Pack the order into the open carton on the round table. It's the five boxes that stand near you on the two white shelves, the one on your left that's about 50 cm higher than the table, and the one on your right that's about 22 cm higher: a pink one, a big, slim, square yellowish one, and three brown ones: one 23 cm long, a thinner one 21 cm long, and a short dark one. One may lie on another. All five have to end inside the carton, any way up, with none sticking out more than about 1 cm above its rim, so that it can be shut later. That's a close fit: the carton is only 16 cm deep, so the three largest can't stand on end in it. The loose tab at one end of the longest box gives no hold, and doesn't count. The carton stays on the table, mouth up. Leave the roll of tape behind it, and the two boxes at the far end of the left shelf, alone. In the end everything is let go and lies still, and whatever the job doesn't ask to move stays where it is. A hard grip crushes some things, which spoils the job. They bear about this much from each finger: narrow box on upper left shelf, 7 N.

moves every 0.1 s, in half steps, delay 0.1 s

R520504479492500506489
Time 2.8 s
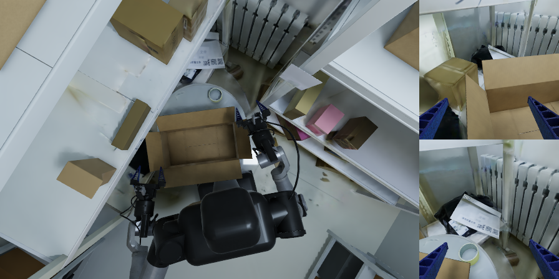C588 R535776298464528589593503536104e588764175 L416774220504525597600499496103e426714100

R539508458481498513489
R555506453477500511494
R559502456478500510500
R561500461478502510500
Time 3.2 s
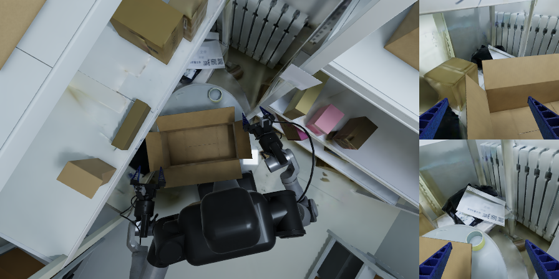C588 R545778288460540583592520535093e600755171 L416774220504525597600499496103e426714100

R566498467479504508500
R566494471477506507500
R569490474475508505500
R570484479478508503500
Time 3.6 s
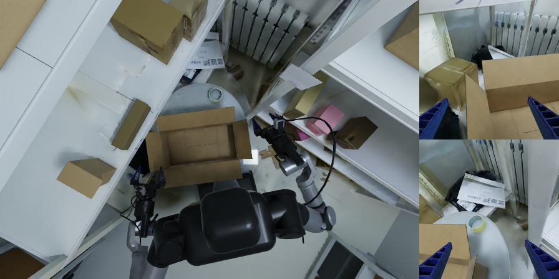C588 R557777282460550577591530528093e611745170 L416774220504525597600499496103e426714100

R570480481479510501500
R569478483475514498500
R567474482475514498500
R563468483478514497500
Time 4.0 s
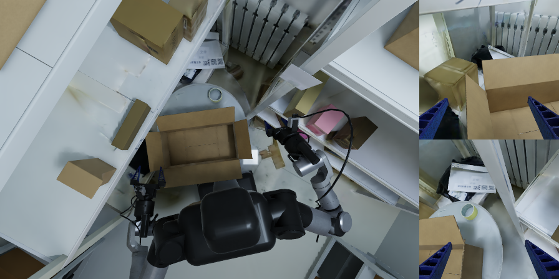C588 R571772277467565568593535512093e620733172 L416774220504525597600499496103e426714100

R566468484476518496500
R562462485477520494500
R563460489480522491500
R559456499480524489500
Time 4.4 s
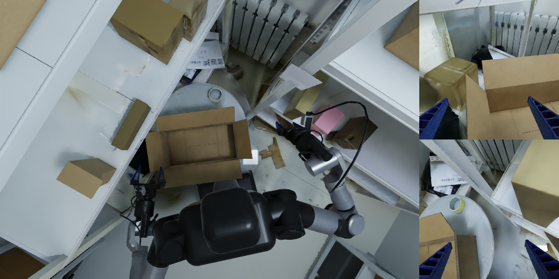C588 R584765274480577560594532491093e626722178 L416774220504525597600499496103e426714100

R559456507479526487500
R553456524484524486500
R549458535485524487500
R541466547485524487500
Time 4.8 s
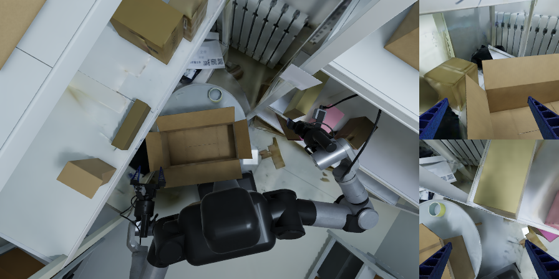C588 R594758277496585552594522473093e629710190 L416774220504525597600499496103e426714100

R534472557485522487500
R528486556487520487500
R524494548489518490500
R517500537490514492500
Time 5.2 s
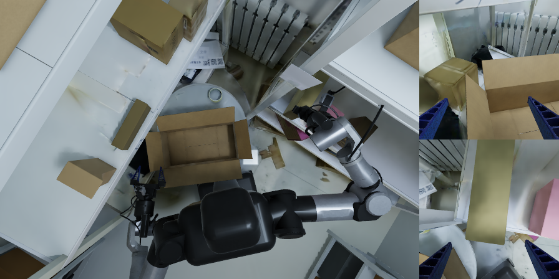C588 R600754289511590543590510457093e627693206 L416774220504525597600499496103e426714100

R511500523496508494500
R509500518496508494500
R508500520495508496500
R512500521496508494500
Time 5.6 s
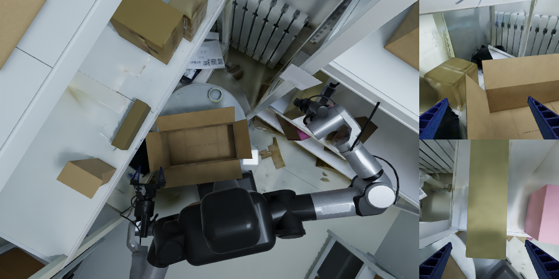C588 R601754293516590540588505452093e623684212 L416774220504525597600499496103e426714100

R510502514495506496500
R509502511497506497500
R509502511497506497500
R507502511495506496500
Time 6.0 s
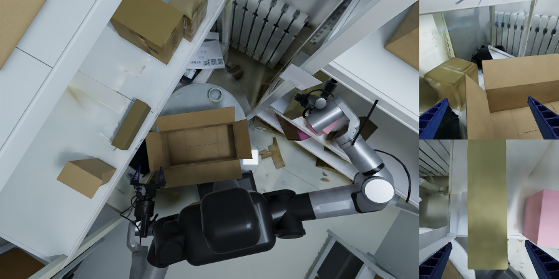C588 R603754296520591537586502449093e619677216 L416774220504525597600499496103e426714100

R508502513497506497500
R508502507
R504502499
hold
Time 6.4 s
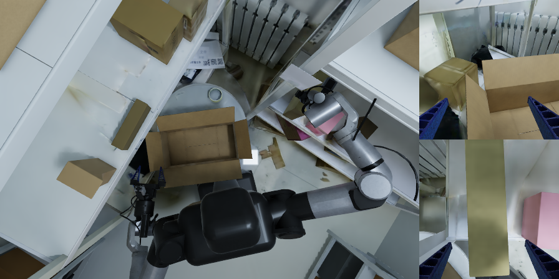C588 R604754298522591535584500446093e616673219 L416774220504525597600499496103e426714100

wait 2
R504522508
R507542517500498500500
R513552517
R515554518
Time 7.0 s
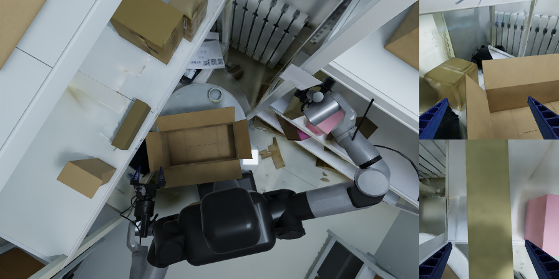C588 R604761301521591536585501447093e614672222 L416774220504525597600499496103e426714100

R512532508
R511528506
R506530513
R510532509
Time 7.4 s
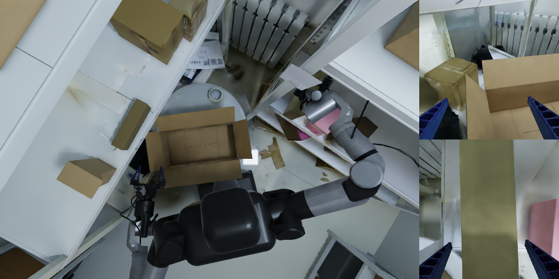C588 R606768304521591535585501447093e611672226 L416774220504525597600499496103e426714100

R507518504
R505516504
R504516508
R504516506
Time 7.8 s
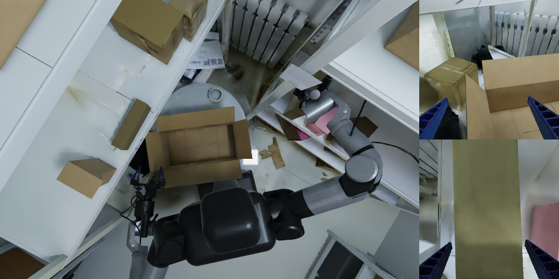C588 R607771304522591535585500447093e609672228 L416774220504525597600499496103e426714100

R504514506
R502512507
R502512507
R502512507
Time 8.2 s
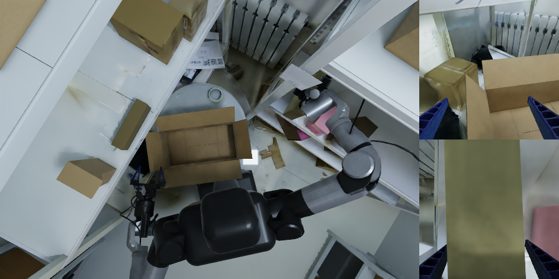C588 R608774305522591535585500447093e608672230 L416774220504525597600499496103e426714100

R501506504500500500460
R499500502500500500460
R497498501500498500460
R497500501500498500460
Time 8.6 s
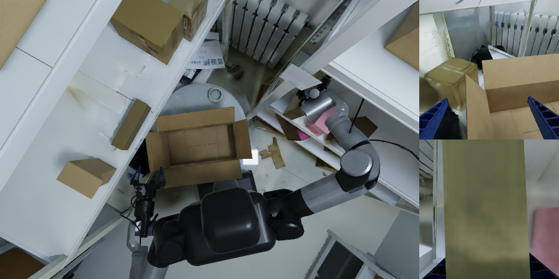C588 R608775306522591535585500447059e608673231 L416774220504525597600499496103e426714100

R497500501500500500460
R497500501500500500460
R499500502500500500460
hold
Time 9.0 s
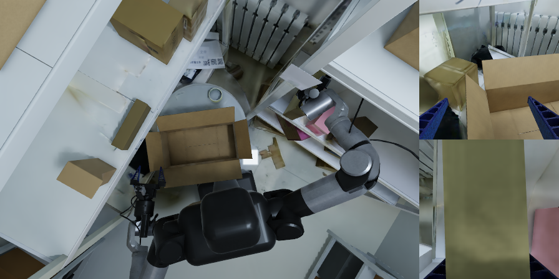C588 R608775306522591535585500447058e607672231 L416774220504525597600499496103e426714100

hold
hold
hold
R492472491 L490524491494498487460
R487446481 L483546480490496473460
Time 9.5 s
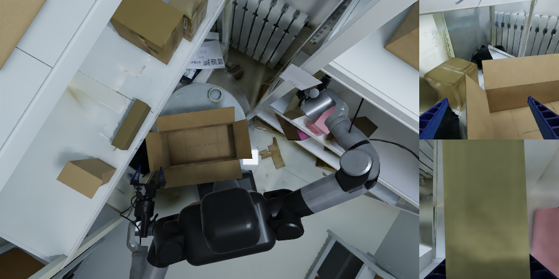C588 R608774305522591534585499447058e609673229 L416775220505526596600495496090e424714101

R478440470500500506490 L479558474487494470460
R474448458499500510490 L480560472487494470470
R468460450498500512490 L482558473487494470482
R464464450498498512490 L482560473487492470494
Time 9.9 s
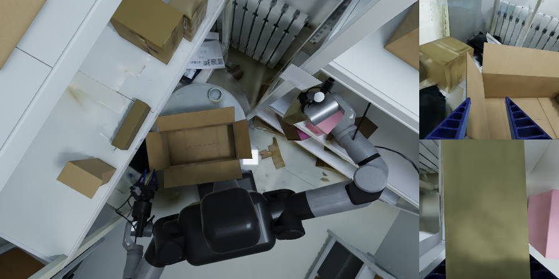C588 R604763296517593532584503446058e617676220 L412787214507533594596473502041e417713105

R460468449498498512490 L485558474487492470500
R460470449498498514490 L489558475487494468500
R459474446498498514490 L478536491487496468500
R458476448498498512490 L465516503485498470500
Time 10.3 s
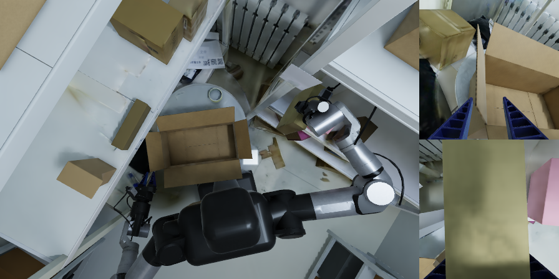C588 R596758284508595529584509447058e624686211 L408797210511540591587452511040e410712110

R456478448498498512490 L477502507492500485500
R457480446498496514490 L493502502
R456482448498496514490
R454484449499498515490
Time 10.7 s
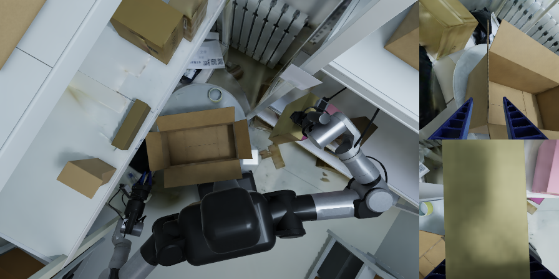C588 R587755271497596526584517448058e628696205 L405797211514542590583446512040e404709114

R451484450499496515490
R449486451499494515490
R446486459503494516490
R440488464505494516490
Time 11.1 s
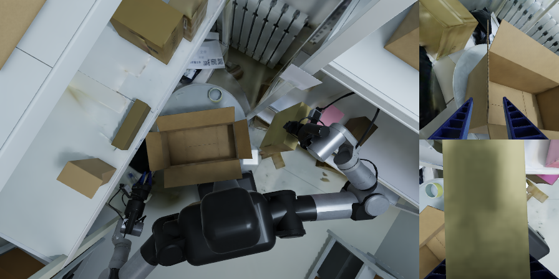C588 R577753262487596526583525450058e629701202 L405797211514542590583446512040e404709114

R435490472504492518490e503508484
R431492479504492518490e502502488
R432496488504492518490
R428500495506490519490
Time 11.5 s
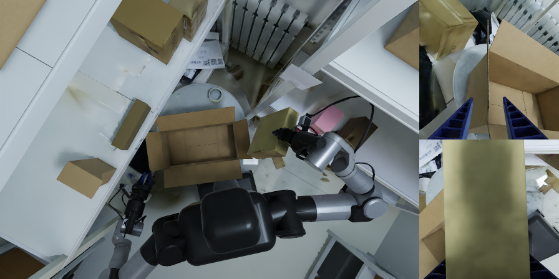C588 R561751257471592528581539457058e629704200 L405797211514542590583446512040e404709114

R428506502506490519490
R430510502504490518490
R431514505505490516490
R431518505505488516490
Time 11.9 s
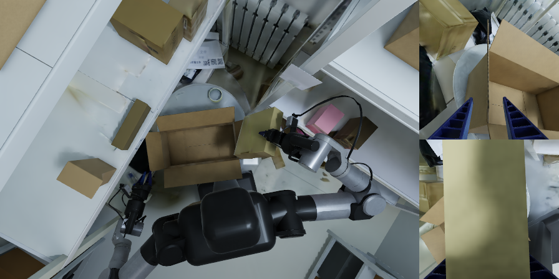C588 R546753259457585529578551464058e629704203 L405797211514542590583446512040e404709114

R432524501503488516490
R432526501503490516490
R434528497503490516490
R434530495504490514490
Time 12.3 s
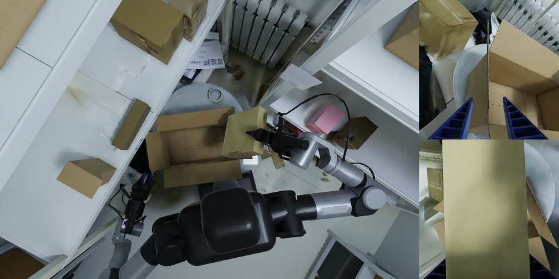C588 R534758259446580528574560471058e628702207 L405797211514542590583446512040e404709114

R435530491504490514490
R434530489506488515490e489504534
R435530485506488515490e488536536
R432528484504490514490
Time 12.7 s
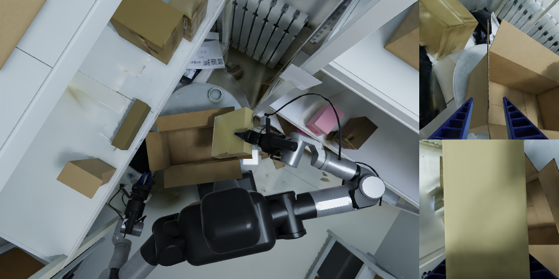C588 R520765258436572527569569480058e625706214 L405797211514542590583446512040e404709114

R430526483505490510490
R430524481506490508490
R428522481506490508490
R430522481504490508490
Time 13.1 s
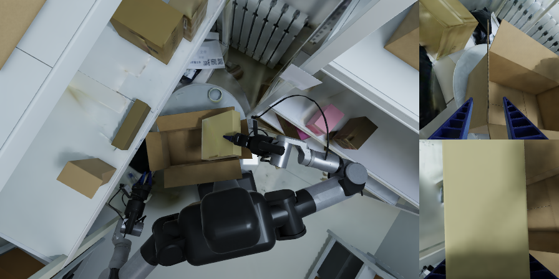C588 R506771255430567526566574488058e619723220 L405797211514542590583446512040e404709114

R430522481504492506490
R432522482507494504490
R430518477507492504490
R432518477506494502490
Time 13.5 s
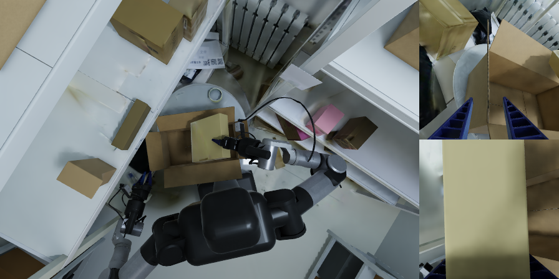C588 R494775252428564526565576494058e610736223 L405797211514542590583446512040e404709114

R432518477508494503490
R430518477508494503490
R432520476508496501490e429562498
R432518476508496501490e427558493
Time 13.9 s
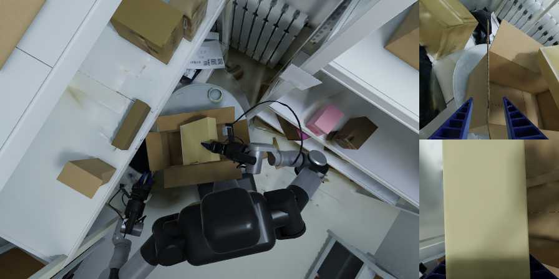C588 R479780248427562528565576501058e595750224 L405797211514542590583446512040e404709114

R437518475509496499490
R447514481507498498490
R458510482504498499490
R476504490
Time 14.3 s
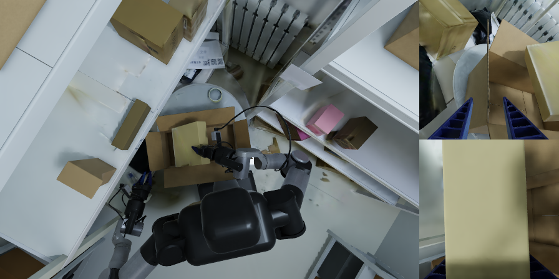C588 R470784244427562530566575505058e585757223 L405797211514542590583446512040e404709114

R480502491504500501490
R477502494
R477504488502498501490
R484502492
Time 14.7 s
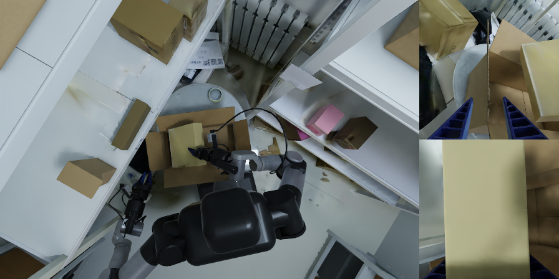C588 R466785243427561531566575506058e580759222 L405797211514542590583446512040e404709114

R483498494504500499490
R485498495
R485498493
R489500496
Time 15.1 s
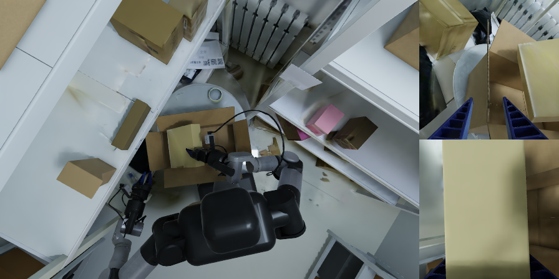C588 R464785242428561532567574507058e578761222 L405797211514542590583446512040e404709114

R489498496
R489498496504500501490
R491496497
R495496496
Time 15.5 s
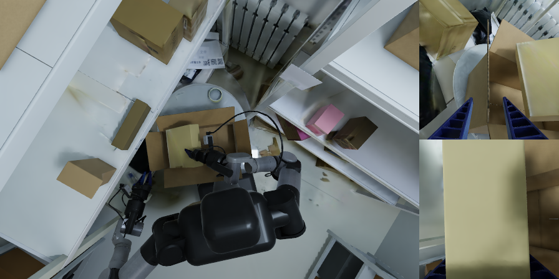C588 R463786242428561533567574509058e577761222 L405797211514542590583446512040e404709114

R499496497
R497496497
R496496499
R496494499
R498496499
R498496499
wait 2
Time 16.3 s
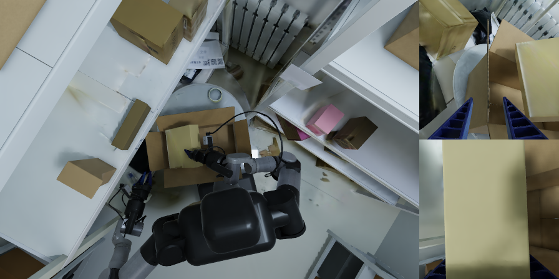C588 R462786242427560533566575509058e577762221 L405797211514542590583446512040e404709114

hold
R496518499498498499490
R495536496
R497560497
R496570499
R496574499
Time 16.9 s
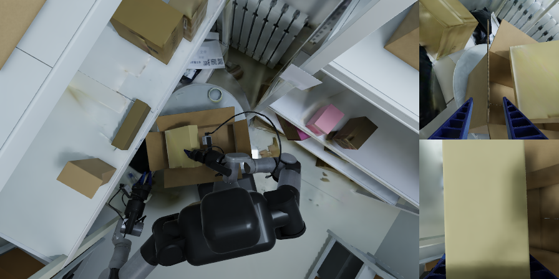C588 R460796242427560532566575509058e577763218 L405797211514542590583446512040e404709114

R495572496
R495574496
R495574496
R497574497e492514468
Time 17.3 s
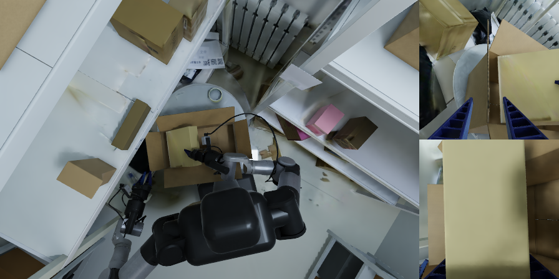C588 R459810241427560532566575509058e576765213 L405797211514542590583446512040e404709114

R495574496e488514467
R496574499
R498568499
R499546496
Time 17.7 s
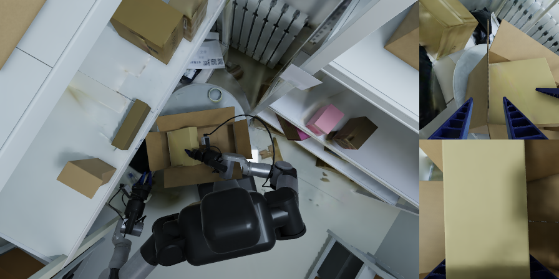C588 R457822241427560533566575509058e574767210 L405797211514542590583446512040e404709114

R495536496
R491534497
R491538495
R497526497
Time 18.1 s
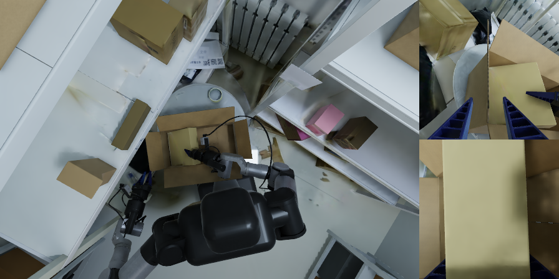C588 R455829241427561533566575509058e571768208 L405797211514542590583446512040e404709114

R495518496
R492518497
R492518497
R494516498
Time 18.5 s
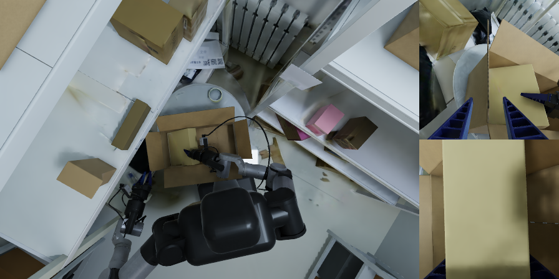C588 R454832241428561532566574508058e568768207 L405797211514542590583446512040e404709114

R492514497
R492514497
R494514498
R497508497
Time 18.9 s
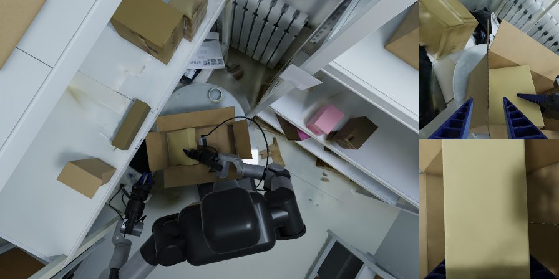C588 R453834240428561532566574508058e567769207 L405797211514542590583446512040e404709114

R499504497
Re501498509
Re501498509
hold
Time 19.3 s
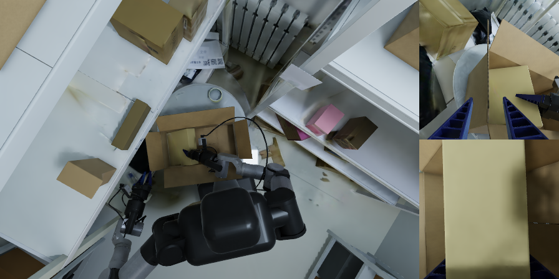C588 R452834240428561532566574509058e566769207 L405797211514542590583446512040e404709114

hold
hold
hold
hold
R500500500500500500514 L504510520499500502494
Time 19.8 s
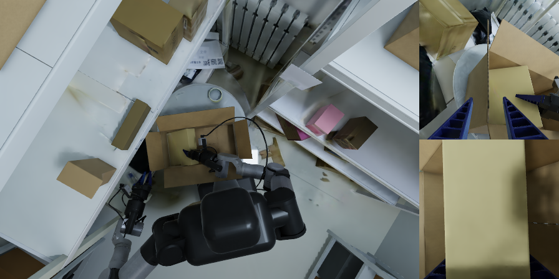C588 R452835240428561532566574508058e566768208 L405797211514542590583446512040e404711115

R500500500500500500509 L508518540499500504494
R516514509499498497523 L511518550501500503491
R530528516497496495515 L511518550502500501494
R541538524498496493526 L509522549500502500492
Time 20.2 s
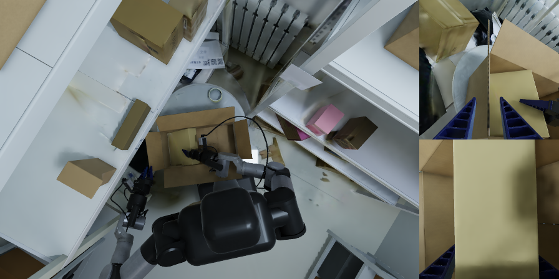C588 R455837242428562531567574508081e567767211 L407801220513543590584448513030e403717117

R537536523497496495518 L507524549500502500495
R537538523498496493513 L507524549500500500492
R537538523499496491500 L508522547500500500495
R535538520498496493500 L506512527500500500477
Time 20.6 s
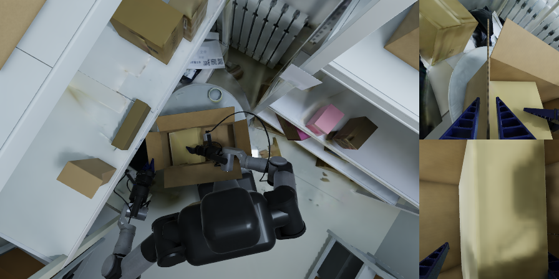C588 R463845246429565527569571509102e570765218 L408806231513543589584448512014e402724122

R535542520498496493500 L501504509500500500479
R539542515499498491500 L501502498500500500492
R541538511501498492500
R542524506502500494500
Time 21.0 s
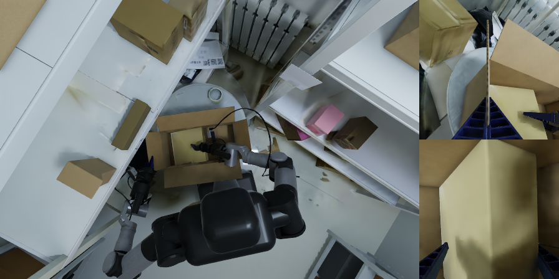C588 R469851249431568525572569509102e571763221 L408806231513543589585448513003e402726123

R546512507502500494500
R523492501500500494500
R499480497501500490500
R474484496501500492500
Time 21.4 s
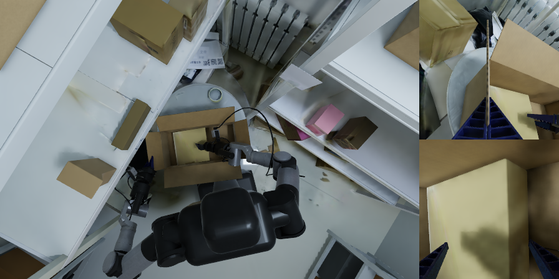C588 R473850249436572526576564510103e572762222 L408806231513543590585448513003e402726123

R465496497501500492500
R465502497500500494500
R468502494499500496500
R478504497500502494500
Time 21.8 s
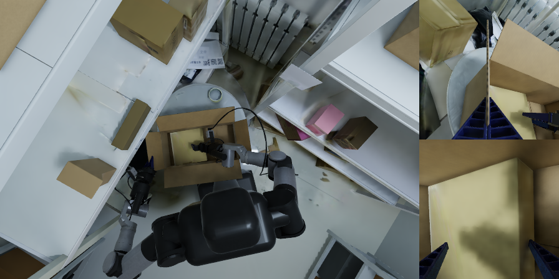C588 R467850249439575526579561511103e568763222 L408806231513543590585448513003e402726123

R488502498
R488500498
R490502499501500498500
R486500498
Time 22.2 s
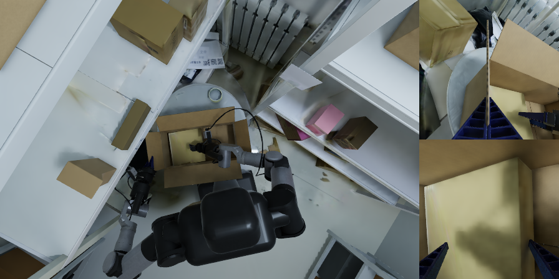C588 R465851248440576527580559511103e564763222 L408806231513543590585448513003e402726123

R488500498499500497500
R490502499
R488502498501500498500
R491502497
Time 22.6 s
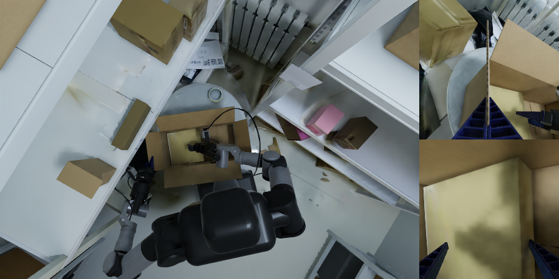C588 R462851248441576527581558511103e562763222 L408806231513543590585448513003e402726123

R494500498
hold
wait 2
R513474500499500496500 L500500500500500500538
R525450502 L500500500500500500538
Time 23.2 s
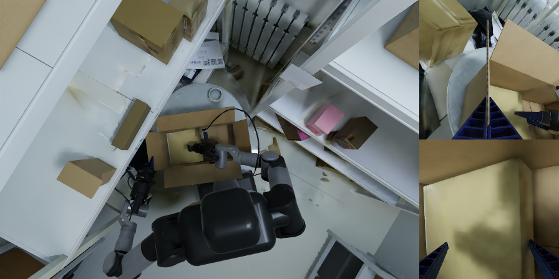C588 R463848248443578526582557511103e564762223 L409806231513543589584448512022e402725122

R527434507501500496500 L493488477500500500527
R528436505 L489474450500500500507
R518432504501500498500 L485470438
R518432504501500496500 L485468438
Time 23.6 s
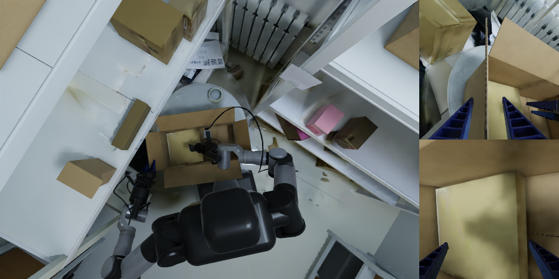C588 R468834249445579527583554511103e570759227 L408802221514543589584447512039e403718118

R509428503 L488474441495502503518
R508430503501500496500 L492482442490504505518
R506430502e503492511 L504512474479510508540
R506428502501500496500e501492509 L514540502468514508540
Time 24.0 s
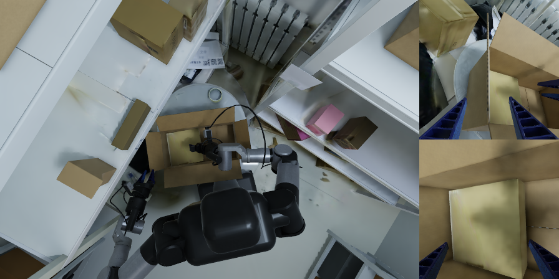C588 R469821249447580527584553511103e572756231 L407802211515551584586451514069e401709118

R509432503 L522544516467516510533
R509432505501500496500 L528546511467516510514
R525440508497502495500 L530540506467516510505
R535446509496504494500 L527532501467516512500
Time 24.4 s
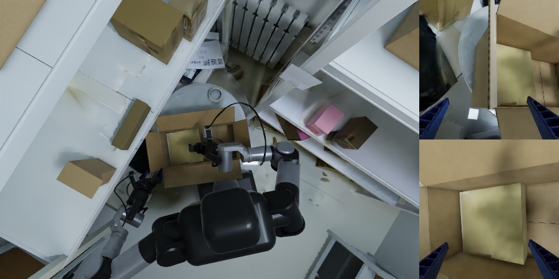C588 R472808249449582526586550510103e574753234 L412811212519572567591461515102e393704129

R554460516494506492500 L528522490466514514500
R560470516494506494500 L528514484466512514500
R568478518494508494500e545486498 L529498476467512512500
R567480514494508492500e544488494 L528486473467512512500
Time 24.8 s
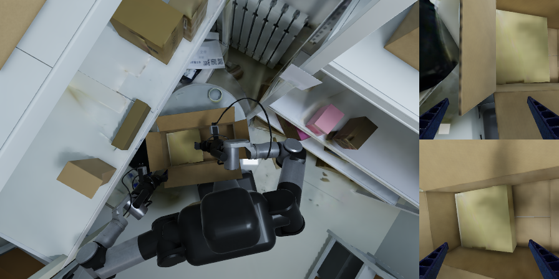C588 R485801252455586524589546503103e581748237 L418815207516590540596476516102e388697144

R568482512496508492500 L523466468467512512500
R567482514496506492500 L519450466467512510500
R570484512494506492500 L509440473470510509500
R569482514496508492500 L502434482474508508500
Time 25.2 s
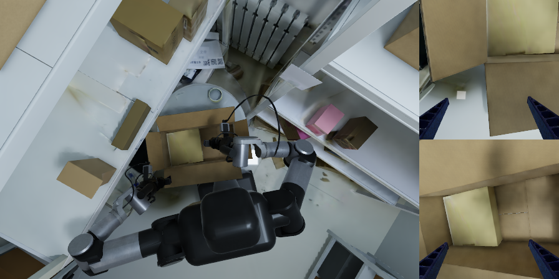C588 R499797254461589523591541497103e590743236 L422805198512598516598486514102e388685156

R570484511497508491500 L497428497480506510500
R570486511497508491500 L496426505482504509500
R570484511497508491500 L500426513485502508500
R572484511497508491500 L500428519488500511500
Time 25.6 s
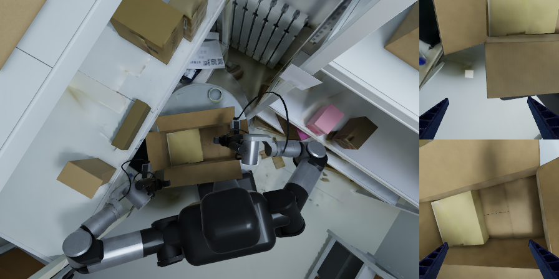C588 R511794256467592522593536492103e598738235 L422792197507600502599492515102e392673163

R570484511497510491500e540478482 L505428523491500510500
R570486511497510491500e539478479 L511430525493498508500
R571486509497508491500 L510430527496496511500
R573486509497508489500 L510430527498496512500
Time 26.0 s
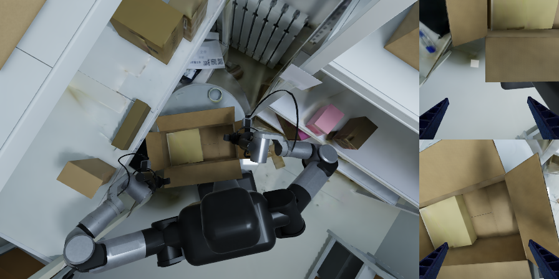C588 R525790258474594522594530485103e606731232 L424778200501600495598500518102e397663166

R573486509497510489500 L508428526503496511500
R571486509499510491500 L504428527504494512500
R571488509499508489500 L499428527506490513500
R571488507497508489500 L497428528510488514500
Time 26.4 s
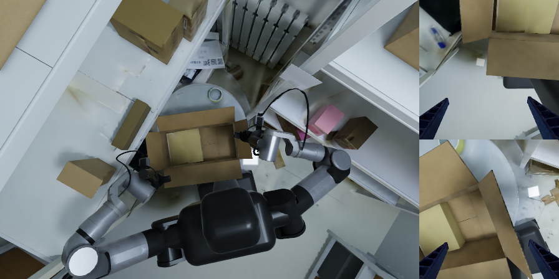C588 R539787259482596522595523478103e614723228 L425764204493600495597508524102e403656164

R573486509497510489500 L493426527514488515500
R572486511499510489500 L490426524514490515500
R572486511499510489500 L487428521516488514500
R573488509497512489500e522466471 L485428520516486514500
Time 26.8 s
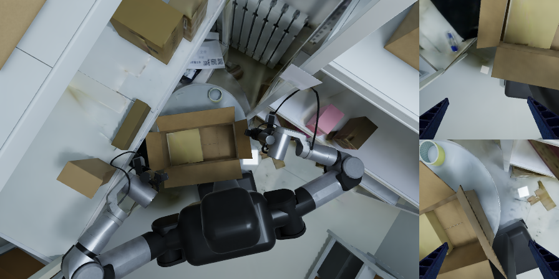C588 R553784261490597522595516472103e620714223 L423750208483599503593515533102e407652157

R572488511497512489500e520466473 L484426516518486514500
R572486513499510489500 L482426515520486515500
R573486516499510489500 L479428512522484516500
R573486514499510489500 L477428511522484516500
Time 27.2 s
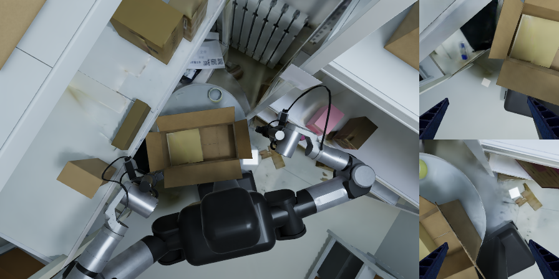C588 R567781264498598521593509465103e623705218 L419736210472595513587520545102e412650148

R573486516499512491500 L479428508522484516500
R571486515499512491500 L477428505524484516500
R573486516499510489500e508476477 L475428505526484517500
R571486515499510491500e508492477 L474428502526484517500
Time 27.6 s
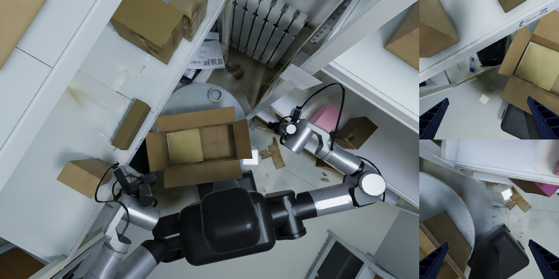C588 R583778267507598521591503458103e626697213 L414720211457587525577521560102e419649137

R571488515500512494500 L470428501528484518500
R572488513501512492500 L470428501528482518500
R572488513501510492500 L470430496527482520500
R572488513500510494500 L470430496529482520500
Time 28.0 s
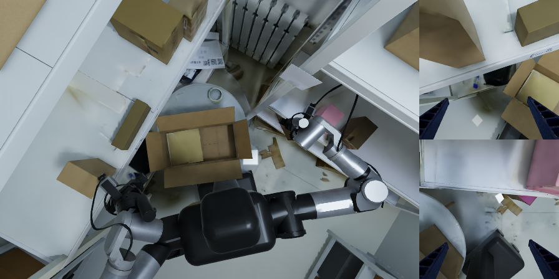C588 R595775270512597521588499452103e627698209 L408708210444576533567518572102e424650129

R572490511502512494500 L470432496531482521500
R572490511502510494500 L468434496529482522500
R570490511502510494500 L468436496529482522500
R572492511502512494500 L470436496530482523500
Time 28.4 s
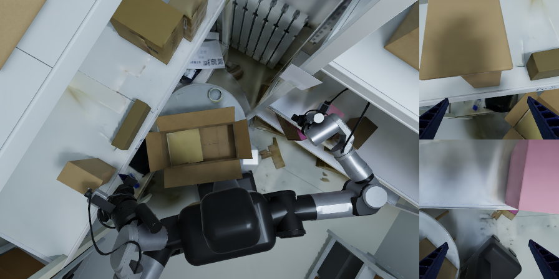C588 R609773273517596521584497446103e628702204 L401694210429559538554511583102e430651123

R573496509503510497500 L486462498517492512500
R573498507503510497500 L498488499e482506503
R546500502501508498500 Le474504508
R539502502501506498500 L503496503
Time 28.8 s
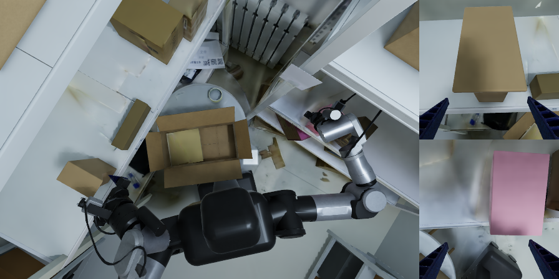C588 R621772275520595522581497441103e629704201 L399690209425553539551508586102e431652121

R543504504503506499500 L504494501
R546504502503508499500 L502494501
R527502501
R523504499
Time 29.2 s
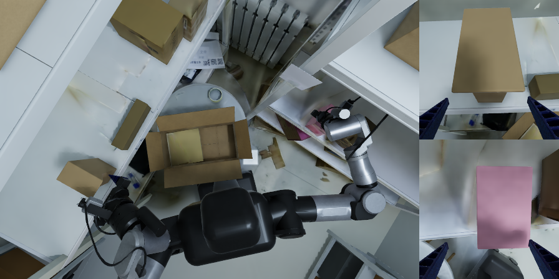C588 R628773276521595523579498438103e629705200 L399690209425552540551507586102e430652122

R525506500501502498500 Le487500508
R525506500 Le487500508
R519504500501502498500
R517504499
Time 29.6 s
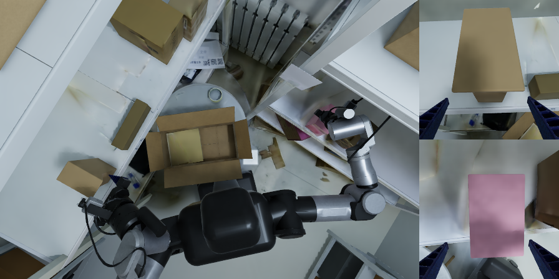C588 R632774276522594524578498437103e629706199 L399690209425552540551508586102e429653122

R515504499500502500500
R513504498
R513504498500502500500
R515502499
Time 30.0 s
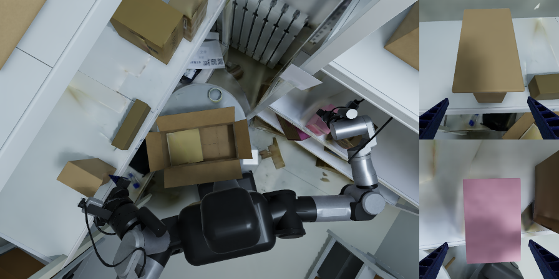C588 R634774276522594524577498436103e629706199 L399690209425552540551507586102e429653122

R513502498501502498500
R507502498
hold
hold
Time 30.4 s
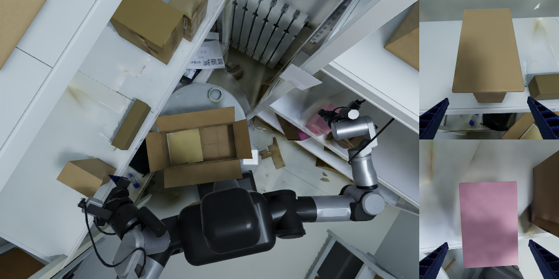C588 R635775277523594525577499436103e629707199 L399690209425552540551507586102e429653122

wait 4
R507524504
R511548510
R511554510
R510544509
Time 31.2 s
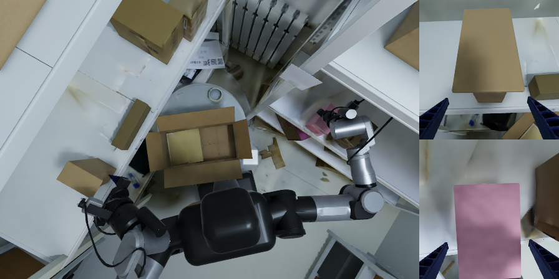C588 R637783278523594524576498436103e629708200 L399690209425552540551507586102e429653122

R510534509
R504520506
R505516504
R504518506
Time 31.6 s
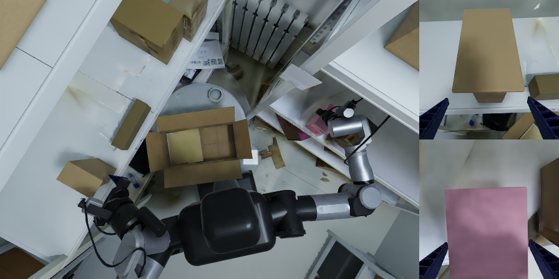C588 R639787279523594525576498436103e628710201 L399690209425552540551507586102e429653122

R505520504
R503516505
R503514505
R503514505
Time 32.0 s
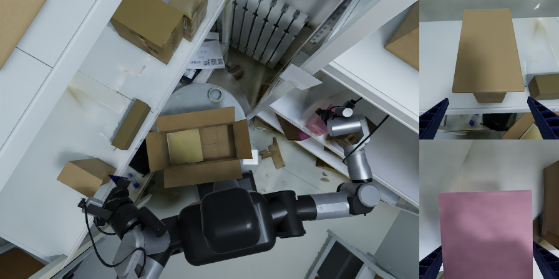C588 R640791280523594524576498436103e628711202 L399690209425552540551507586102e429653122

R503514503
R501510503
R501504503500498500460
R499502502500498500460
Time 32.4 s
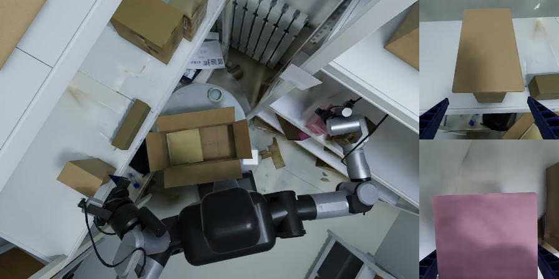C588 R640792280523594524577498436087e628712203 L399690209425552540551507586102e429653122

R500500500500500500460
R500500500499500502460
R500500500499500502460
R500500500500500500460
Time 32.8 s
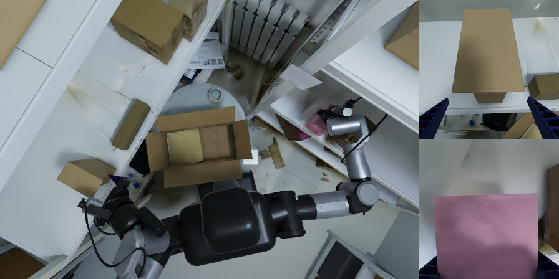C588 R640792281523594524577498436083e628712203 L399690209425552540551507586102e429653122

R500502500
R500502500
R500500500
hold
R491474495499498497490
R483446488
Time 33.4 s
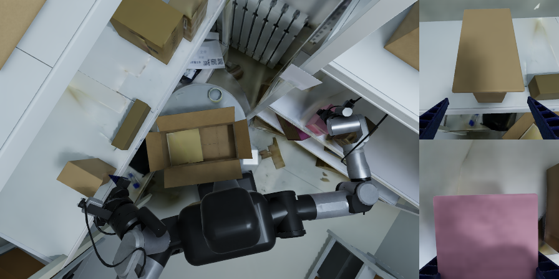C588 R639790279523594523577497436083e628709205 L399690209425552540551507586102e429653122

R479442506490494484490
R477456518482490471490
R475468523484486465490
R476476522484484465490
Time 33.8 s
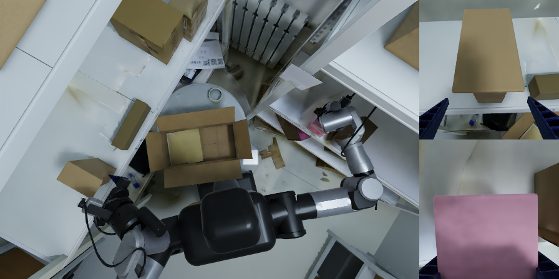C588 R635782281538591516578478441083e626705212 L399690209425552540551507586102e429653122

R473482517485482468490
R473486518489480469490
R477492513490478472490
R480496510490474473490
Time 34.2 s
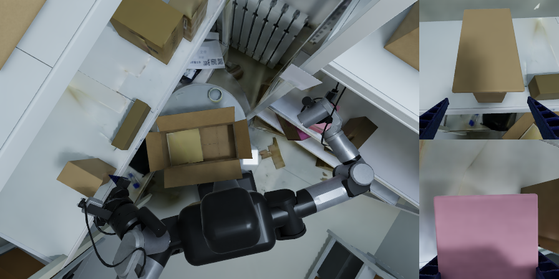C588 R631780284556582514577455456083e621708222 L399690209425552540551507586102e429653122

R481498506489470477490e486500523
R480502504485468480490e490490518
R472496497485466489490
R458496488484466499490
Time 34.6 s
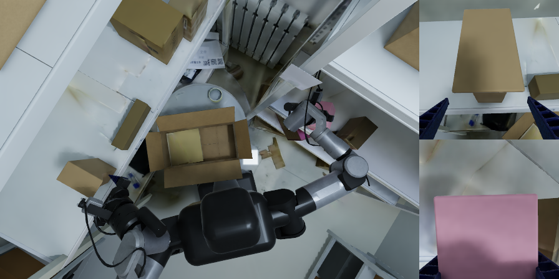C588 R624781284561577520579442483083e620709225 L399690209425552540551507586102e429653122

R448492479485474508490
R443492469487484513490
R444488467491490514490e505462497
R444488465492492516490e504456495
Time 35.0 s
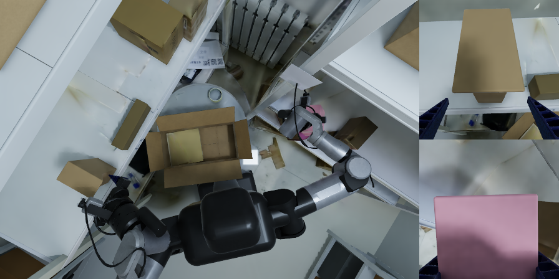C588 R612780277550584519586449497083e620704224 L399690209425552540551507586102e429653122

R447486464494494517490
R445486463496498518490
R445486463499500516490
R444484465498500518490
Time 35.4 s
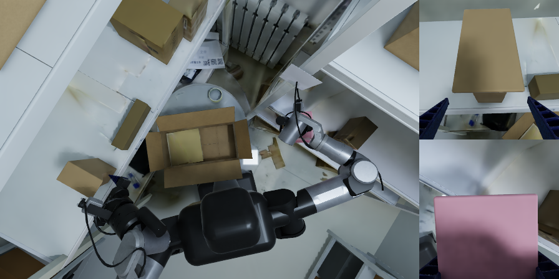C588 R602779269540590517592460500083e621698223 L399690209425552540551507586102e429653122

R444484467500498519490
R443484469502500520490
R441484468499500521490
R441482474500500519490
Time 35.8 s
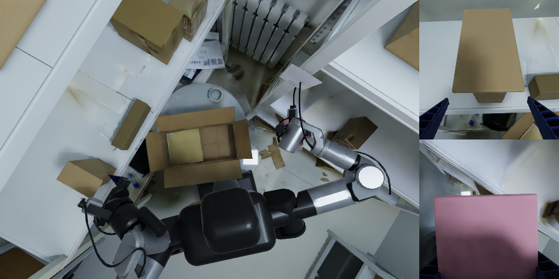C588 R588776261523596516597476500083e622691220 L399690209425552540551507586102e429653122

R440482478502500520490
R435484479504498520490e497464489
R437484481504498520490
R435484481502498520490
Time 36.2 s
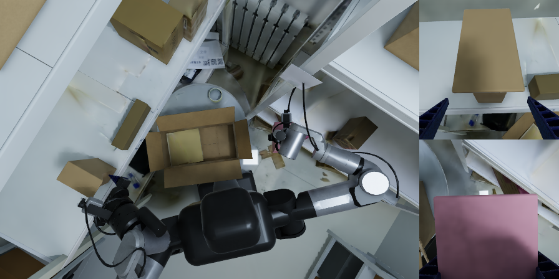C588 R574773256508598517600492500083e622686218 L399690209425552540551507586102e429653122

R435484485503500518490
R432484488503498518490
R430486489503498518490
R429488491503498516490
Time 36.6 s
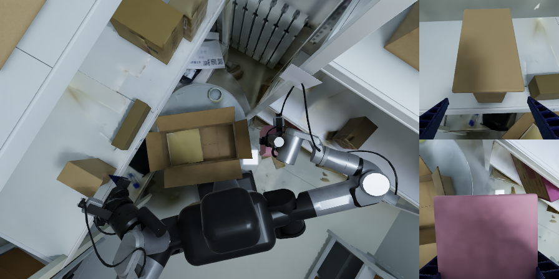C588 R562771254497598517600503499083e621689220 L399690209425552540551507586102e429653122

R429490491502496513490
R430492494503496511490
R430496494503496509490
R430500496504494508490
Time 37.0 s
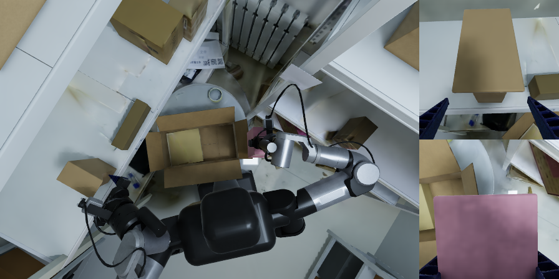C588 R545770252487597518599513502083e615701231 L399690209425552540551507586102e429653122

R430504496503494503490
R432508496503496499490
R432514496504494495490
R435518498507494492490
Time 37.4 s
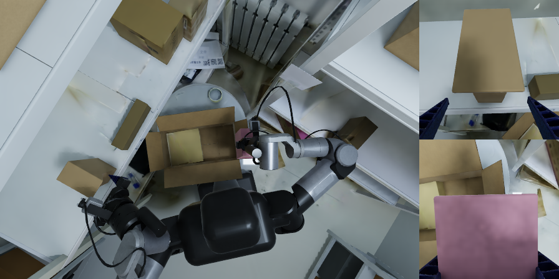C588 R533772251487597520599512505083e604711242 L399690209425552540551507586102e429653122

R438526496508494490490e409510559
R442532498506494487490e405500551
R448538500508494484490
R449542500510494482490
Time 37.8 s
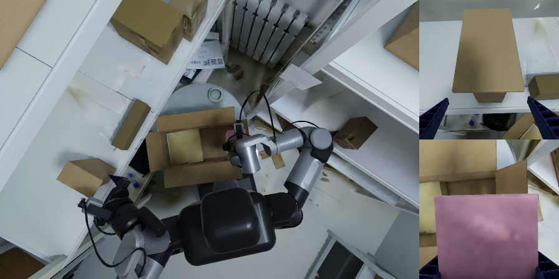C588 R520779250495597524600503509083e586715252 L399690209425552540551507586102e429653122

R473526499506496489490e438488522
R479524499506498489490e448474517
R477528505511498487490
R473530499508496488490
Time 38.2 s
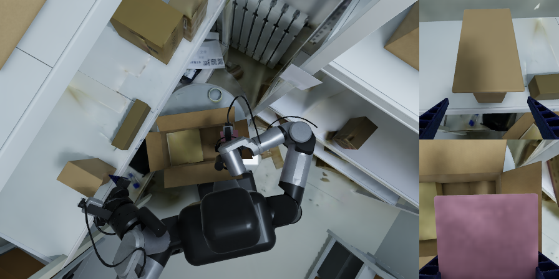C588 R513786249503596529599494512083e571714256 L399690209425552540551507586102e429653122

R487516502506500494490e461478508
R489512503506500496490e466466508
R490512505507498492490
R489514503504498493490
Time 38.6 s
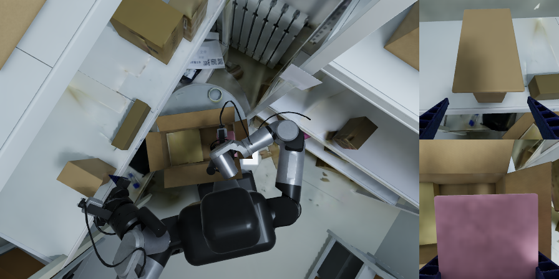C588 R510789249507595532599488513083e562712258 L399690209425552540551507586102e429653122

R491510503504500495490
R492510504506500496490e467466504
R491510503506500496490e465458503
R494506506506498496490
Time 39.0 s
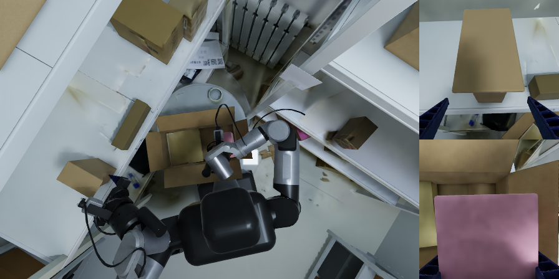C588 R508792249511593535598484513083e555711258 L399690209425552540551507586102e429653122

R492508504503498497490
R495504503
Re489482501
R501498504e493482502
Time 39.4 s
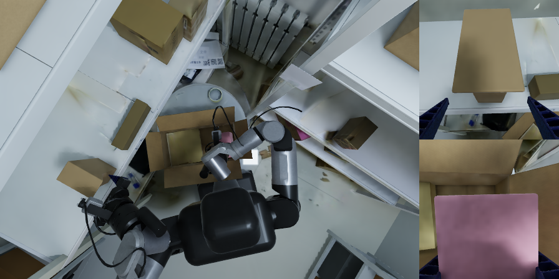C588 R508794248511593535598483514083e552709258 L399690209425552540551507586102e429653122

R500496506
R501498504
R499498504
R499498502
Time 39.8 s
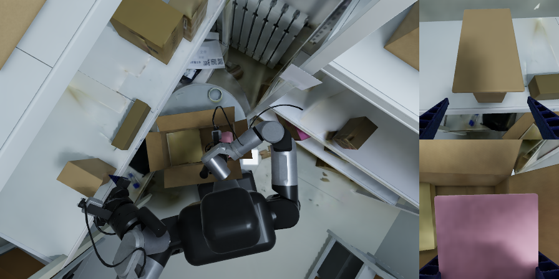C588 R508793249511593536598483513083e552708258 L399690209425552540551507586102e429653122

hold
R499516502
R500536500502500501490
R505556497
R506566496e489528494
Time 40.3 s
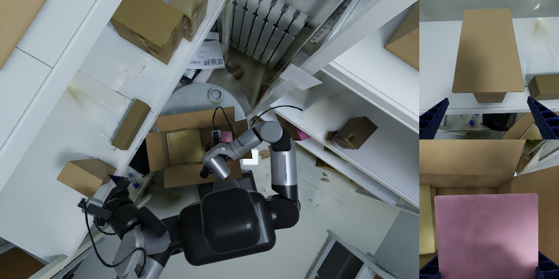C588 R507799249510592537598484513083e551711257 L399690209425552540551507586102e429653122

R507568498e490532492
R509568499
R509568499
R507568498
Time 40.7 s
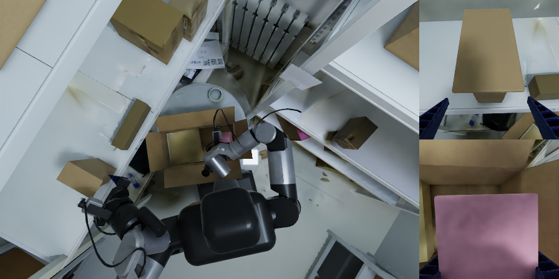C588 R508815249510592537598484513083e550719255 L399690209425552540551507586102e429653122

R507568498
R508570496
R507570498e509562478
R507564498e512564477
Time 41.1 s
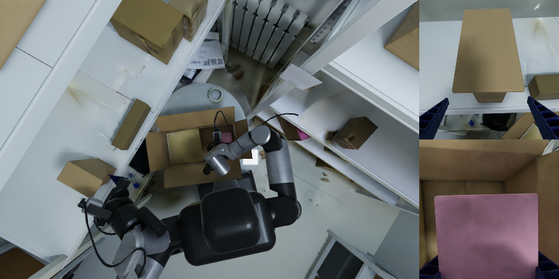C588 R509828250511592537598483514083e550727253 L399690209425552540551507586102e429653122

R506540496
R503534497
R504536499
R508538496
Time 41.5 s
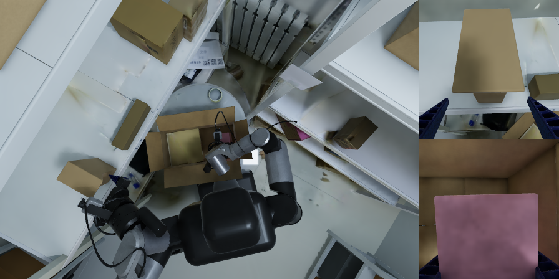C588 R509835249511592537598483513083e551734250 L399690209425552540551507586102e429653122

R504522499e511530485
R505518497e516530484
R505518497
R505518497
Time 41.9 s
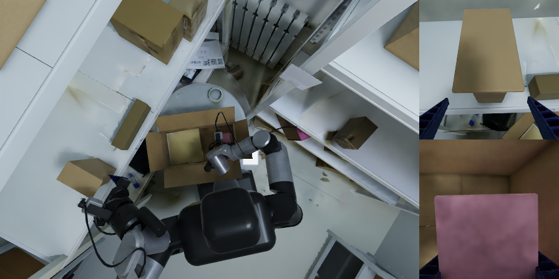C588 R510839250511592537598483513083e552738248 L399690209425552540551507586102e429653122

R503516499
R505518497
R504516499e509522486
R505516497e511522487
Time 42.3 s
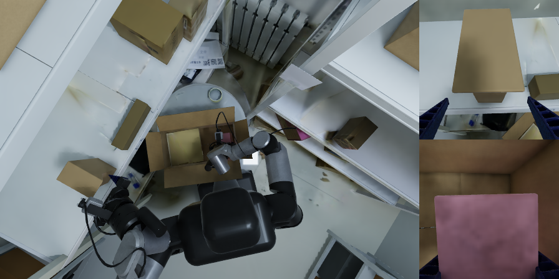C588 R510842250511592537598483513083e553741246 L399690209425552540551507586102e429653122

R503510497500502500514
R501502498500500500514
R499500497500500500512
hold
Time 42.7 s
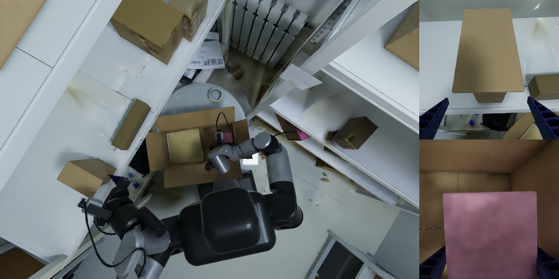C588 R511843250511592537598483513095e554742245 L399690209425552540551507586102e429653122

hold
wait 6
R494472498
R491444497
R484428503
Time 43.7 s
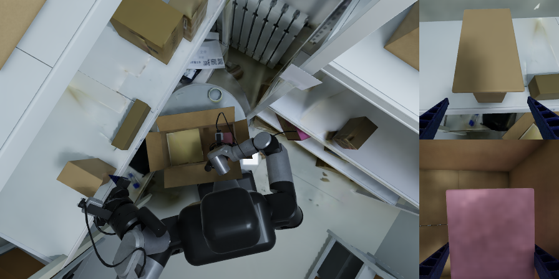C588 R510838249512592536598483513096e554740247 L399690209425552540551507586102e429653122

R487428502
R491428503
R494428504
R498428506
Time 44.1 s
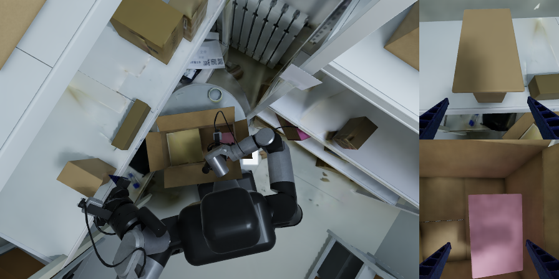C588 R509824249512592536598483513096e555733251 L399690209425552540551507586102e429653122

R499428504499500504500
R510432508493500508506
R519434513490502511506
R530438516487504515505
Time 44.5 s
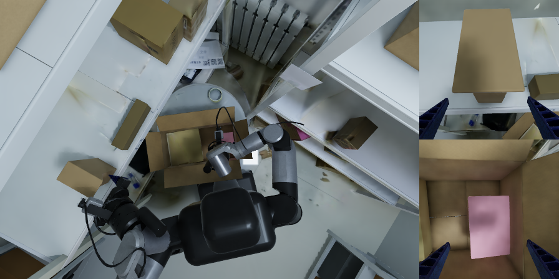C588 R511810250508595531598488512101e563725254 L399690209425552540551507586102e429653122

R534442518486502516500
R542446518488504517500
R546452513489504515500
R553456513489504513500
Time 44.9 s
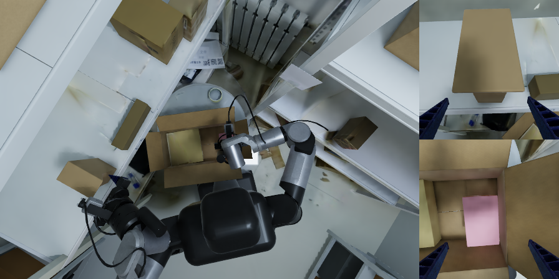C588 R519799253497598522599500510102e582715253 L399690209425552540551507586102e429653122

R554460514491504514500
R559466513492506512500
R562470510492506510500
R564472511494506511500
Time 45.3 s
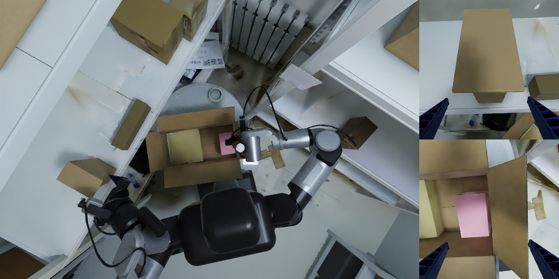C588 R533791255488598514599511506102e602704243 L399690209425552540551507586102e429653122

R565474509497506509500
R566478509497508508500
R567482507496508507500
R570484506497508508500
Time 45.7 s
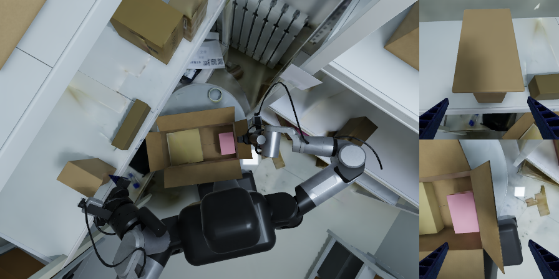C588 R544787256483598512599517502102e614695232 L399690209425552540551507586102e429653122

R571484507498508506500
R572486505499508504500
R571486507499510502500
R573490503499510502500
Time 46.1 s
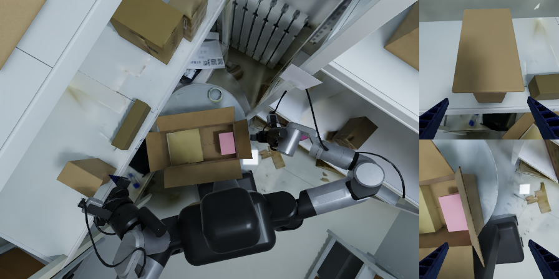C588 R560783257479597512598522495102e621683218 L399690209425552540551507586102e429653122

R573490503501510503500
R576492500500512500500
R574492499501512498500
R574490499503510499500
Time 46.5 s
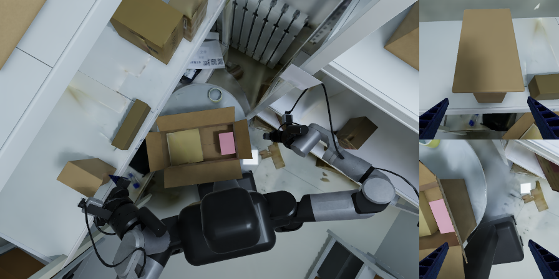C588 R572782257479597514597523490102e622676209 L399690209425552540551507586102e429653122

R574490499503510499500
R575492497503512497500
R573492497503512497500e489464471
R575492497501512496500e487466475
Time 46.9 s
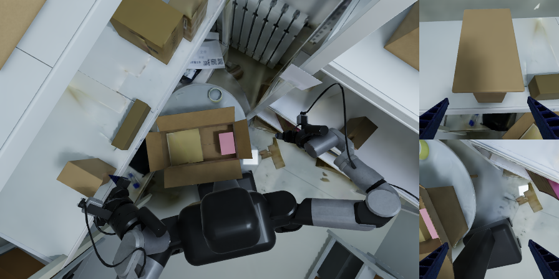C588 R586780257480596518596523483102e621670201 L399690209425552540551507586102e429653122

R576490500502512494500
R575490497504512495500
R575490495504512495500
R573488497504512493500
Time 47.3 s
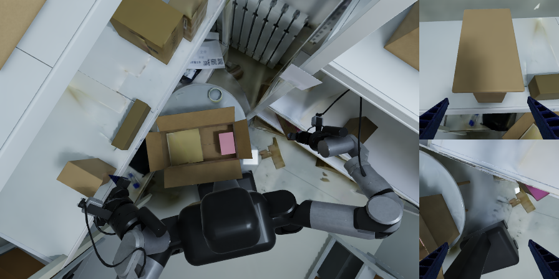C588 R601778256485597521595520476102e619665196 L399690209425552540551507586102e429653122

R572488498504512493500
R570488498504512493500
R573488497503512492500
R573488497503512492500
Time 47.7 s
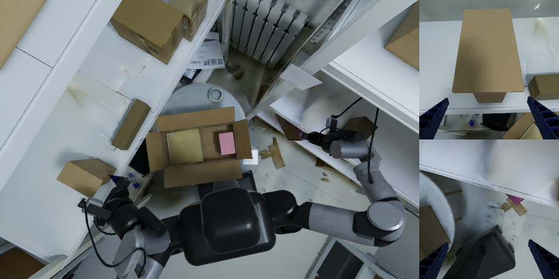C588 R616775256492597525594516469102e618664192 L399690209425552540551507586102e429653122

R573488497503512491500
R573488497503512491500
R573488497503512491500
R573488497503514491500
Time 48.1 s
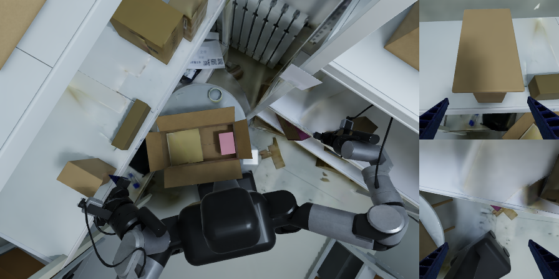C588 R630773255500596527591511461102e618663190 L399690209425552540551507586102e429653122

R572488498503512491500
R574490499503512491500
R574490499503514492500
R571492500503512492500
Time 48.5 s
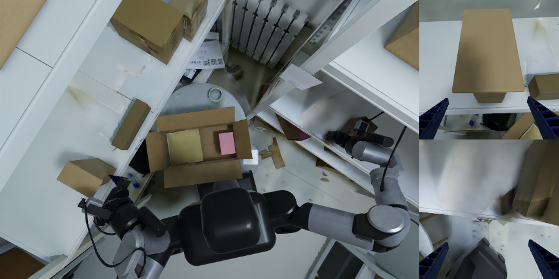C588 R647771255510595529587505452102e619664190 L399690209425552540551507586102e429653122

R571494500501512492500
R571498500501514492500
R573500503500514494500
R544500500499508496500
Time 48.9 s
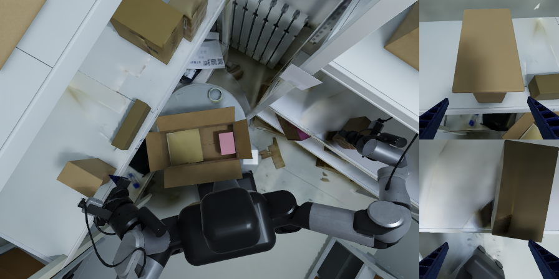C588 R659771256516595528583502445102e620666192 L399690209425552540551507586102e429653122

R537502502501508498500
R542506506500510500500
R545504504498510499500
R527500502
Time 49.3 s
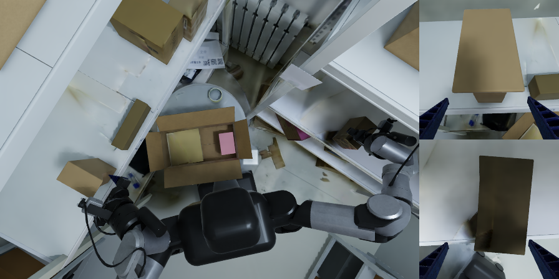C588 R667772257519595526580501440102e621669196 L399690209425552540551507586102e429653122

R520502504497506501500
R519506506497506503500
R520504509497506503500
R520502504497506503500
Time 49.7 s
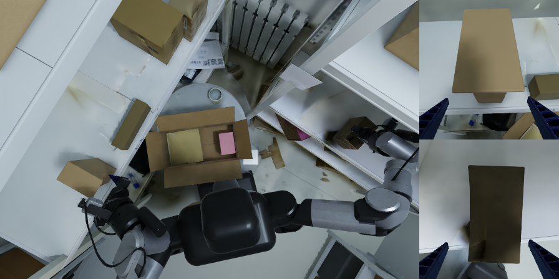C588 R671773258518596524577501436102e623673200 L399690209425552540551507586102e429653122

R517502506
R516502503497504501500
R513504504497504503500
R513502506499504502500
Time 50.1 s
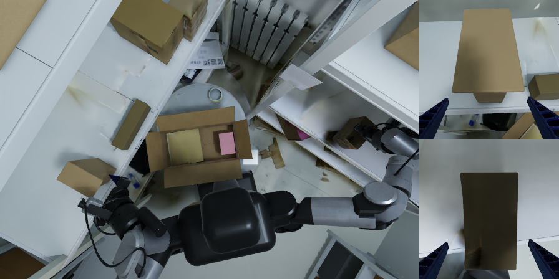C588 R674774260516596522575502434102e623676203 L399690209425552540551507586102e429653122

R510500501
R504500499
hold
hold
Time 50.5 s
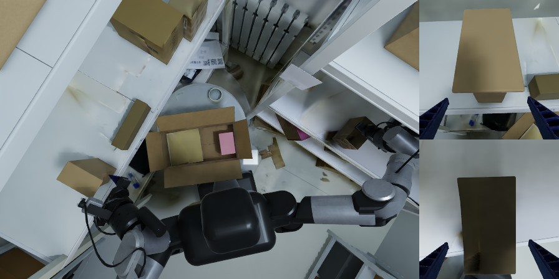C588 R674774260517596521574502433102e624678205 L399690209425552540551507586102e429653122

hold
R503522503
R508544507
R505534504
R510528501
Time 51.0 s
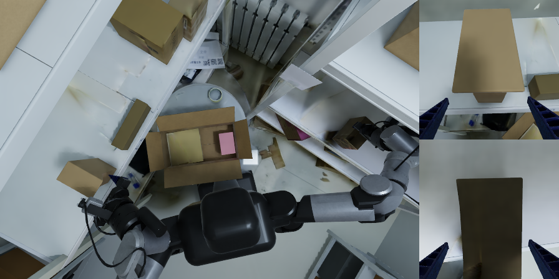C588 R675779261516596522575502434102e624681208 L399690209425552540551507586102e429653122

R509532505
R508536503
R509518499
R507514498
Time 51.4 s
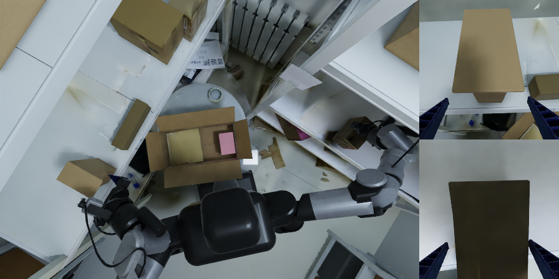C588 R676785262516596522575502433102e624684211 L399690209425552540551507586102e429653122

R506516502
R504518501
R506514500
R506514500
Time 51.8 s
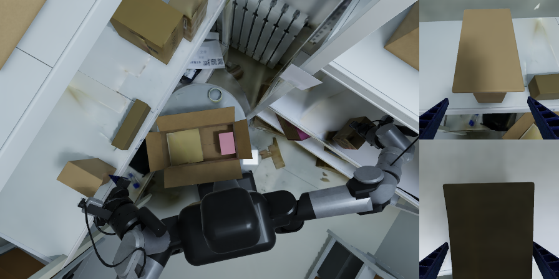C588 R677789263516596522575502433102e624687214 L399690209425552540551507586102e429653122

R506514500
R504514499
R504508499
R503504499500500500495
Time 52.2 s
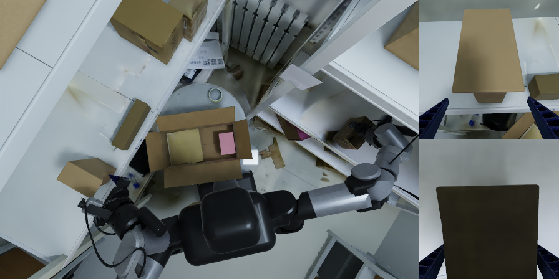C588 R677791264516596522575502433102e624688215 L399690209425552540551507586102e429653122

R503500497500500500495
R501500496500500500495
R501500496500500500495
R501500496498500499495
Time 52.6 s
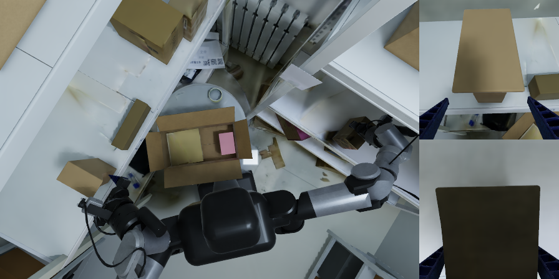C588 R677791263516596522575502433094e624689215 L399690209425552540551507586102e429653122

R501500498498500499495
R499500502500500500495
R499500502500500500495
R500500500500500500495
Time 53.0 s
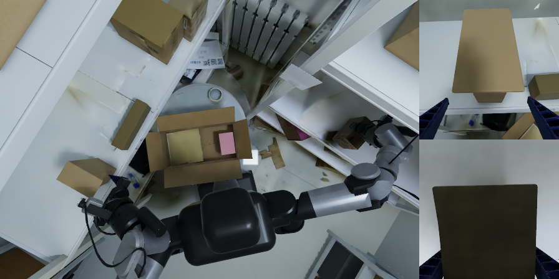C588 R677791263517596521574502433089e624689215 L399690209425552540551507586102e429653122

R500500500500500500495
R500500500500500500495
R500500500500500500495
R500500500500500500495
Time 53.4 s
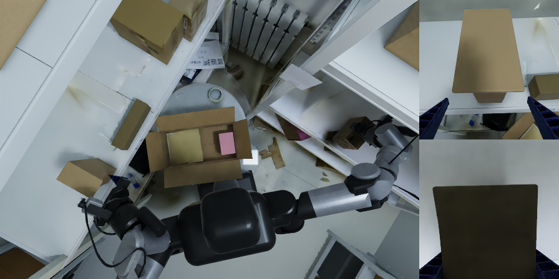C588 R677791263517596521574502433082e624689215 L399690209425552540551507586102e429653122

R500500500500500500495
R500500500500500500495
hold
hold
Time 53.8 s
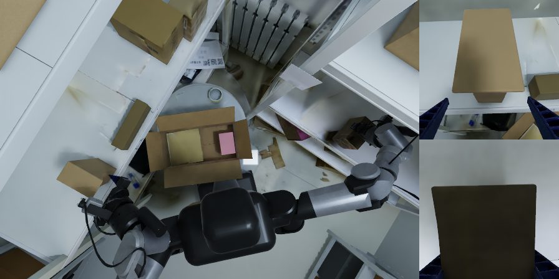C588 R677791263517596521574502433079e624689215 L399690209425552540551507586102e429653122

R499500502500500500508
hold
hold
hold
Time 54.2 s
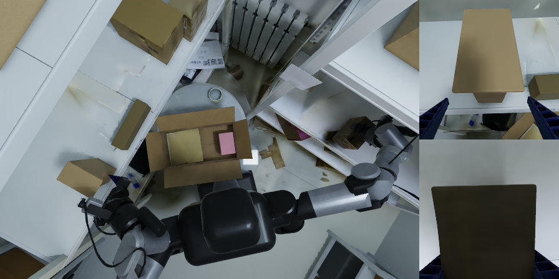C588 R677790263517596521575502433079e624686213 L399690209425552540551507586102e429653122

hold
R492474493
R482448484
R464448488499494504500
R441466495494488506500
R428480502493486508500
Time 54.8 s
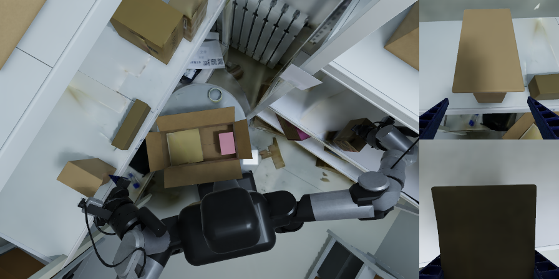C588 R670782260514597519577501436079e624680208 L399690209425552540551507586102e429653122

R429484504494486506500
R427488503494486506500
R427488503496486507500
R430490502496488507500
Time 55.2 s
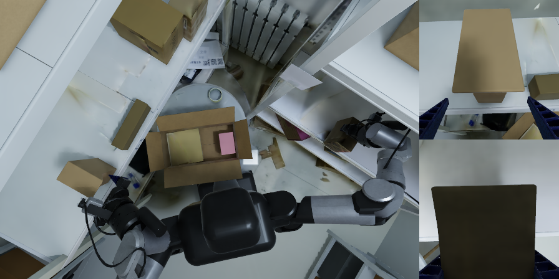C588 R654780260507599515583502445079e623676204 L399690209425552540551507586102e429653122

R429492500496488507500
R429492500496488505500
R429490500496488505500e491480495
R429490500498488506500e491480497
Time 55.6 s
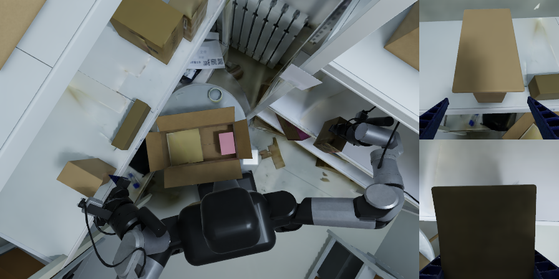C588 R641778261503599512587504451079e622674203 L399690209425552540551507586102e429653122

R432492496498488506500
R432492495496488505500
R430490496496488505500
R429488500499488504500
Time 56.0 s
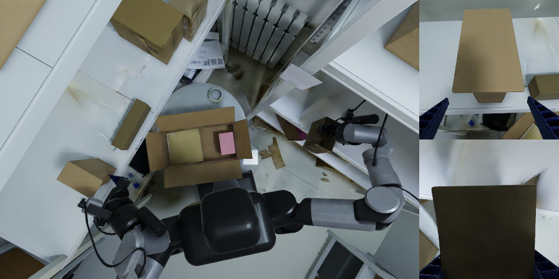C588 R626777260498599510591506458079e621671202 L399690209425552540551507586102e429653122

R431486498499488504500
R430486496498488506500
R432486496499488504500
R432486496499488504500
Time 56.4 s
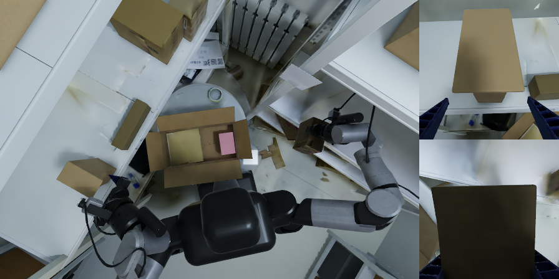C588 R610774259494599508594509466079e621670201 L399690209425552540551507586102e429653122

R429486498501488504500
R429488498501488503500
R430488496499488502500
R430486496499488502500
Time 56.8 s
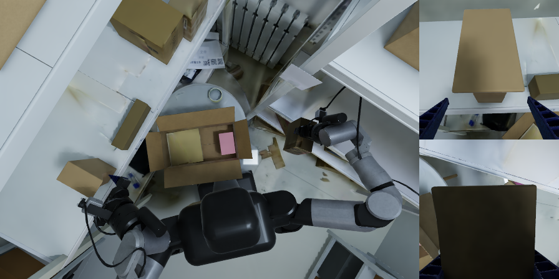C588 R596772258491599507596510473079e621670203 L399690209425552540551507586102e429653122

R430486496501488503500
R430488496501488503500
R430490494499488502500
R430490496502488501500
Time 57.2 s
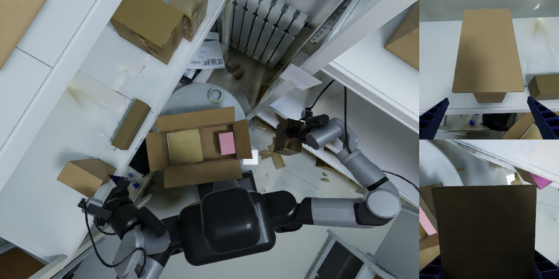C588 R582770257490599507597512481079e621673207 L399690209425552540551507586102e429653122

R430490496502488501500
R428492495502488501500
R430492496502490501500
R428494495502488501500
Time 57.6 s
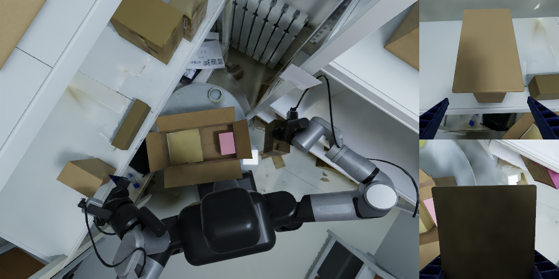C588 R567768257489599507599512488079e620679215 L399690209425552540551507586102e429653122

R430496496502488501500
R430498496504490499500
R429500498504490499500
R428502495503488499500
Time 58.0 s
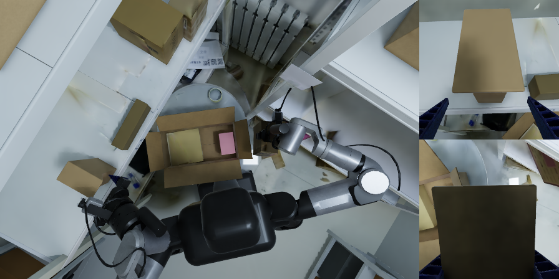C588 R554769256489599508599512494079e617686225 L399690209425552540551507586102e429653122

R430504496503490497500e464562570
R430506496503490497500e457564568
R430510494503492499500
R432512495503492497500
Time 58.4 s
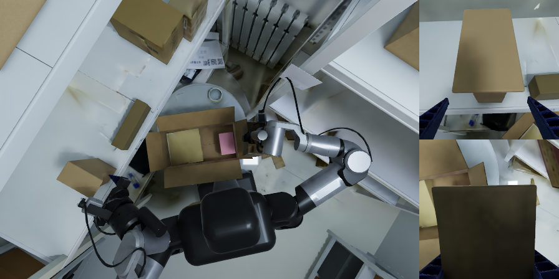C588 R540770255490599510600510500079e608697239 L399690209425552540551507586102e429653122

R435516493504492495500
R435520493504494495500
R437522492504494495500
R437524492504494493500
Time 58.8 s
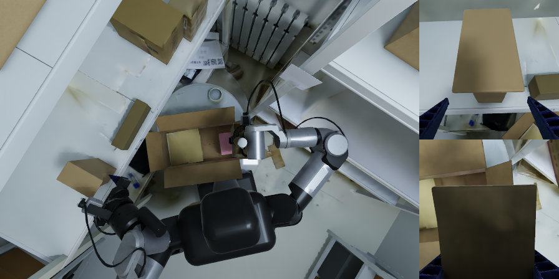C588 R526774254493599512600506505079e594705249 L399690209425552540551507586102e429653122

R437524492504494493500
R438526490503494492500
R441526489505496491500e414500524
R441528489505496491500e413494520
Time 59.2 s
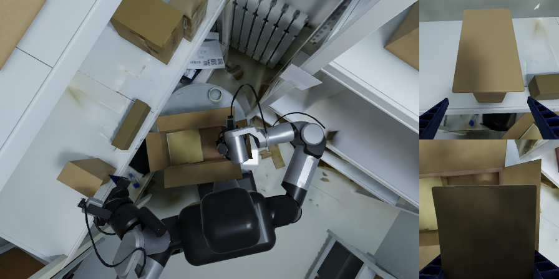C588 R513779251498599515600501508079e576709256 L399690209425552540551507586102e429653122

R442528491507494492500
R442530489507496492500
R444532486508498490500
R449530488508498490500e415490497
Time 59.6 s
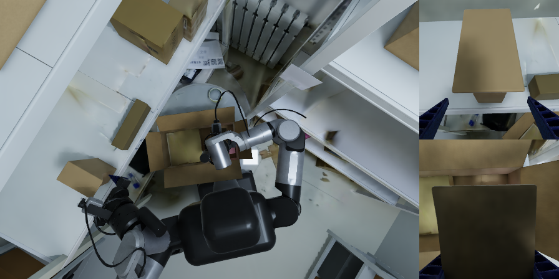C588 R500785249503598520599495511079e559710258 L399690209425552540551507586102e429653122

R459524491507498492500e429482493
R468518496508498494500
R482512498
R488510498503500497500
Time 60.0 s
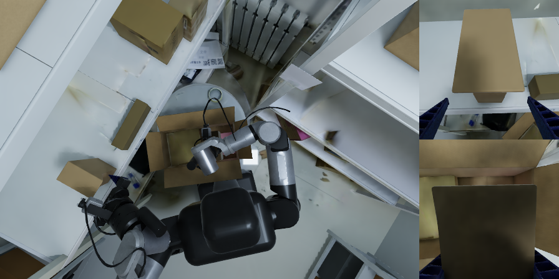C588 R493789246506597524599490513079e546709257 L399690209425552540551507586102e429653122

R485510499e470484494
R485510495503498497500e468480494
R489506501504498495500
R488508498
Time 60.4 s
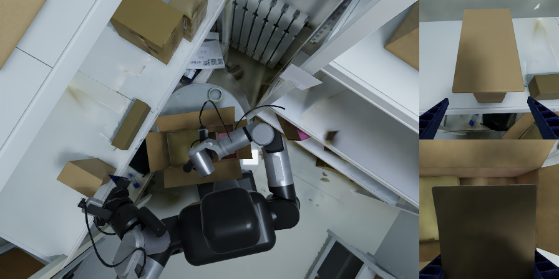C588 R489791245508596525598488513079e540708255 L399690209425552540551507586102e429653122

R490508499503500497500
R492508499
R492506499e479486493
R495504503e487484496
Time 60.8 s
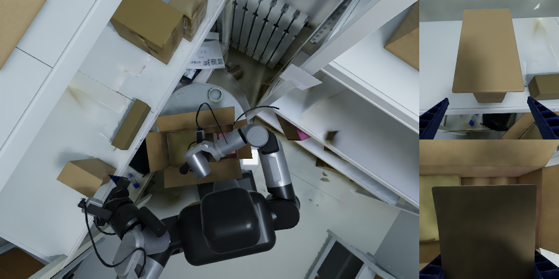C588 R487793245509596526598487513079e537708254 L399690209425552540551507586102e429653122

hold
hold
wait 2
R502518501 L482520511
R502536501503500499500 L466540520501500503500
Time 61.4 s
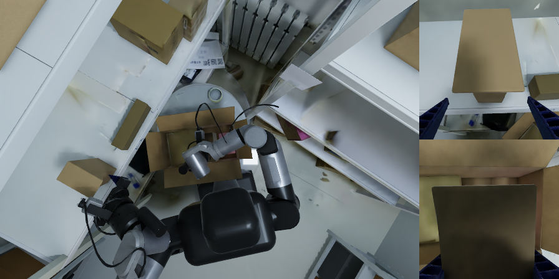C588 R486794245509596527598487513079e536707254 L398690211424551541551507586102e427653123

R505556497 L455550523
R505564497 L453544522
R507568498 L450542524
R504568499 L448542523
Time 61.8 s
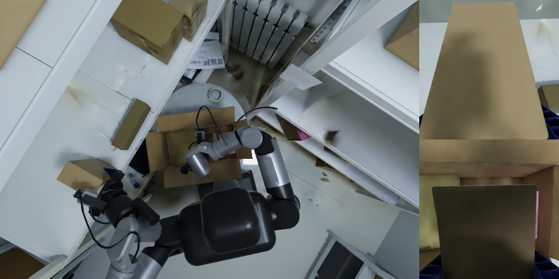C588 R487808245510596528598486513079e534714252 L386699217424550541551507586102e422653126

R504568499 L471528511497498497460
R504566499 L494512500499498497460
R505568497e505554485 L500500500500500500460
R505568497e506556483 L500500500500500500460
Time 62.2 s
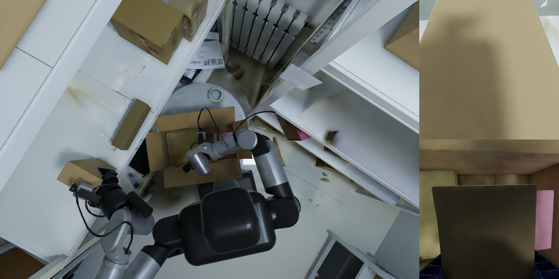C588 R487821245510595528598486513079e533723249 L384702218424551540550507586070e420653129

R508568496 L500500500500500500460
R504564499 L500500500500500500460
R504540499
R504534499
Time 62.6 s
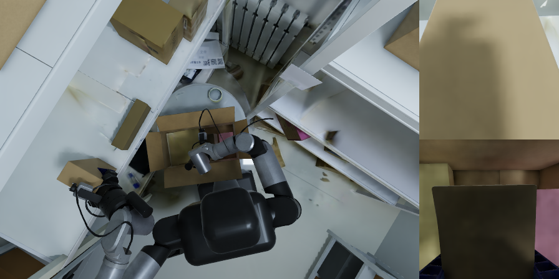C588 R487832245510596528598486513079e533731246 L384702218424551540550507586069e420653128

R503536499
R507536498e509534486
R504522499e512528489
R503518497
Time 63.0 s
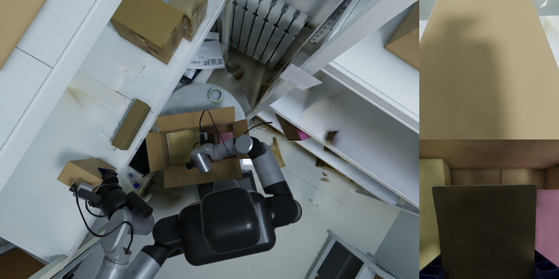C588 R488837245510595528598486513079e533734244 L384702218424551540550507586069e420653128

R501516498
R503516499
R505516497
R503514497
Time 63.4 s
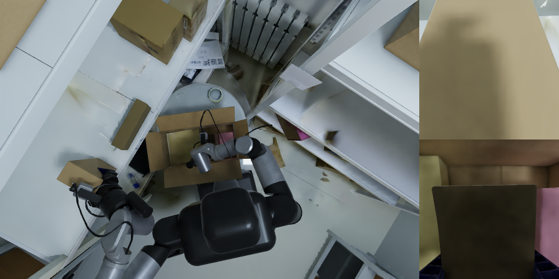C588 R488840245510596528598486512079e534737243 L384702218424551540550507586069e420653128

R503512499
R503512499e509518492
R503512499e511520491
R502508494
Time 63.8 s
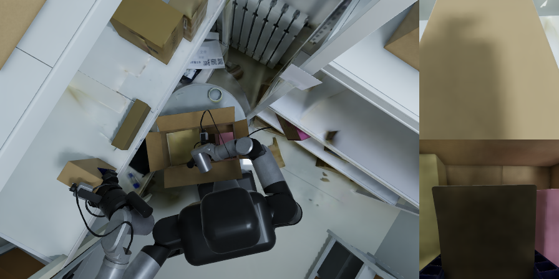C588 R489842245510595528598486513079e534739242 L384702218424551540550507586069e420653128

R499502497500500500514
R499500497500500500513
R501502498497500501507
R501502498
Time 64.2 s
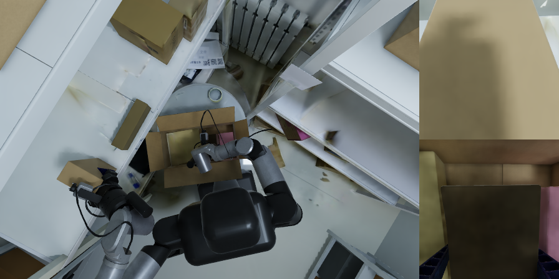C588 R489842245510596528598486513091e535740241 L384702218424551540550507586069e420653128

hold
hold
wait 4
R496472499 L512474496
R492442499 L527450490500502500490
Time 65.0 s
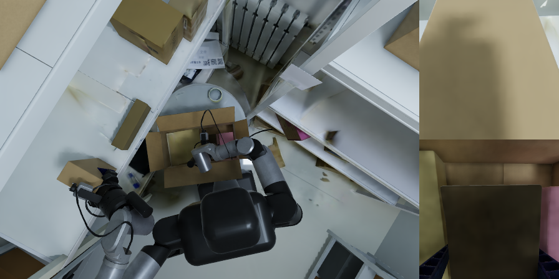C588 R489839244510596526598486513091e535738243 L386700216425553539551508586069e421654126

R486426504 L535444495500518500490
R486426504 L542458499499530496490
R489426503 L543474497499534491490
R492426504e506476515 L543480497499536491490
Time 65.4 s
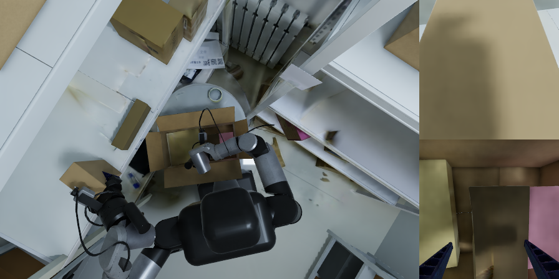C588 R487825245510596527598486513091e537732247 L395694215437558553568508572069e419661120

R494426504e510476516 L544486500499536491490
R497428503 L546488500499536491490
R517440512499494504511 L547492499498536493490
R537452521497492509511 L547494499498536493490
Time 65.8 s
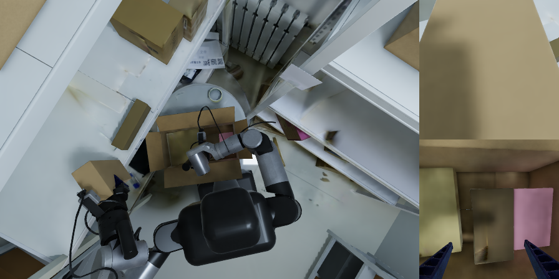C588 R489813245509596526598487515096e542727251 L404693215455562564584506554069e414670116

R553462526495492509507 L546500500496536492490
R554468522496492507500 L544504502496536492490
R556472521496494505500 L543510504496536494490
R557472519497494503500 L542514506494536494490
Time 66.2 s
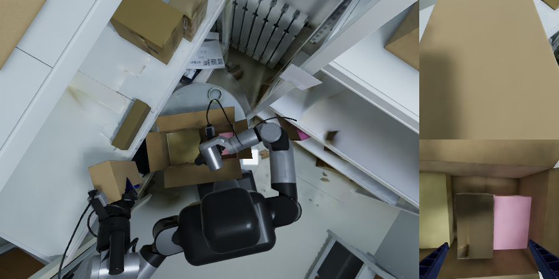C588 R500806250503597523598493520102e557721255 L414695215476567570596504529069e409677116

R559470519499494504500 L539524509491536495490
R559470519499496504500 L534532511489534496490
R560472517499496504500 L534542513488534498490
R560472517501496504500 L531548514485536499490
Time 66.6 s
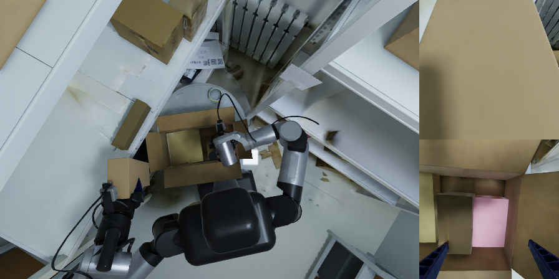C588 R515800255499598522597496524102e575714255 L422703217498574567600503499069e404680121

R560472516501496504500 L529556516485534501490
R560472516501496504500 L526560517484532503490
R562474516501496503500 L524562516484532505490
R563476514501496503500e574476467 L522564516482530504490
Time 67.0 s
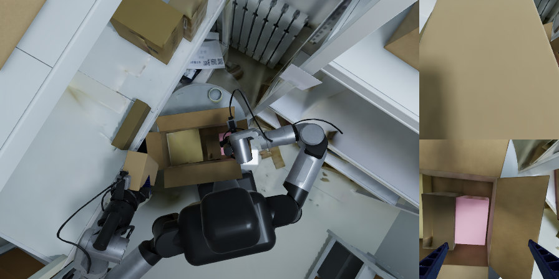C588 R528794258496598522596498527102e591708251 L428716220511582556597505475069e399679127

R563478512e574476461 L520564515481530506490
R563478512501498503500 L520564515483528507490e482478549
R563478512503496503500 L521566513483528507490e482480555
R566478511 L522566511482528509490
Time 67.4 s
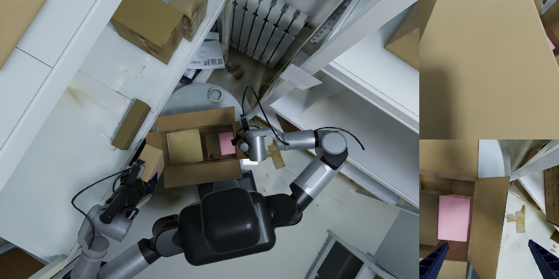C588 R539791260494597523596499529102e604701243 L431727223516588544590505457069e395677137

R567480507503498503500 L523564512482526511490
R565480509505498504500 L523564512481526513490
R539488504 L522564509481526513490
R512496502 L522564509481526513490
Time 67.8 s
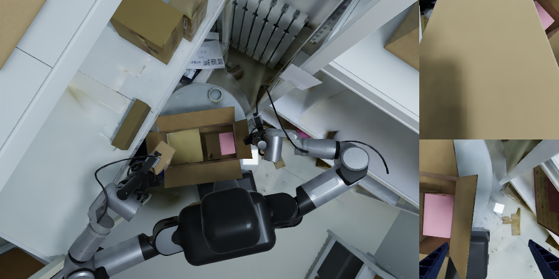C588 R551787261492597524595500530102e613694234 L436741226515595529579506439069e391676155

R497498501 L522564509480524515490
L524564510480524515490
L524562510482524517490
L524560510481524519490
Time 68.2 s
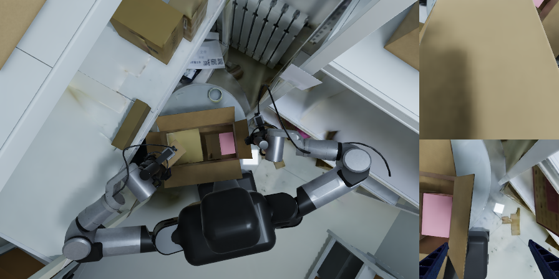C588 R551787261492597524595501530102e614693233 L440754228507599514566506425069e390682177

L525562508481524519490e525554616
L525562508483522520490e533556610
L527560507484522522490
L525560506484522524490
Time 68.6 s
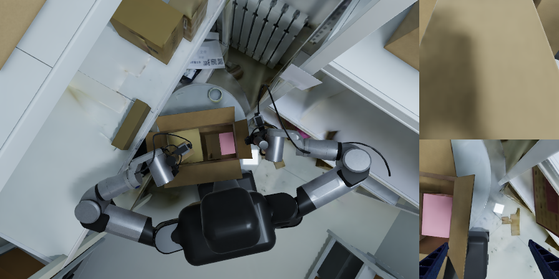C588 R551787261492597524595500530102e614693233 L446767230493600501552504414069e397691200

L523560506485522527490
L522560505485522527490
L520560502487522527490e585518574
L520560504486522529490e593510569
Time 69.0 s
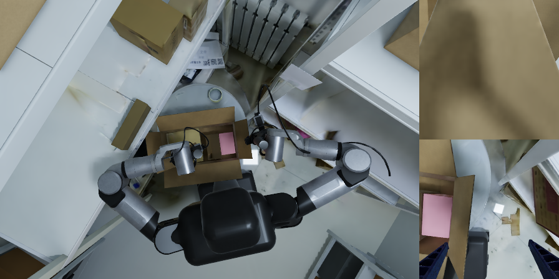C588 R551787262492597524595500530102e614693233 L451780230475597493536503407069e411699217

L507534504494514519490
L505528504495512515490
L508534503494514519490
L511536499494514519490e573498533
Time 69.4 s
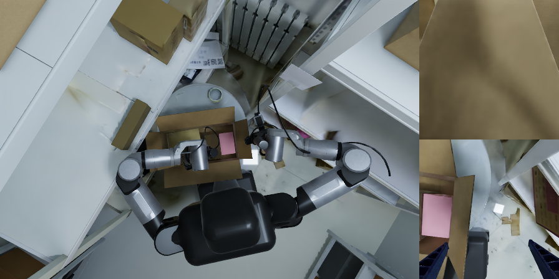C588 R551787262492597524595500530102e614693233 L455789231460591491524501403069e426701226

L502520501496506511490e551478519
L498512506498506512490
L499516502498508512490
L503518499497508509490
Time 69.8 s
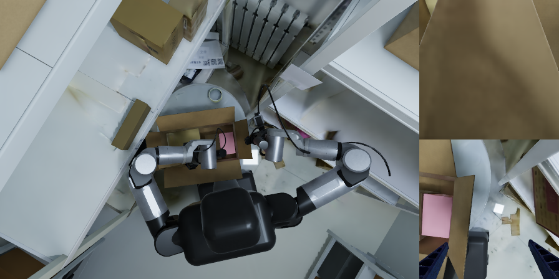C588 R551787262492597524595500530102e614693233 L455793231454588492519501402069e434701229

L498514499497506509490e535496509
L497510501497504508490e534492507
L497506503499504508490
L499508502500504506490
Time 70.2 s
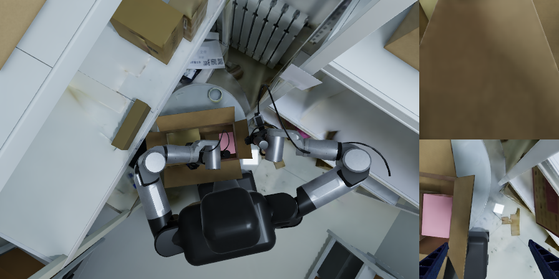C588 R551787262492597525595500530102e614693233 L456796231449586492515500401069e441702231

L500508500498504506490
L498508499498504506490
L498504499498502506490
hold
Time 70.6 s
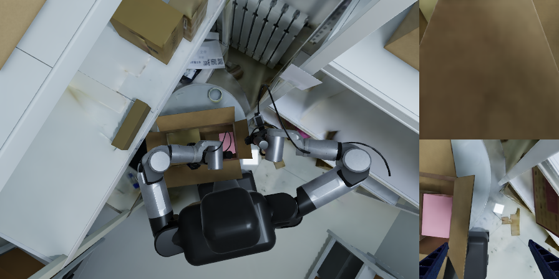C588 R551787262492597525595500530102e614693233 L456797231447584493513500401069e443703231

L496498501
L496498499
L496498499
hold
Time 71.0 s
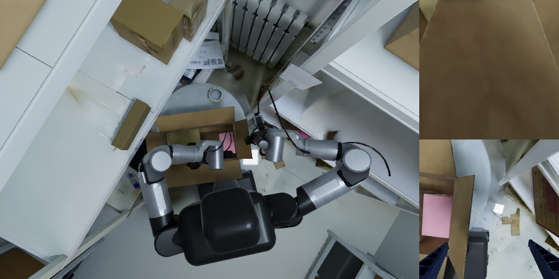C588 R551787262492597525595500530102e614693233 L456797231446584492514500401069e444704231

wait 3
L500520500
L499538502501502498490
L500554500
L500558500
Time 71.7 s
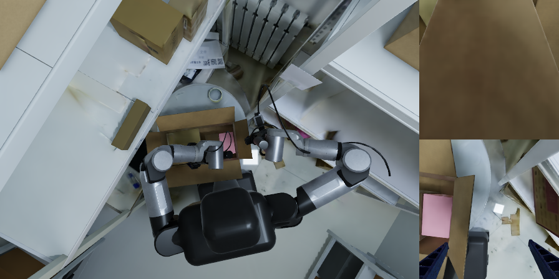C588 R551787262492597525595500530102e614693233 L456803231447584493513500401069e445709231

L501562498
L500562500e499562489
L500562500e494568485
L503560497
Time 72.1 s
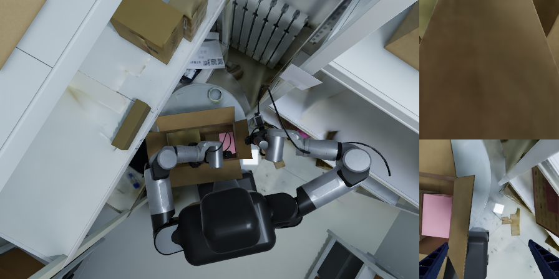C588 R551787262492597525595500530102e614693233 L456816231446584493512500401069e446718230

L504536499
L499530502
L499534502e494540485
L500534500e493546483
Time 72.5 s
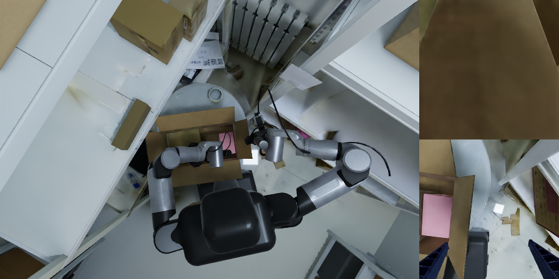C588 R551787262492597525595500530102e614693233 L456825231446584493512500401069e447726228

L503522497
L504516501
L503516503
L502516501
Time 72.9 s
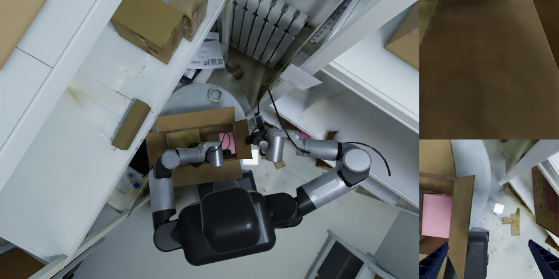C588 R551787262492597525595500530102e614693233 L456828231447584493513499401069e446731226

L499514502e495522490
L499512502e494524487
L503510499
L502510501
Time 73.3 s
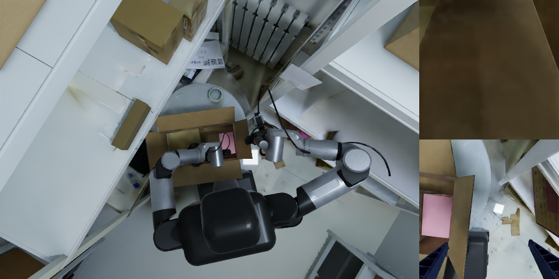C588 R551787262492597525595500530102e614693233 L456830230446584493513499401069e446734224

L503510503
L503508503501500498514
L501502503502500501512
L501502503502500501510
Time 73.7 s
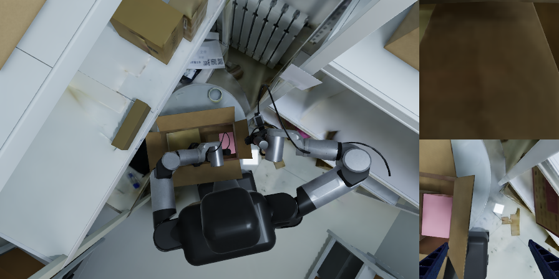C588 R551787262492597525595500530102e614693233 L456832231446584493513500401079e447735224

L501502496
L501502496
L501502496
L501502496
L501502496
L501502496
L501502496
L501502496
L501502496
L501502496
L501502496
L501502496
L501502496
L501502496
L501502496
L501502496
L501474496
L501444496
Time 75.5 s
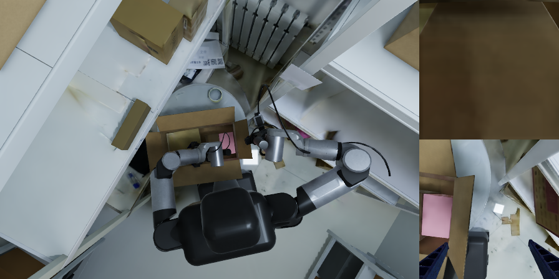C588 R551787262492597525595500530102e614693233 L455828230446584493513500401080e445732225

L505428504
L506426508
L506428506
L506428506
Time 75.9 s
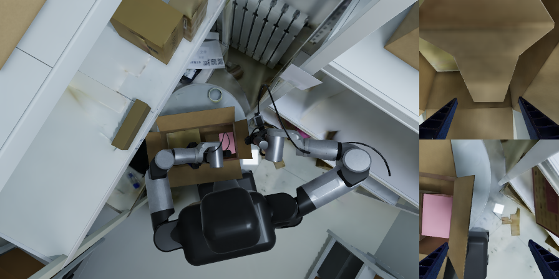C588 R551787262492597525595500530102e614693233 L455813230446584492513499401080e440722227

L503428511504498489505e475420517
L500430519508494482505e460406512
L492428531513492479500
L495434528513490475500
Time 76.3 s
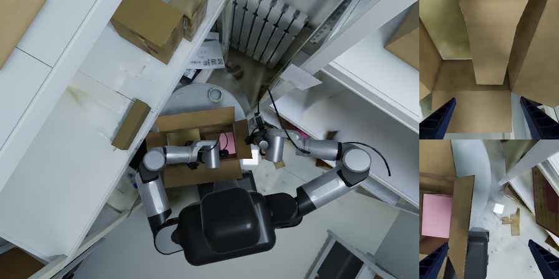C588 R551787262492597525595500530102e614693233 L455801233455589494518502402084e433710228

L494434532513490475500
L494434530513490475500e434432470
L494432530514490477500e442434466
L492430531514492482500
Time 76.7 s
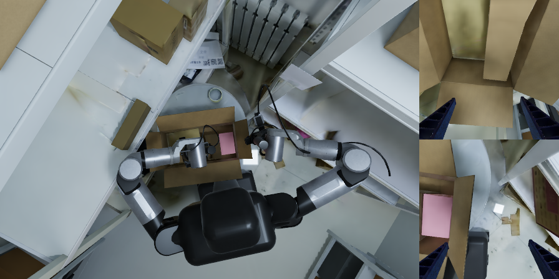C588 R551787262492597525595500530102e614693233 L452788238471596498527506404084e419698222

L493430527514492482500
L493430527514490482500
L493430527514490484500
L494430525516490484500
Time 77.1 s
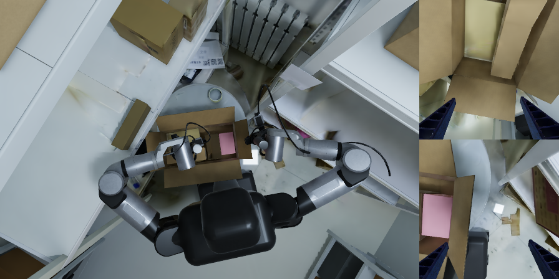C588 R551787262492597525595500530102e614693233 L450774242483598504535510407084e409689213

L494428525516490484500
L492428523515492486500
L492428523515490488500
L491428522515490488500
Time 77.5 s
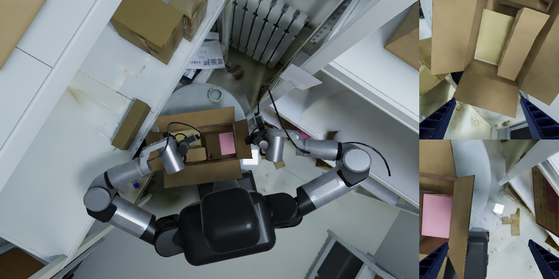C588 R551787262492597525595500530102e614693233 L448760246492599513543515411084e402683204

L488426523515490488500e477488461
L489426522515490488500e478490463
L487428519513488487500
L486428518513488487500
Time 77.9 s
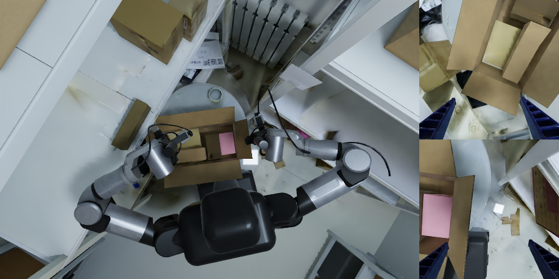C588 R551787262492597525595500530102e614693233 L445745249500598521553518417084e398679195

L485426520515488488500
L483426520514488490500
L479428518514488490500
L477428520512486489500
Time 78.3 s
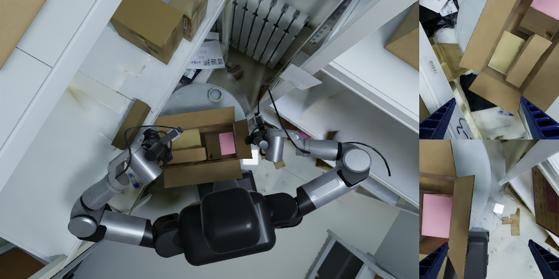C588 R551787262492597525595500530102e614693233 L441732252505596529560520423084e396676189

L470430520512484489500
L466432520512484489500
L455442521508482488500
L451450522506482489500
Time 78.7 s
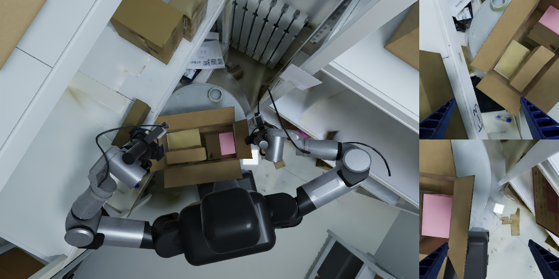C588 R551787262492597525595500530102e614693233 L433719256509593535571519433084e394674184

L442462523504480489500
L437470524502480488500
L436484521499480491500
L446494516496482492500
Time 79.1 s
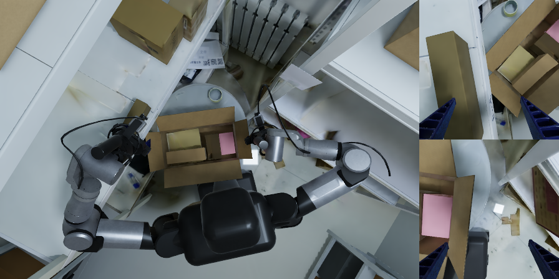C588 R551787262492597525595500530102e614693233 L421714260511592537581513443084e394675182

L456496513498486493500
L476498509499492496500
L479500506499494497500
L477502507497494497500
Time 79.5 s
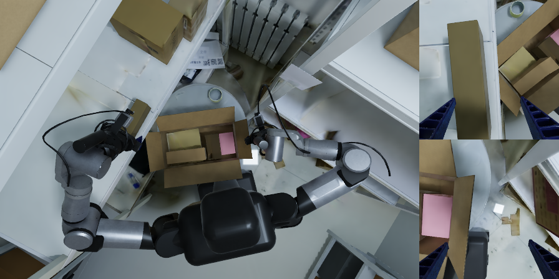C588 R551787262492597525595500530102e614693233 L415714261512593536585510447084e393675183

L477502507497492497500
L481502506499492497500
L484502505
L486502504498496499500
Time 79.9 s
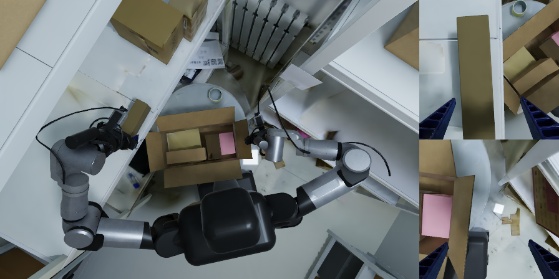C588 R551787262492597525595500530102e614693233 L412715262512593535586508450084e394675183

L486500504499496497500
L488500504
L488500504501496498500
L491500503
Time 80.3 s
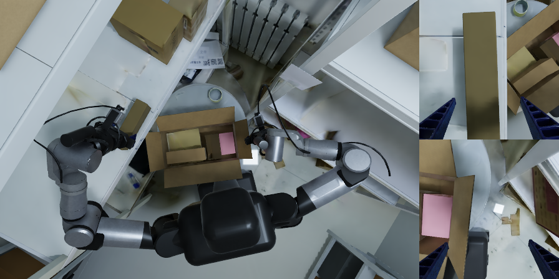C588 R551787262492597525595500530102e614693233 L410715262512593534588506452084e394675184

L495500503
L497498503e503490497
L497498503e503490497
L495496503
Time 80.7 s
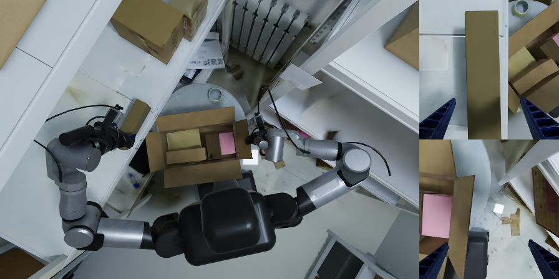C588 R551787262492597525595500530102e614693233 L410716263512593534588506453084e394675183

L497496501
hold
hold
hold
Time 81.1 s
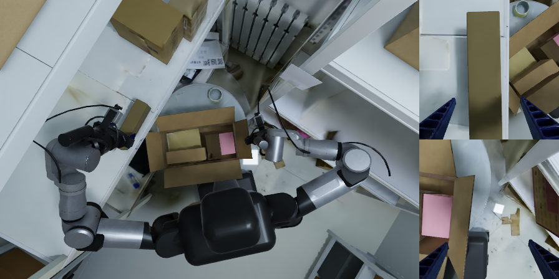C588 R551787262492597525595500530102e614693233 L409715263512593534588506453084e394675183

hold
hold
hold
L501522511
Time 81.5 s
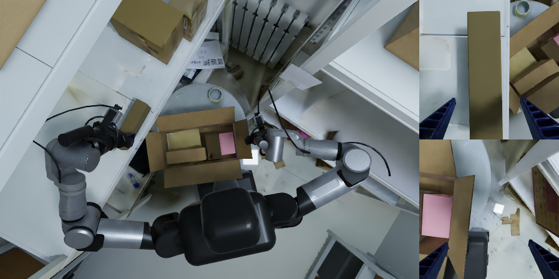C588 R551787262492597525595500530102e614693233 L409715263512593535588506453084e394675183

L499546521
L501556517
L504548514
L504538512
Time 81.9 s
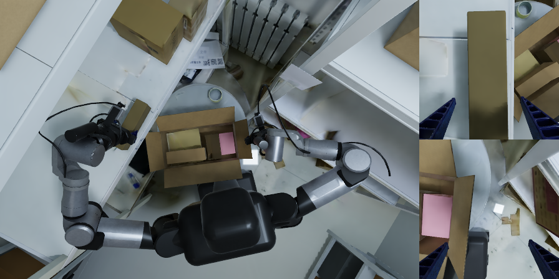C588 R551787262492597525595500530102e614693233 L410724267512593535588506453084e393677184

L503524505
L503518503
L503520505
L503522505
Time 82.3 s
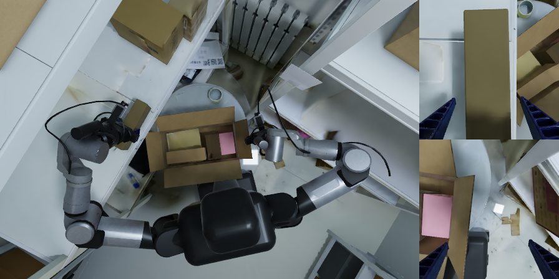C588 R551787262492597525595500530102e614693233 L410728268512593535588506453084e393678185

L503518503
L503514503
L501514503
L501514503
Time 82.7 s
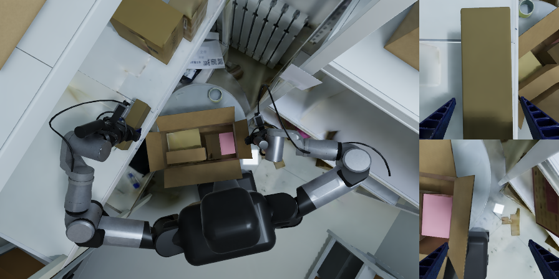C588 R551787262492597525595500530102e614693233 L410730269512593535588506453084e393679185

L501514503
L503512503
L502510501497500501460
L503506499498500499460
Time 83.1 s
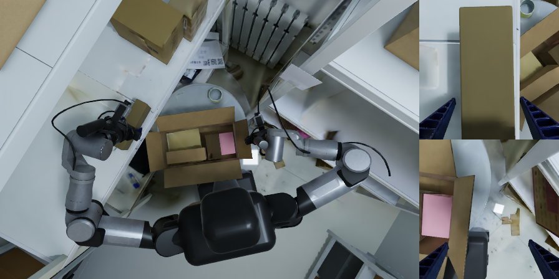C588 R551787262492597525595500530102e614693233 L411732270512593535588506453071e393679186

L501504498498498499460
L500502500498498499460
L498502499498500499460
L498502499499500502460
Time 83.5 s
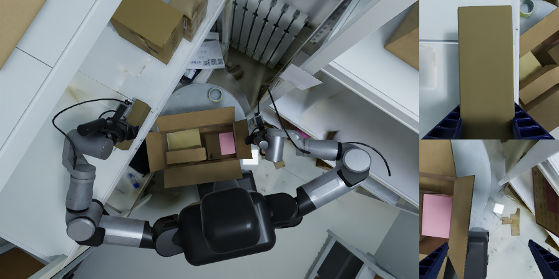C588 R551787262492597525595500530102e614693233 L411732270513593534588505453049e393679186

L500502500499500502460
hold
hold
hold
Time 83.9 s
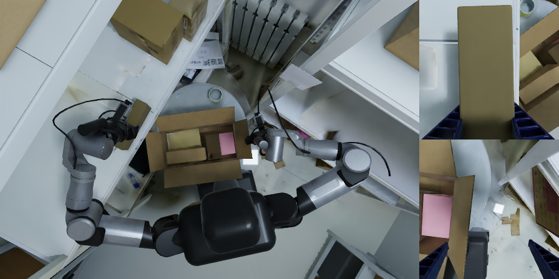C588 R551787262492597525595500530102e614693233 L411732269512594533588506453049e393678185

hold
L499474489
L498446480500498500490
L526448479504486495490
L552468477505476491490
L568488474504478493490
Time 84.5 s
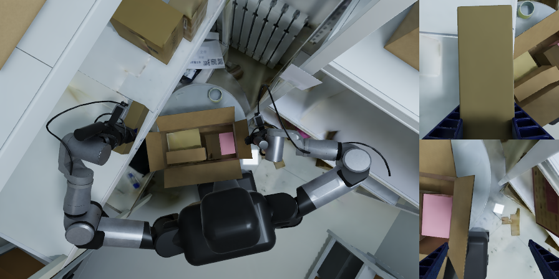C588 R551787262492597525595500530102e614693233 L415725265511593535593503463049e393677183

L569492474504480493490
L572498473504482495490
L570500473504482495490
L568504474504482495490
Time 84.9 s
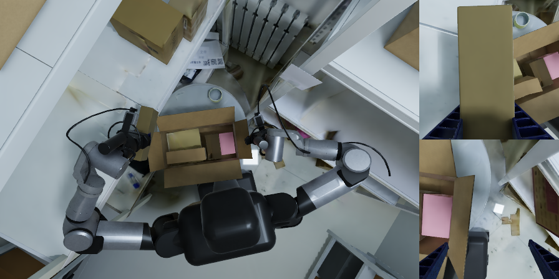C588 R551787262492597525595500530102e614693233 L429726259509592538598498480048e393675181

L566508473502480494490e501502509
L565516475501478496490e503504518
L563524474501478496490
L556536476501476498490
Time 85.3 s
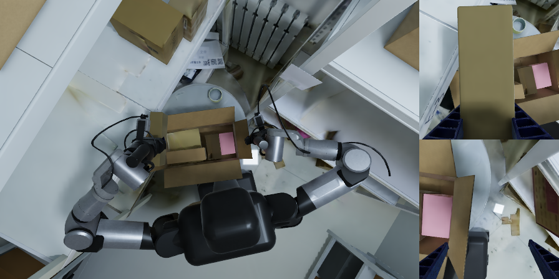C588 R551787262492597525595500530102e614693233 L441729254506592540600494499048e394675183

L549544478499472497490
L538558481497470497490
L528562484498468499490
L521566486496466499490
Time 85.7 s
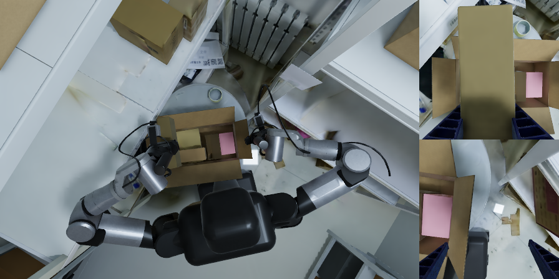C588 R551787262492597525595500530102e614693233 L450742250497592539596492527048e397677192

L516568489494466500490
L511570491496466501490e516532554
L509572492496466501490e517538552
L506572494496464499490
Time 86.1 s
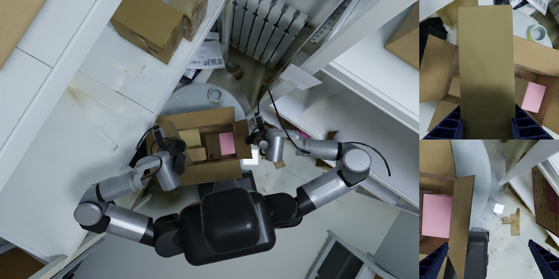C588 R551787262492597525595500530102e614693233 L452757249487593534585493552048e401682202

L501570498496462501490
L496570501496462501490
L495568503497462501490
L492568504497462503490
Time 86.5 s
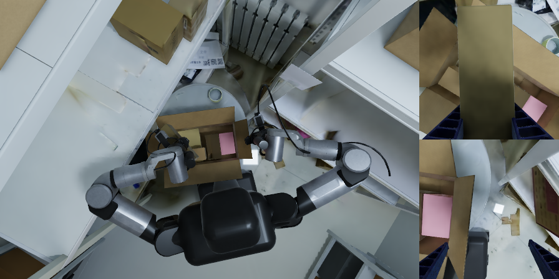C588 R551787262492597525595500530102e614693233 L451769249479593528569494572048e405688209

L490566505497462503490
L487564508499460504490
L487564508499460504490e524550529
L489562507499462504490
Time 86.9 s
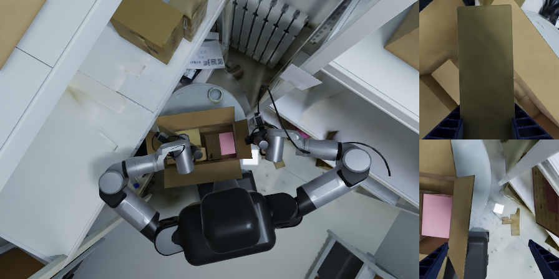C588 R551787262492597525595500530102e614693233 L449783251470593520546496589048e410697216

L489560507496460505490
L489558509496460505490
L487558508498460506490
L491534503499478504490
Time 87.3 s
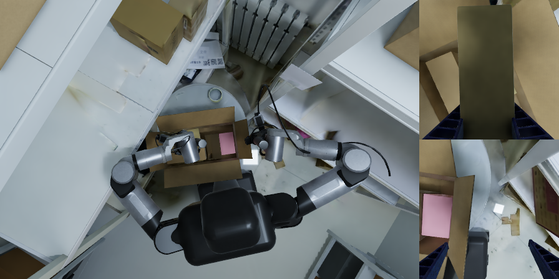C588 R551787262492597525595500530102e614693233 L447795252462592509519499598048e416706220

L494528504499480502490
L496532507499476502490
L495534503499476504490
L496520501499486502490
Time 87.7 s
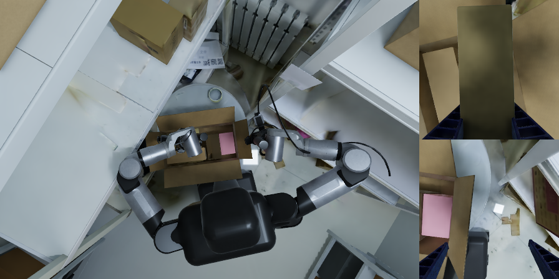C588 R551787262492597525595500530102e614693233 L446802253460592502503499600048e419711222

L497514501499488502490
L497516503499486502490e515502507
L497516501499488502490e515502507
L497510503501490503490
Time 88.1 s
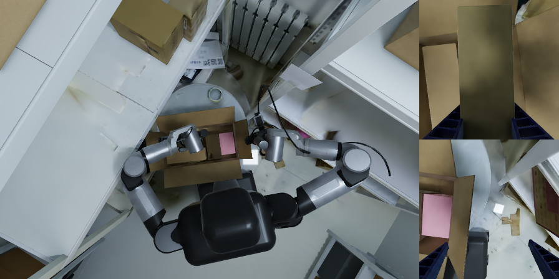C588 R551787262492597525595500530102e614693233 L445805253459591498495500600048e421713223

L501510503500492500490
L499510502500492500490
L499510502499492502490
L500510500499492502490
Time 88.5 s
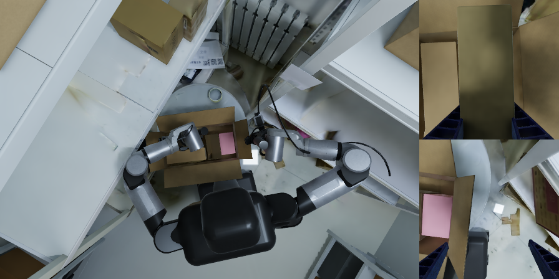C588 R551787262492597525595500530102e614693233 L445807254458591496489499599048e423714224

L498508499500494500490
L498502499
hold
hold
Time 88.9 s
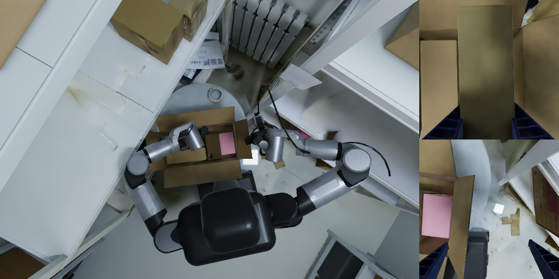C588 R551787262492597525595500530102e614693233 L445808253458591495487500599049e424716224

hold
L501518503
L501536503
L498554499
L498560499
L499562497
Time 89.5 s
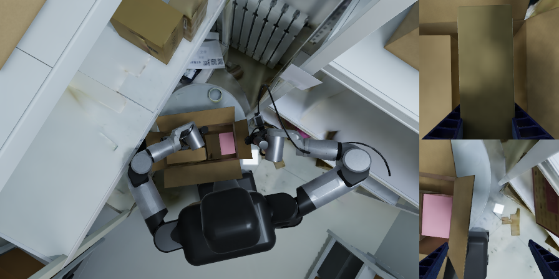C588 R551787262492597525595500530102e614693233 L445820254458591495487499599049e427721224

L498562499
L498562499
L499558497
L498536499
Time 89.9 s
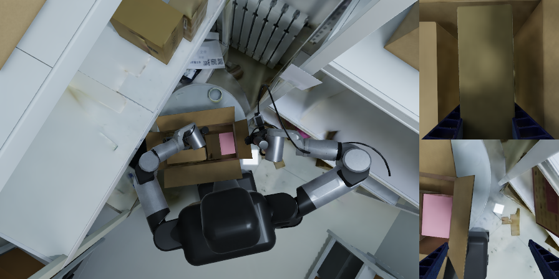C588 R551787262492597525595500530102e614693233 L445831254458591495487500599049e430728223

L498530499e513530492
L499532502e516532490
L503534497
L501522503
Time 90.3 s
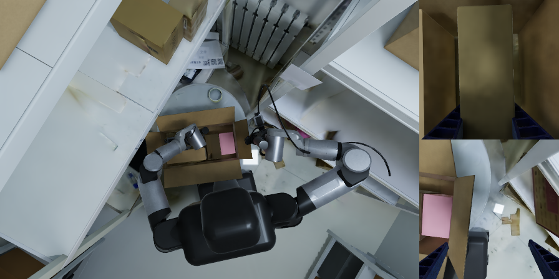C588 R551787262492597525595500530102e614693233 L445837254458591495487500599049e433733221

L499518502
L500516500
L500516500
L500514500
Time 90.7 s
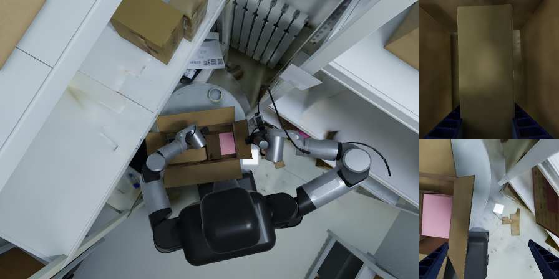C588 R551787262492597525595500530102e614693233 L445841254458591495486499599049e434735221

L500512500
L500510500
L500510500
L500512500
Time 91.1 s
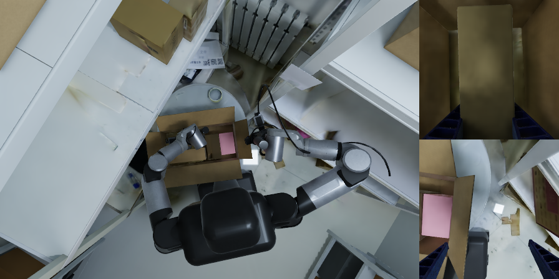C588 R551787262492597525595500530102e614693233 L445842254458591495486499599049e436737221

L500508500499500502514
L500504500499500502511
L498504499500502500509
hold
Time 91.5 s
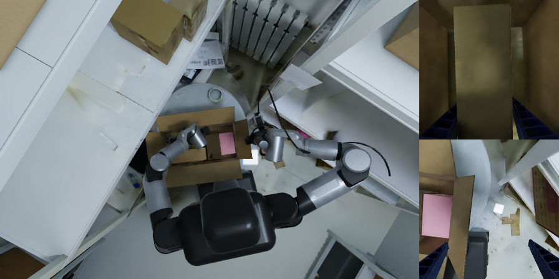C588 R551787262492597525595500530102e614693233 L445843254458590495486499599059e437737221

hold
hold
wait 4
L500474500
L500446500
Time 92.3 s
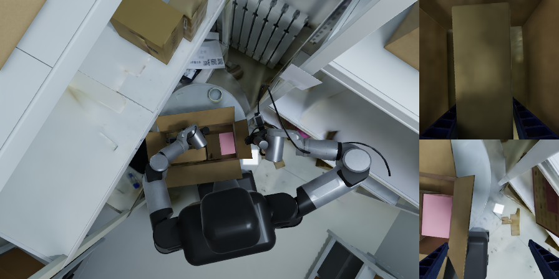C588 R551787262492597525595500530102e614693233 L445842253458590495487500599059e435735221

L503432505
L507432504
L505434504
L504434506
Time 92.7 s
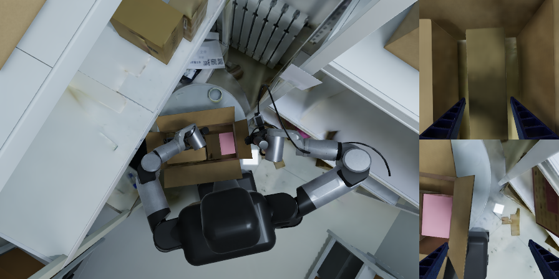C588 R551787262492597525595500530102e614693233 L444827253457590495487500599059e429727222

L503434503
L503432503e477474499
L505432504501498498517e481474500
L505434504501498498517
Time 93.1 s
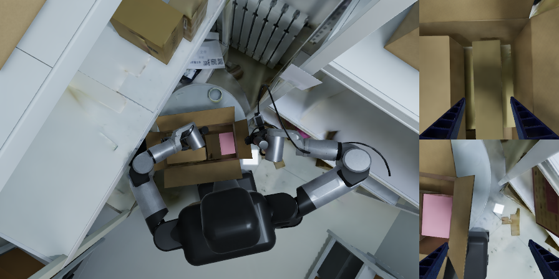C588 R551787262492597525595500530102e614693233 L444815253458590494487500599067e425721223

L503432505500500500523
L503432505500500500515
L504434506503500499521
L503432505503500499514
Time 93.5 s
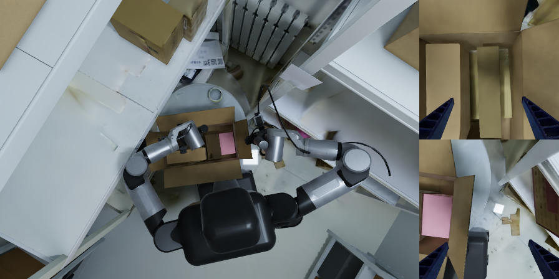C588 R551787262492597525595500530102e614693233 L444802253458590494487500599095e422715223

L503458503503500499508e497464503
L503486505e503478505
hold
hold
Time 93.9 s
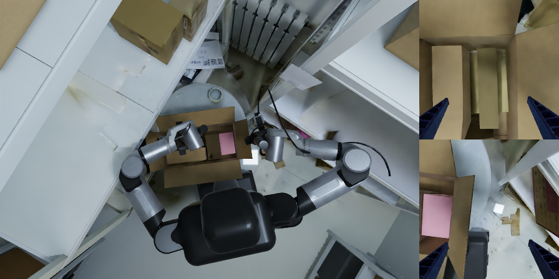C588 R551787262492597525595500530102e614693233 L445797254458591495487500599103e421710223

hold
hold
hold
hold
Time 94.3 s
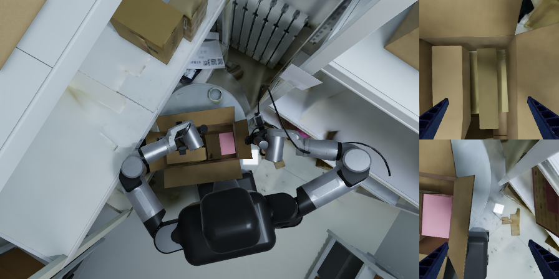C588 R551787262492597525595500530102e614693233 L445797254458591495487499599103e421710223

hold
hold
hold
hold
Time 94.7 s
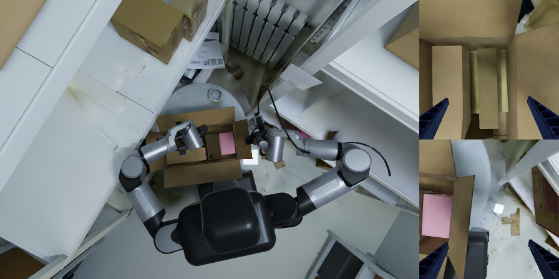C588 R551787262492597525595500530102e614693233 L445797254458591495487499599103e421710223

hold
hold
hold
hold
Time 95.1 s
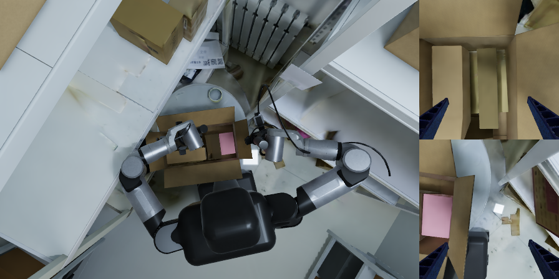C588 R551787262492597525595500530102e614693233 L445797254458591495487499599103e421710223

done
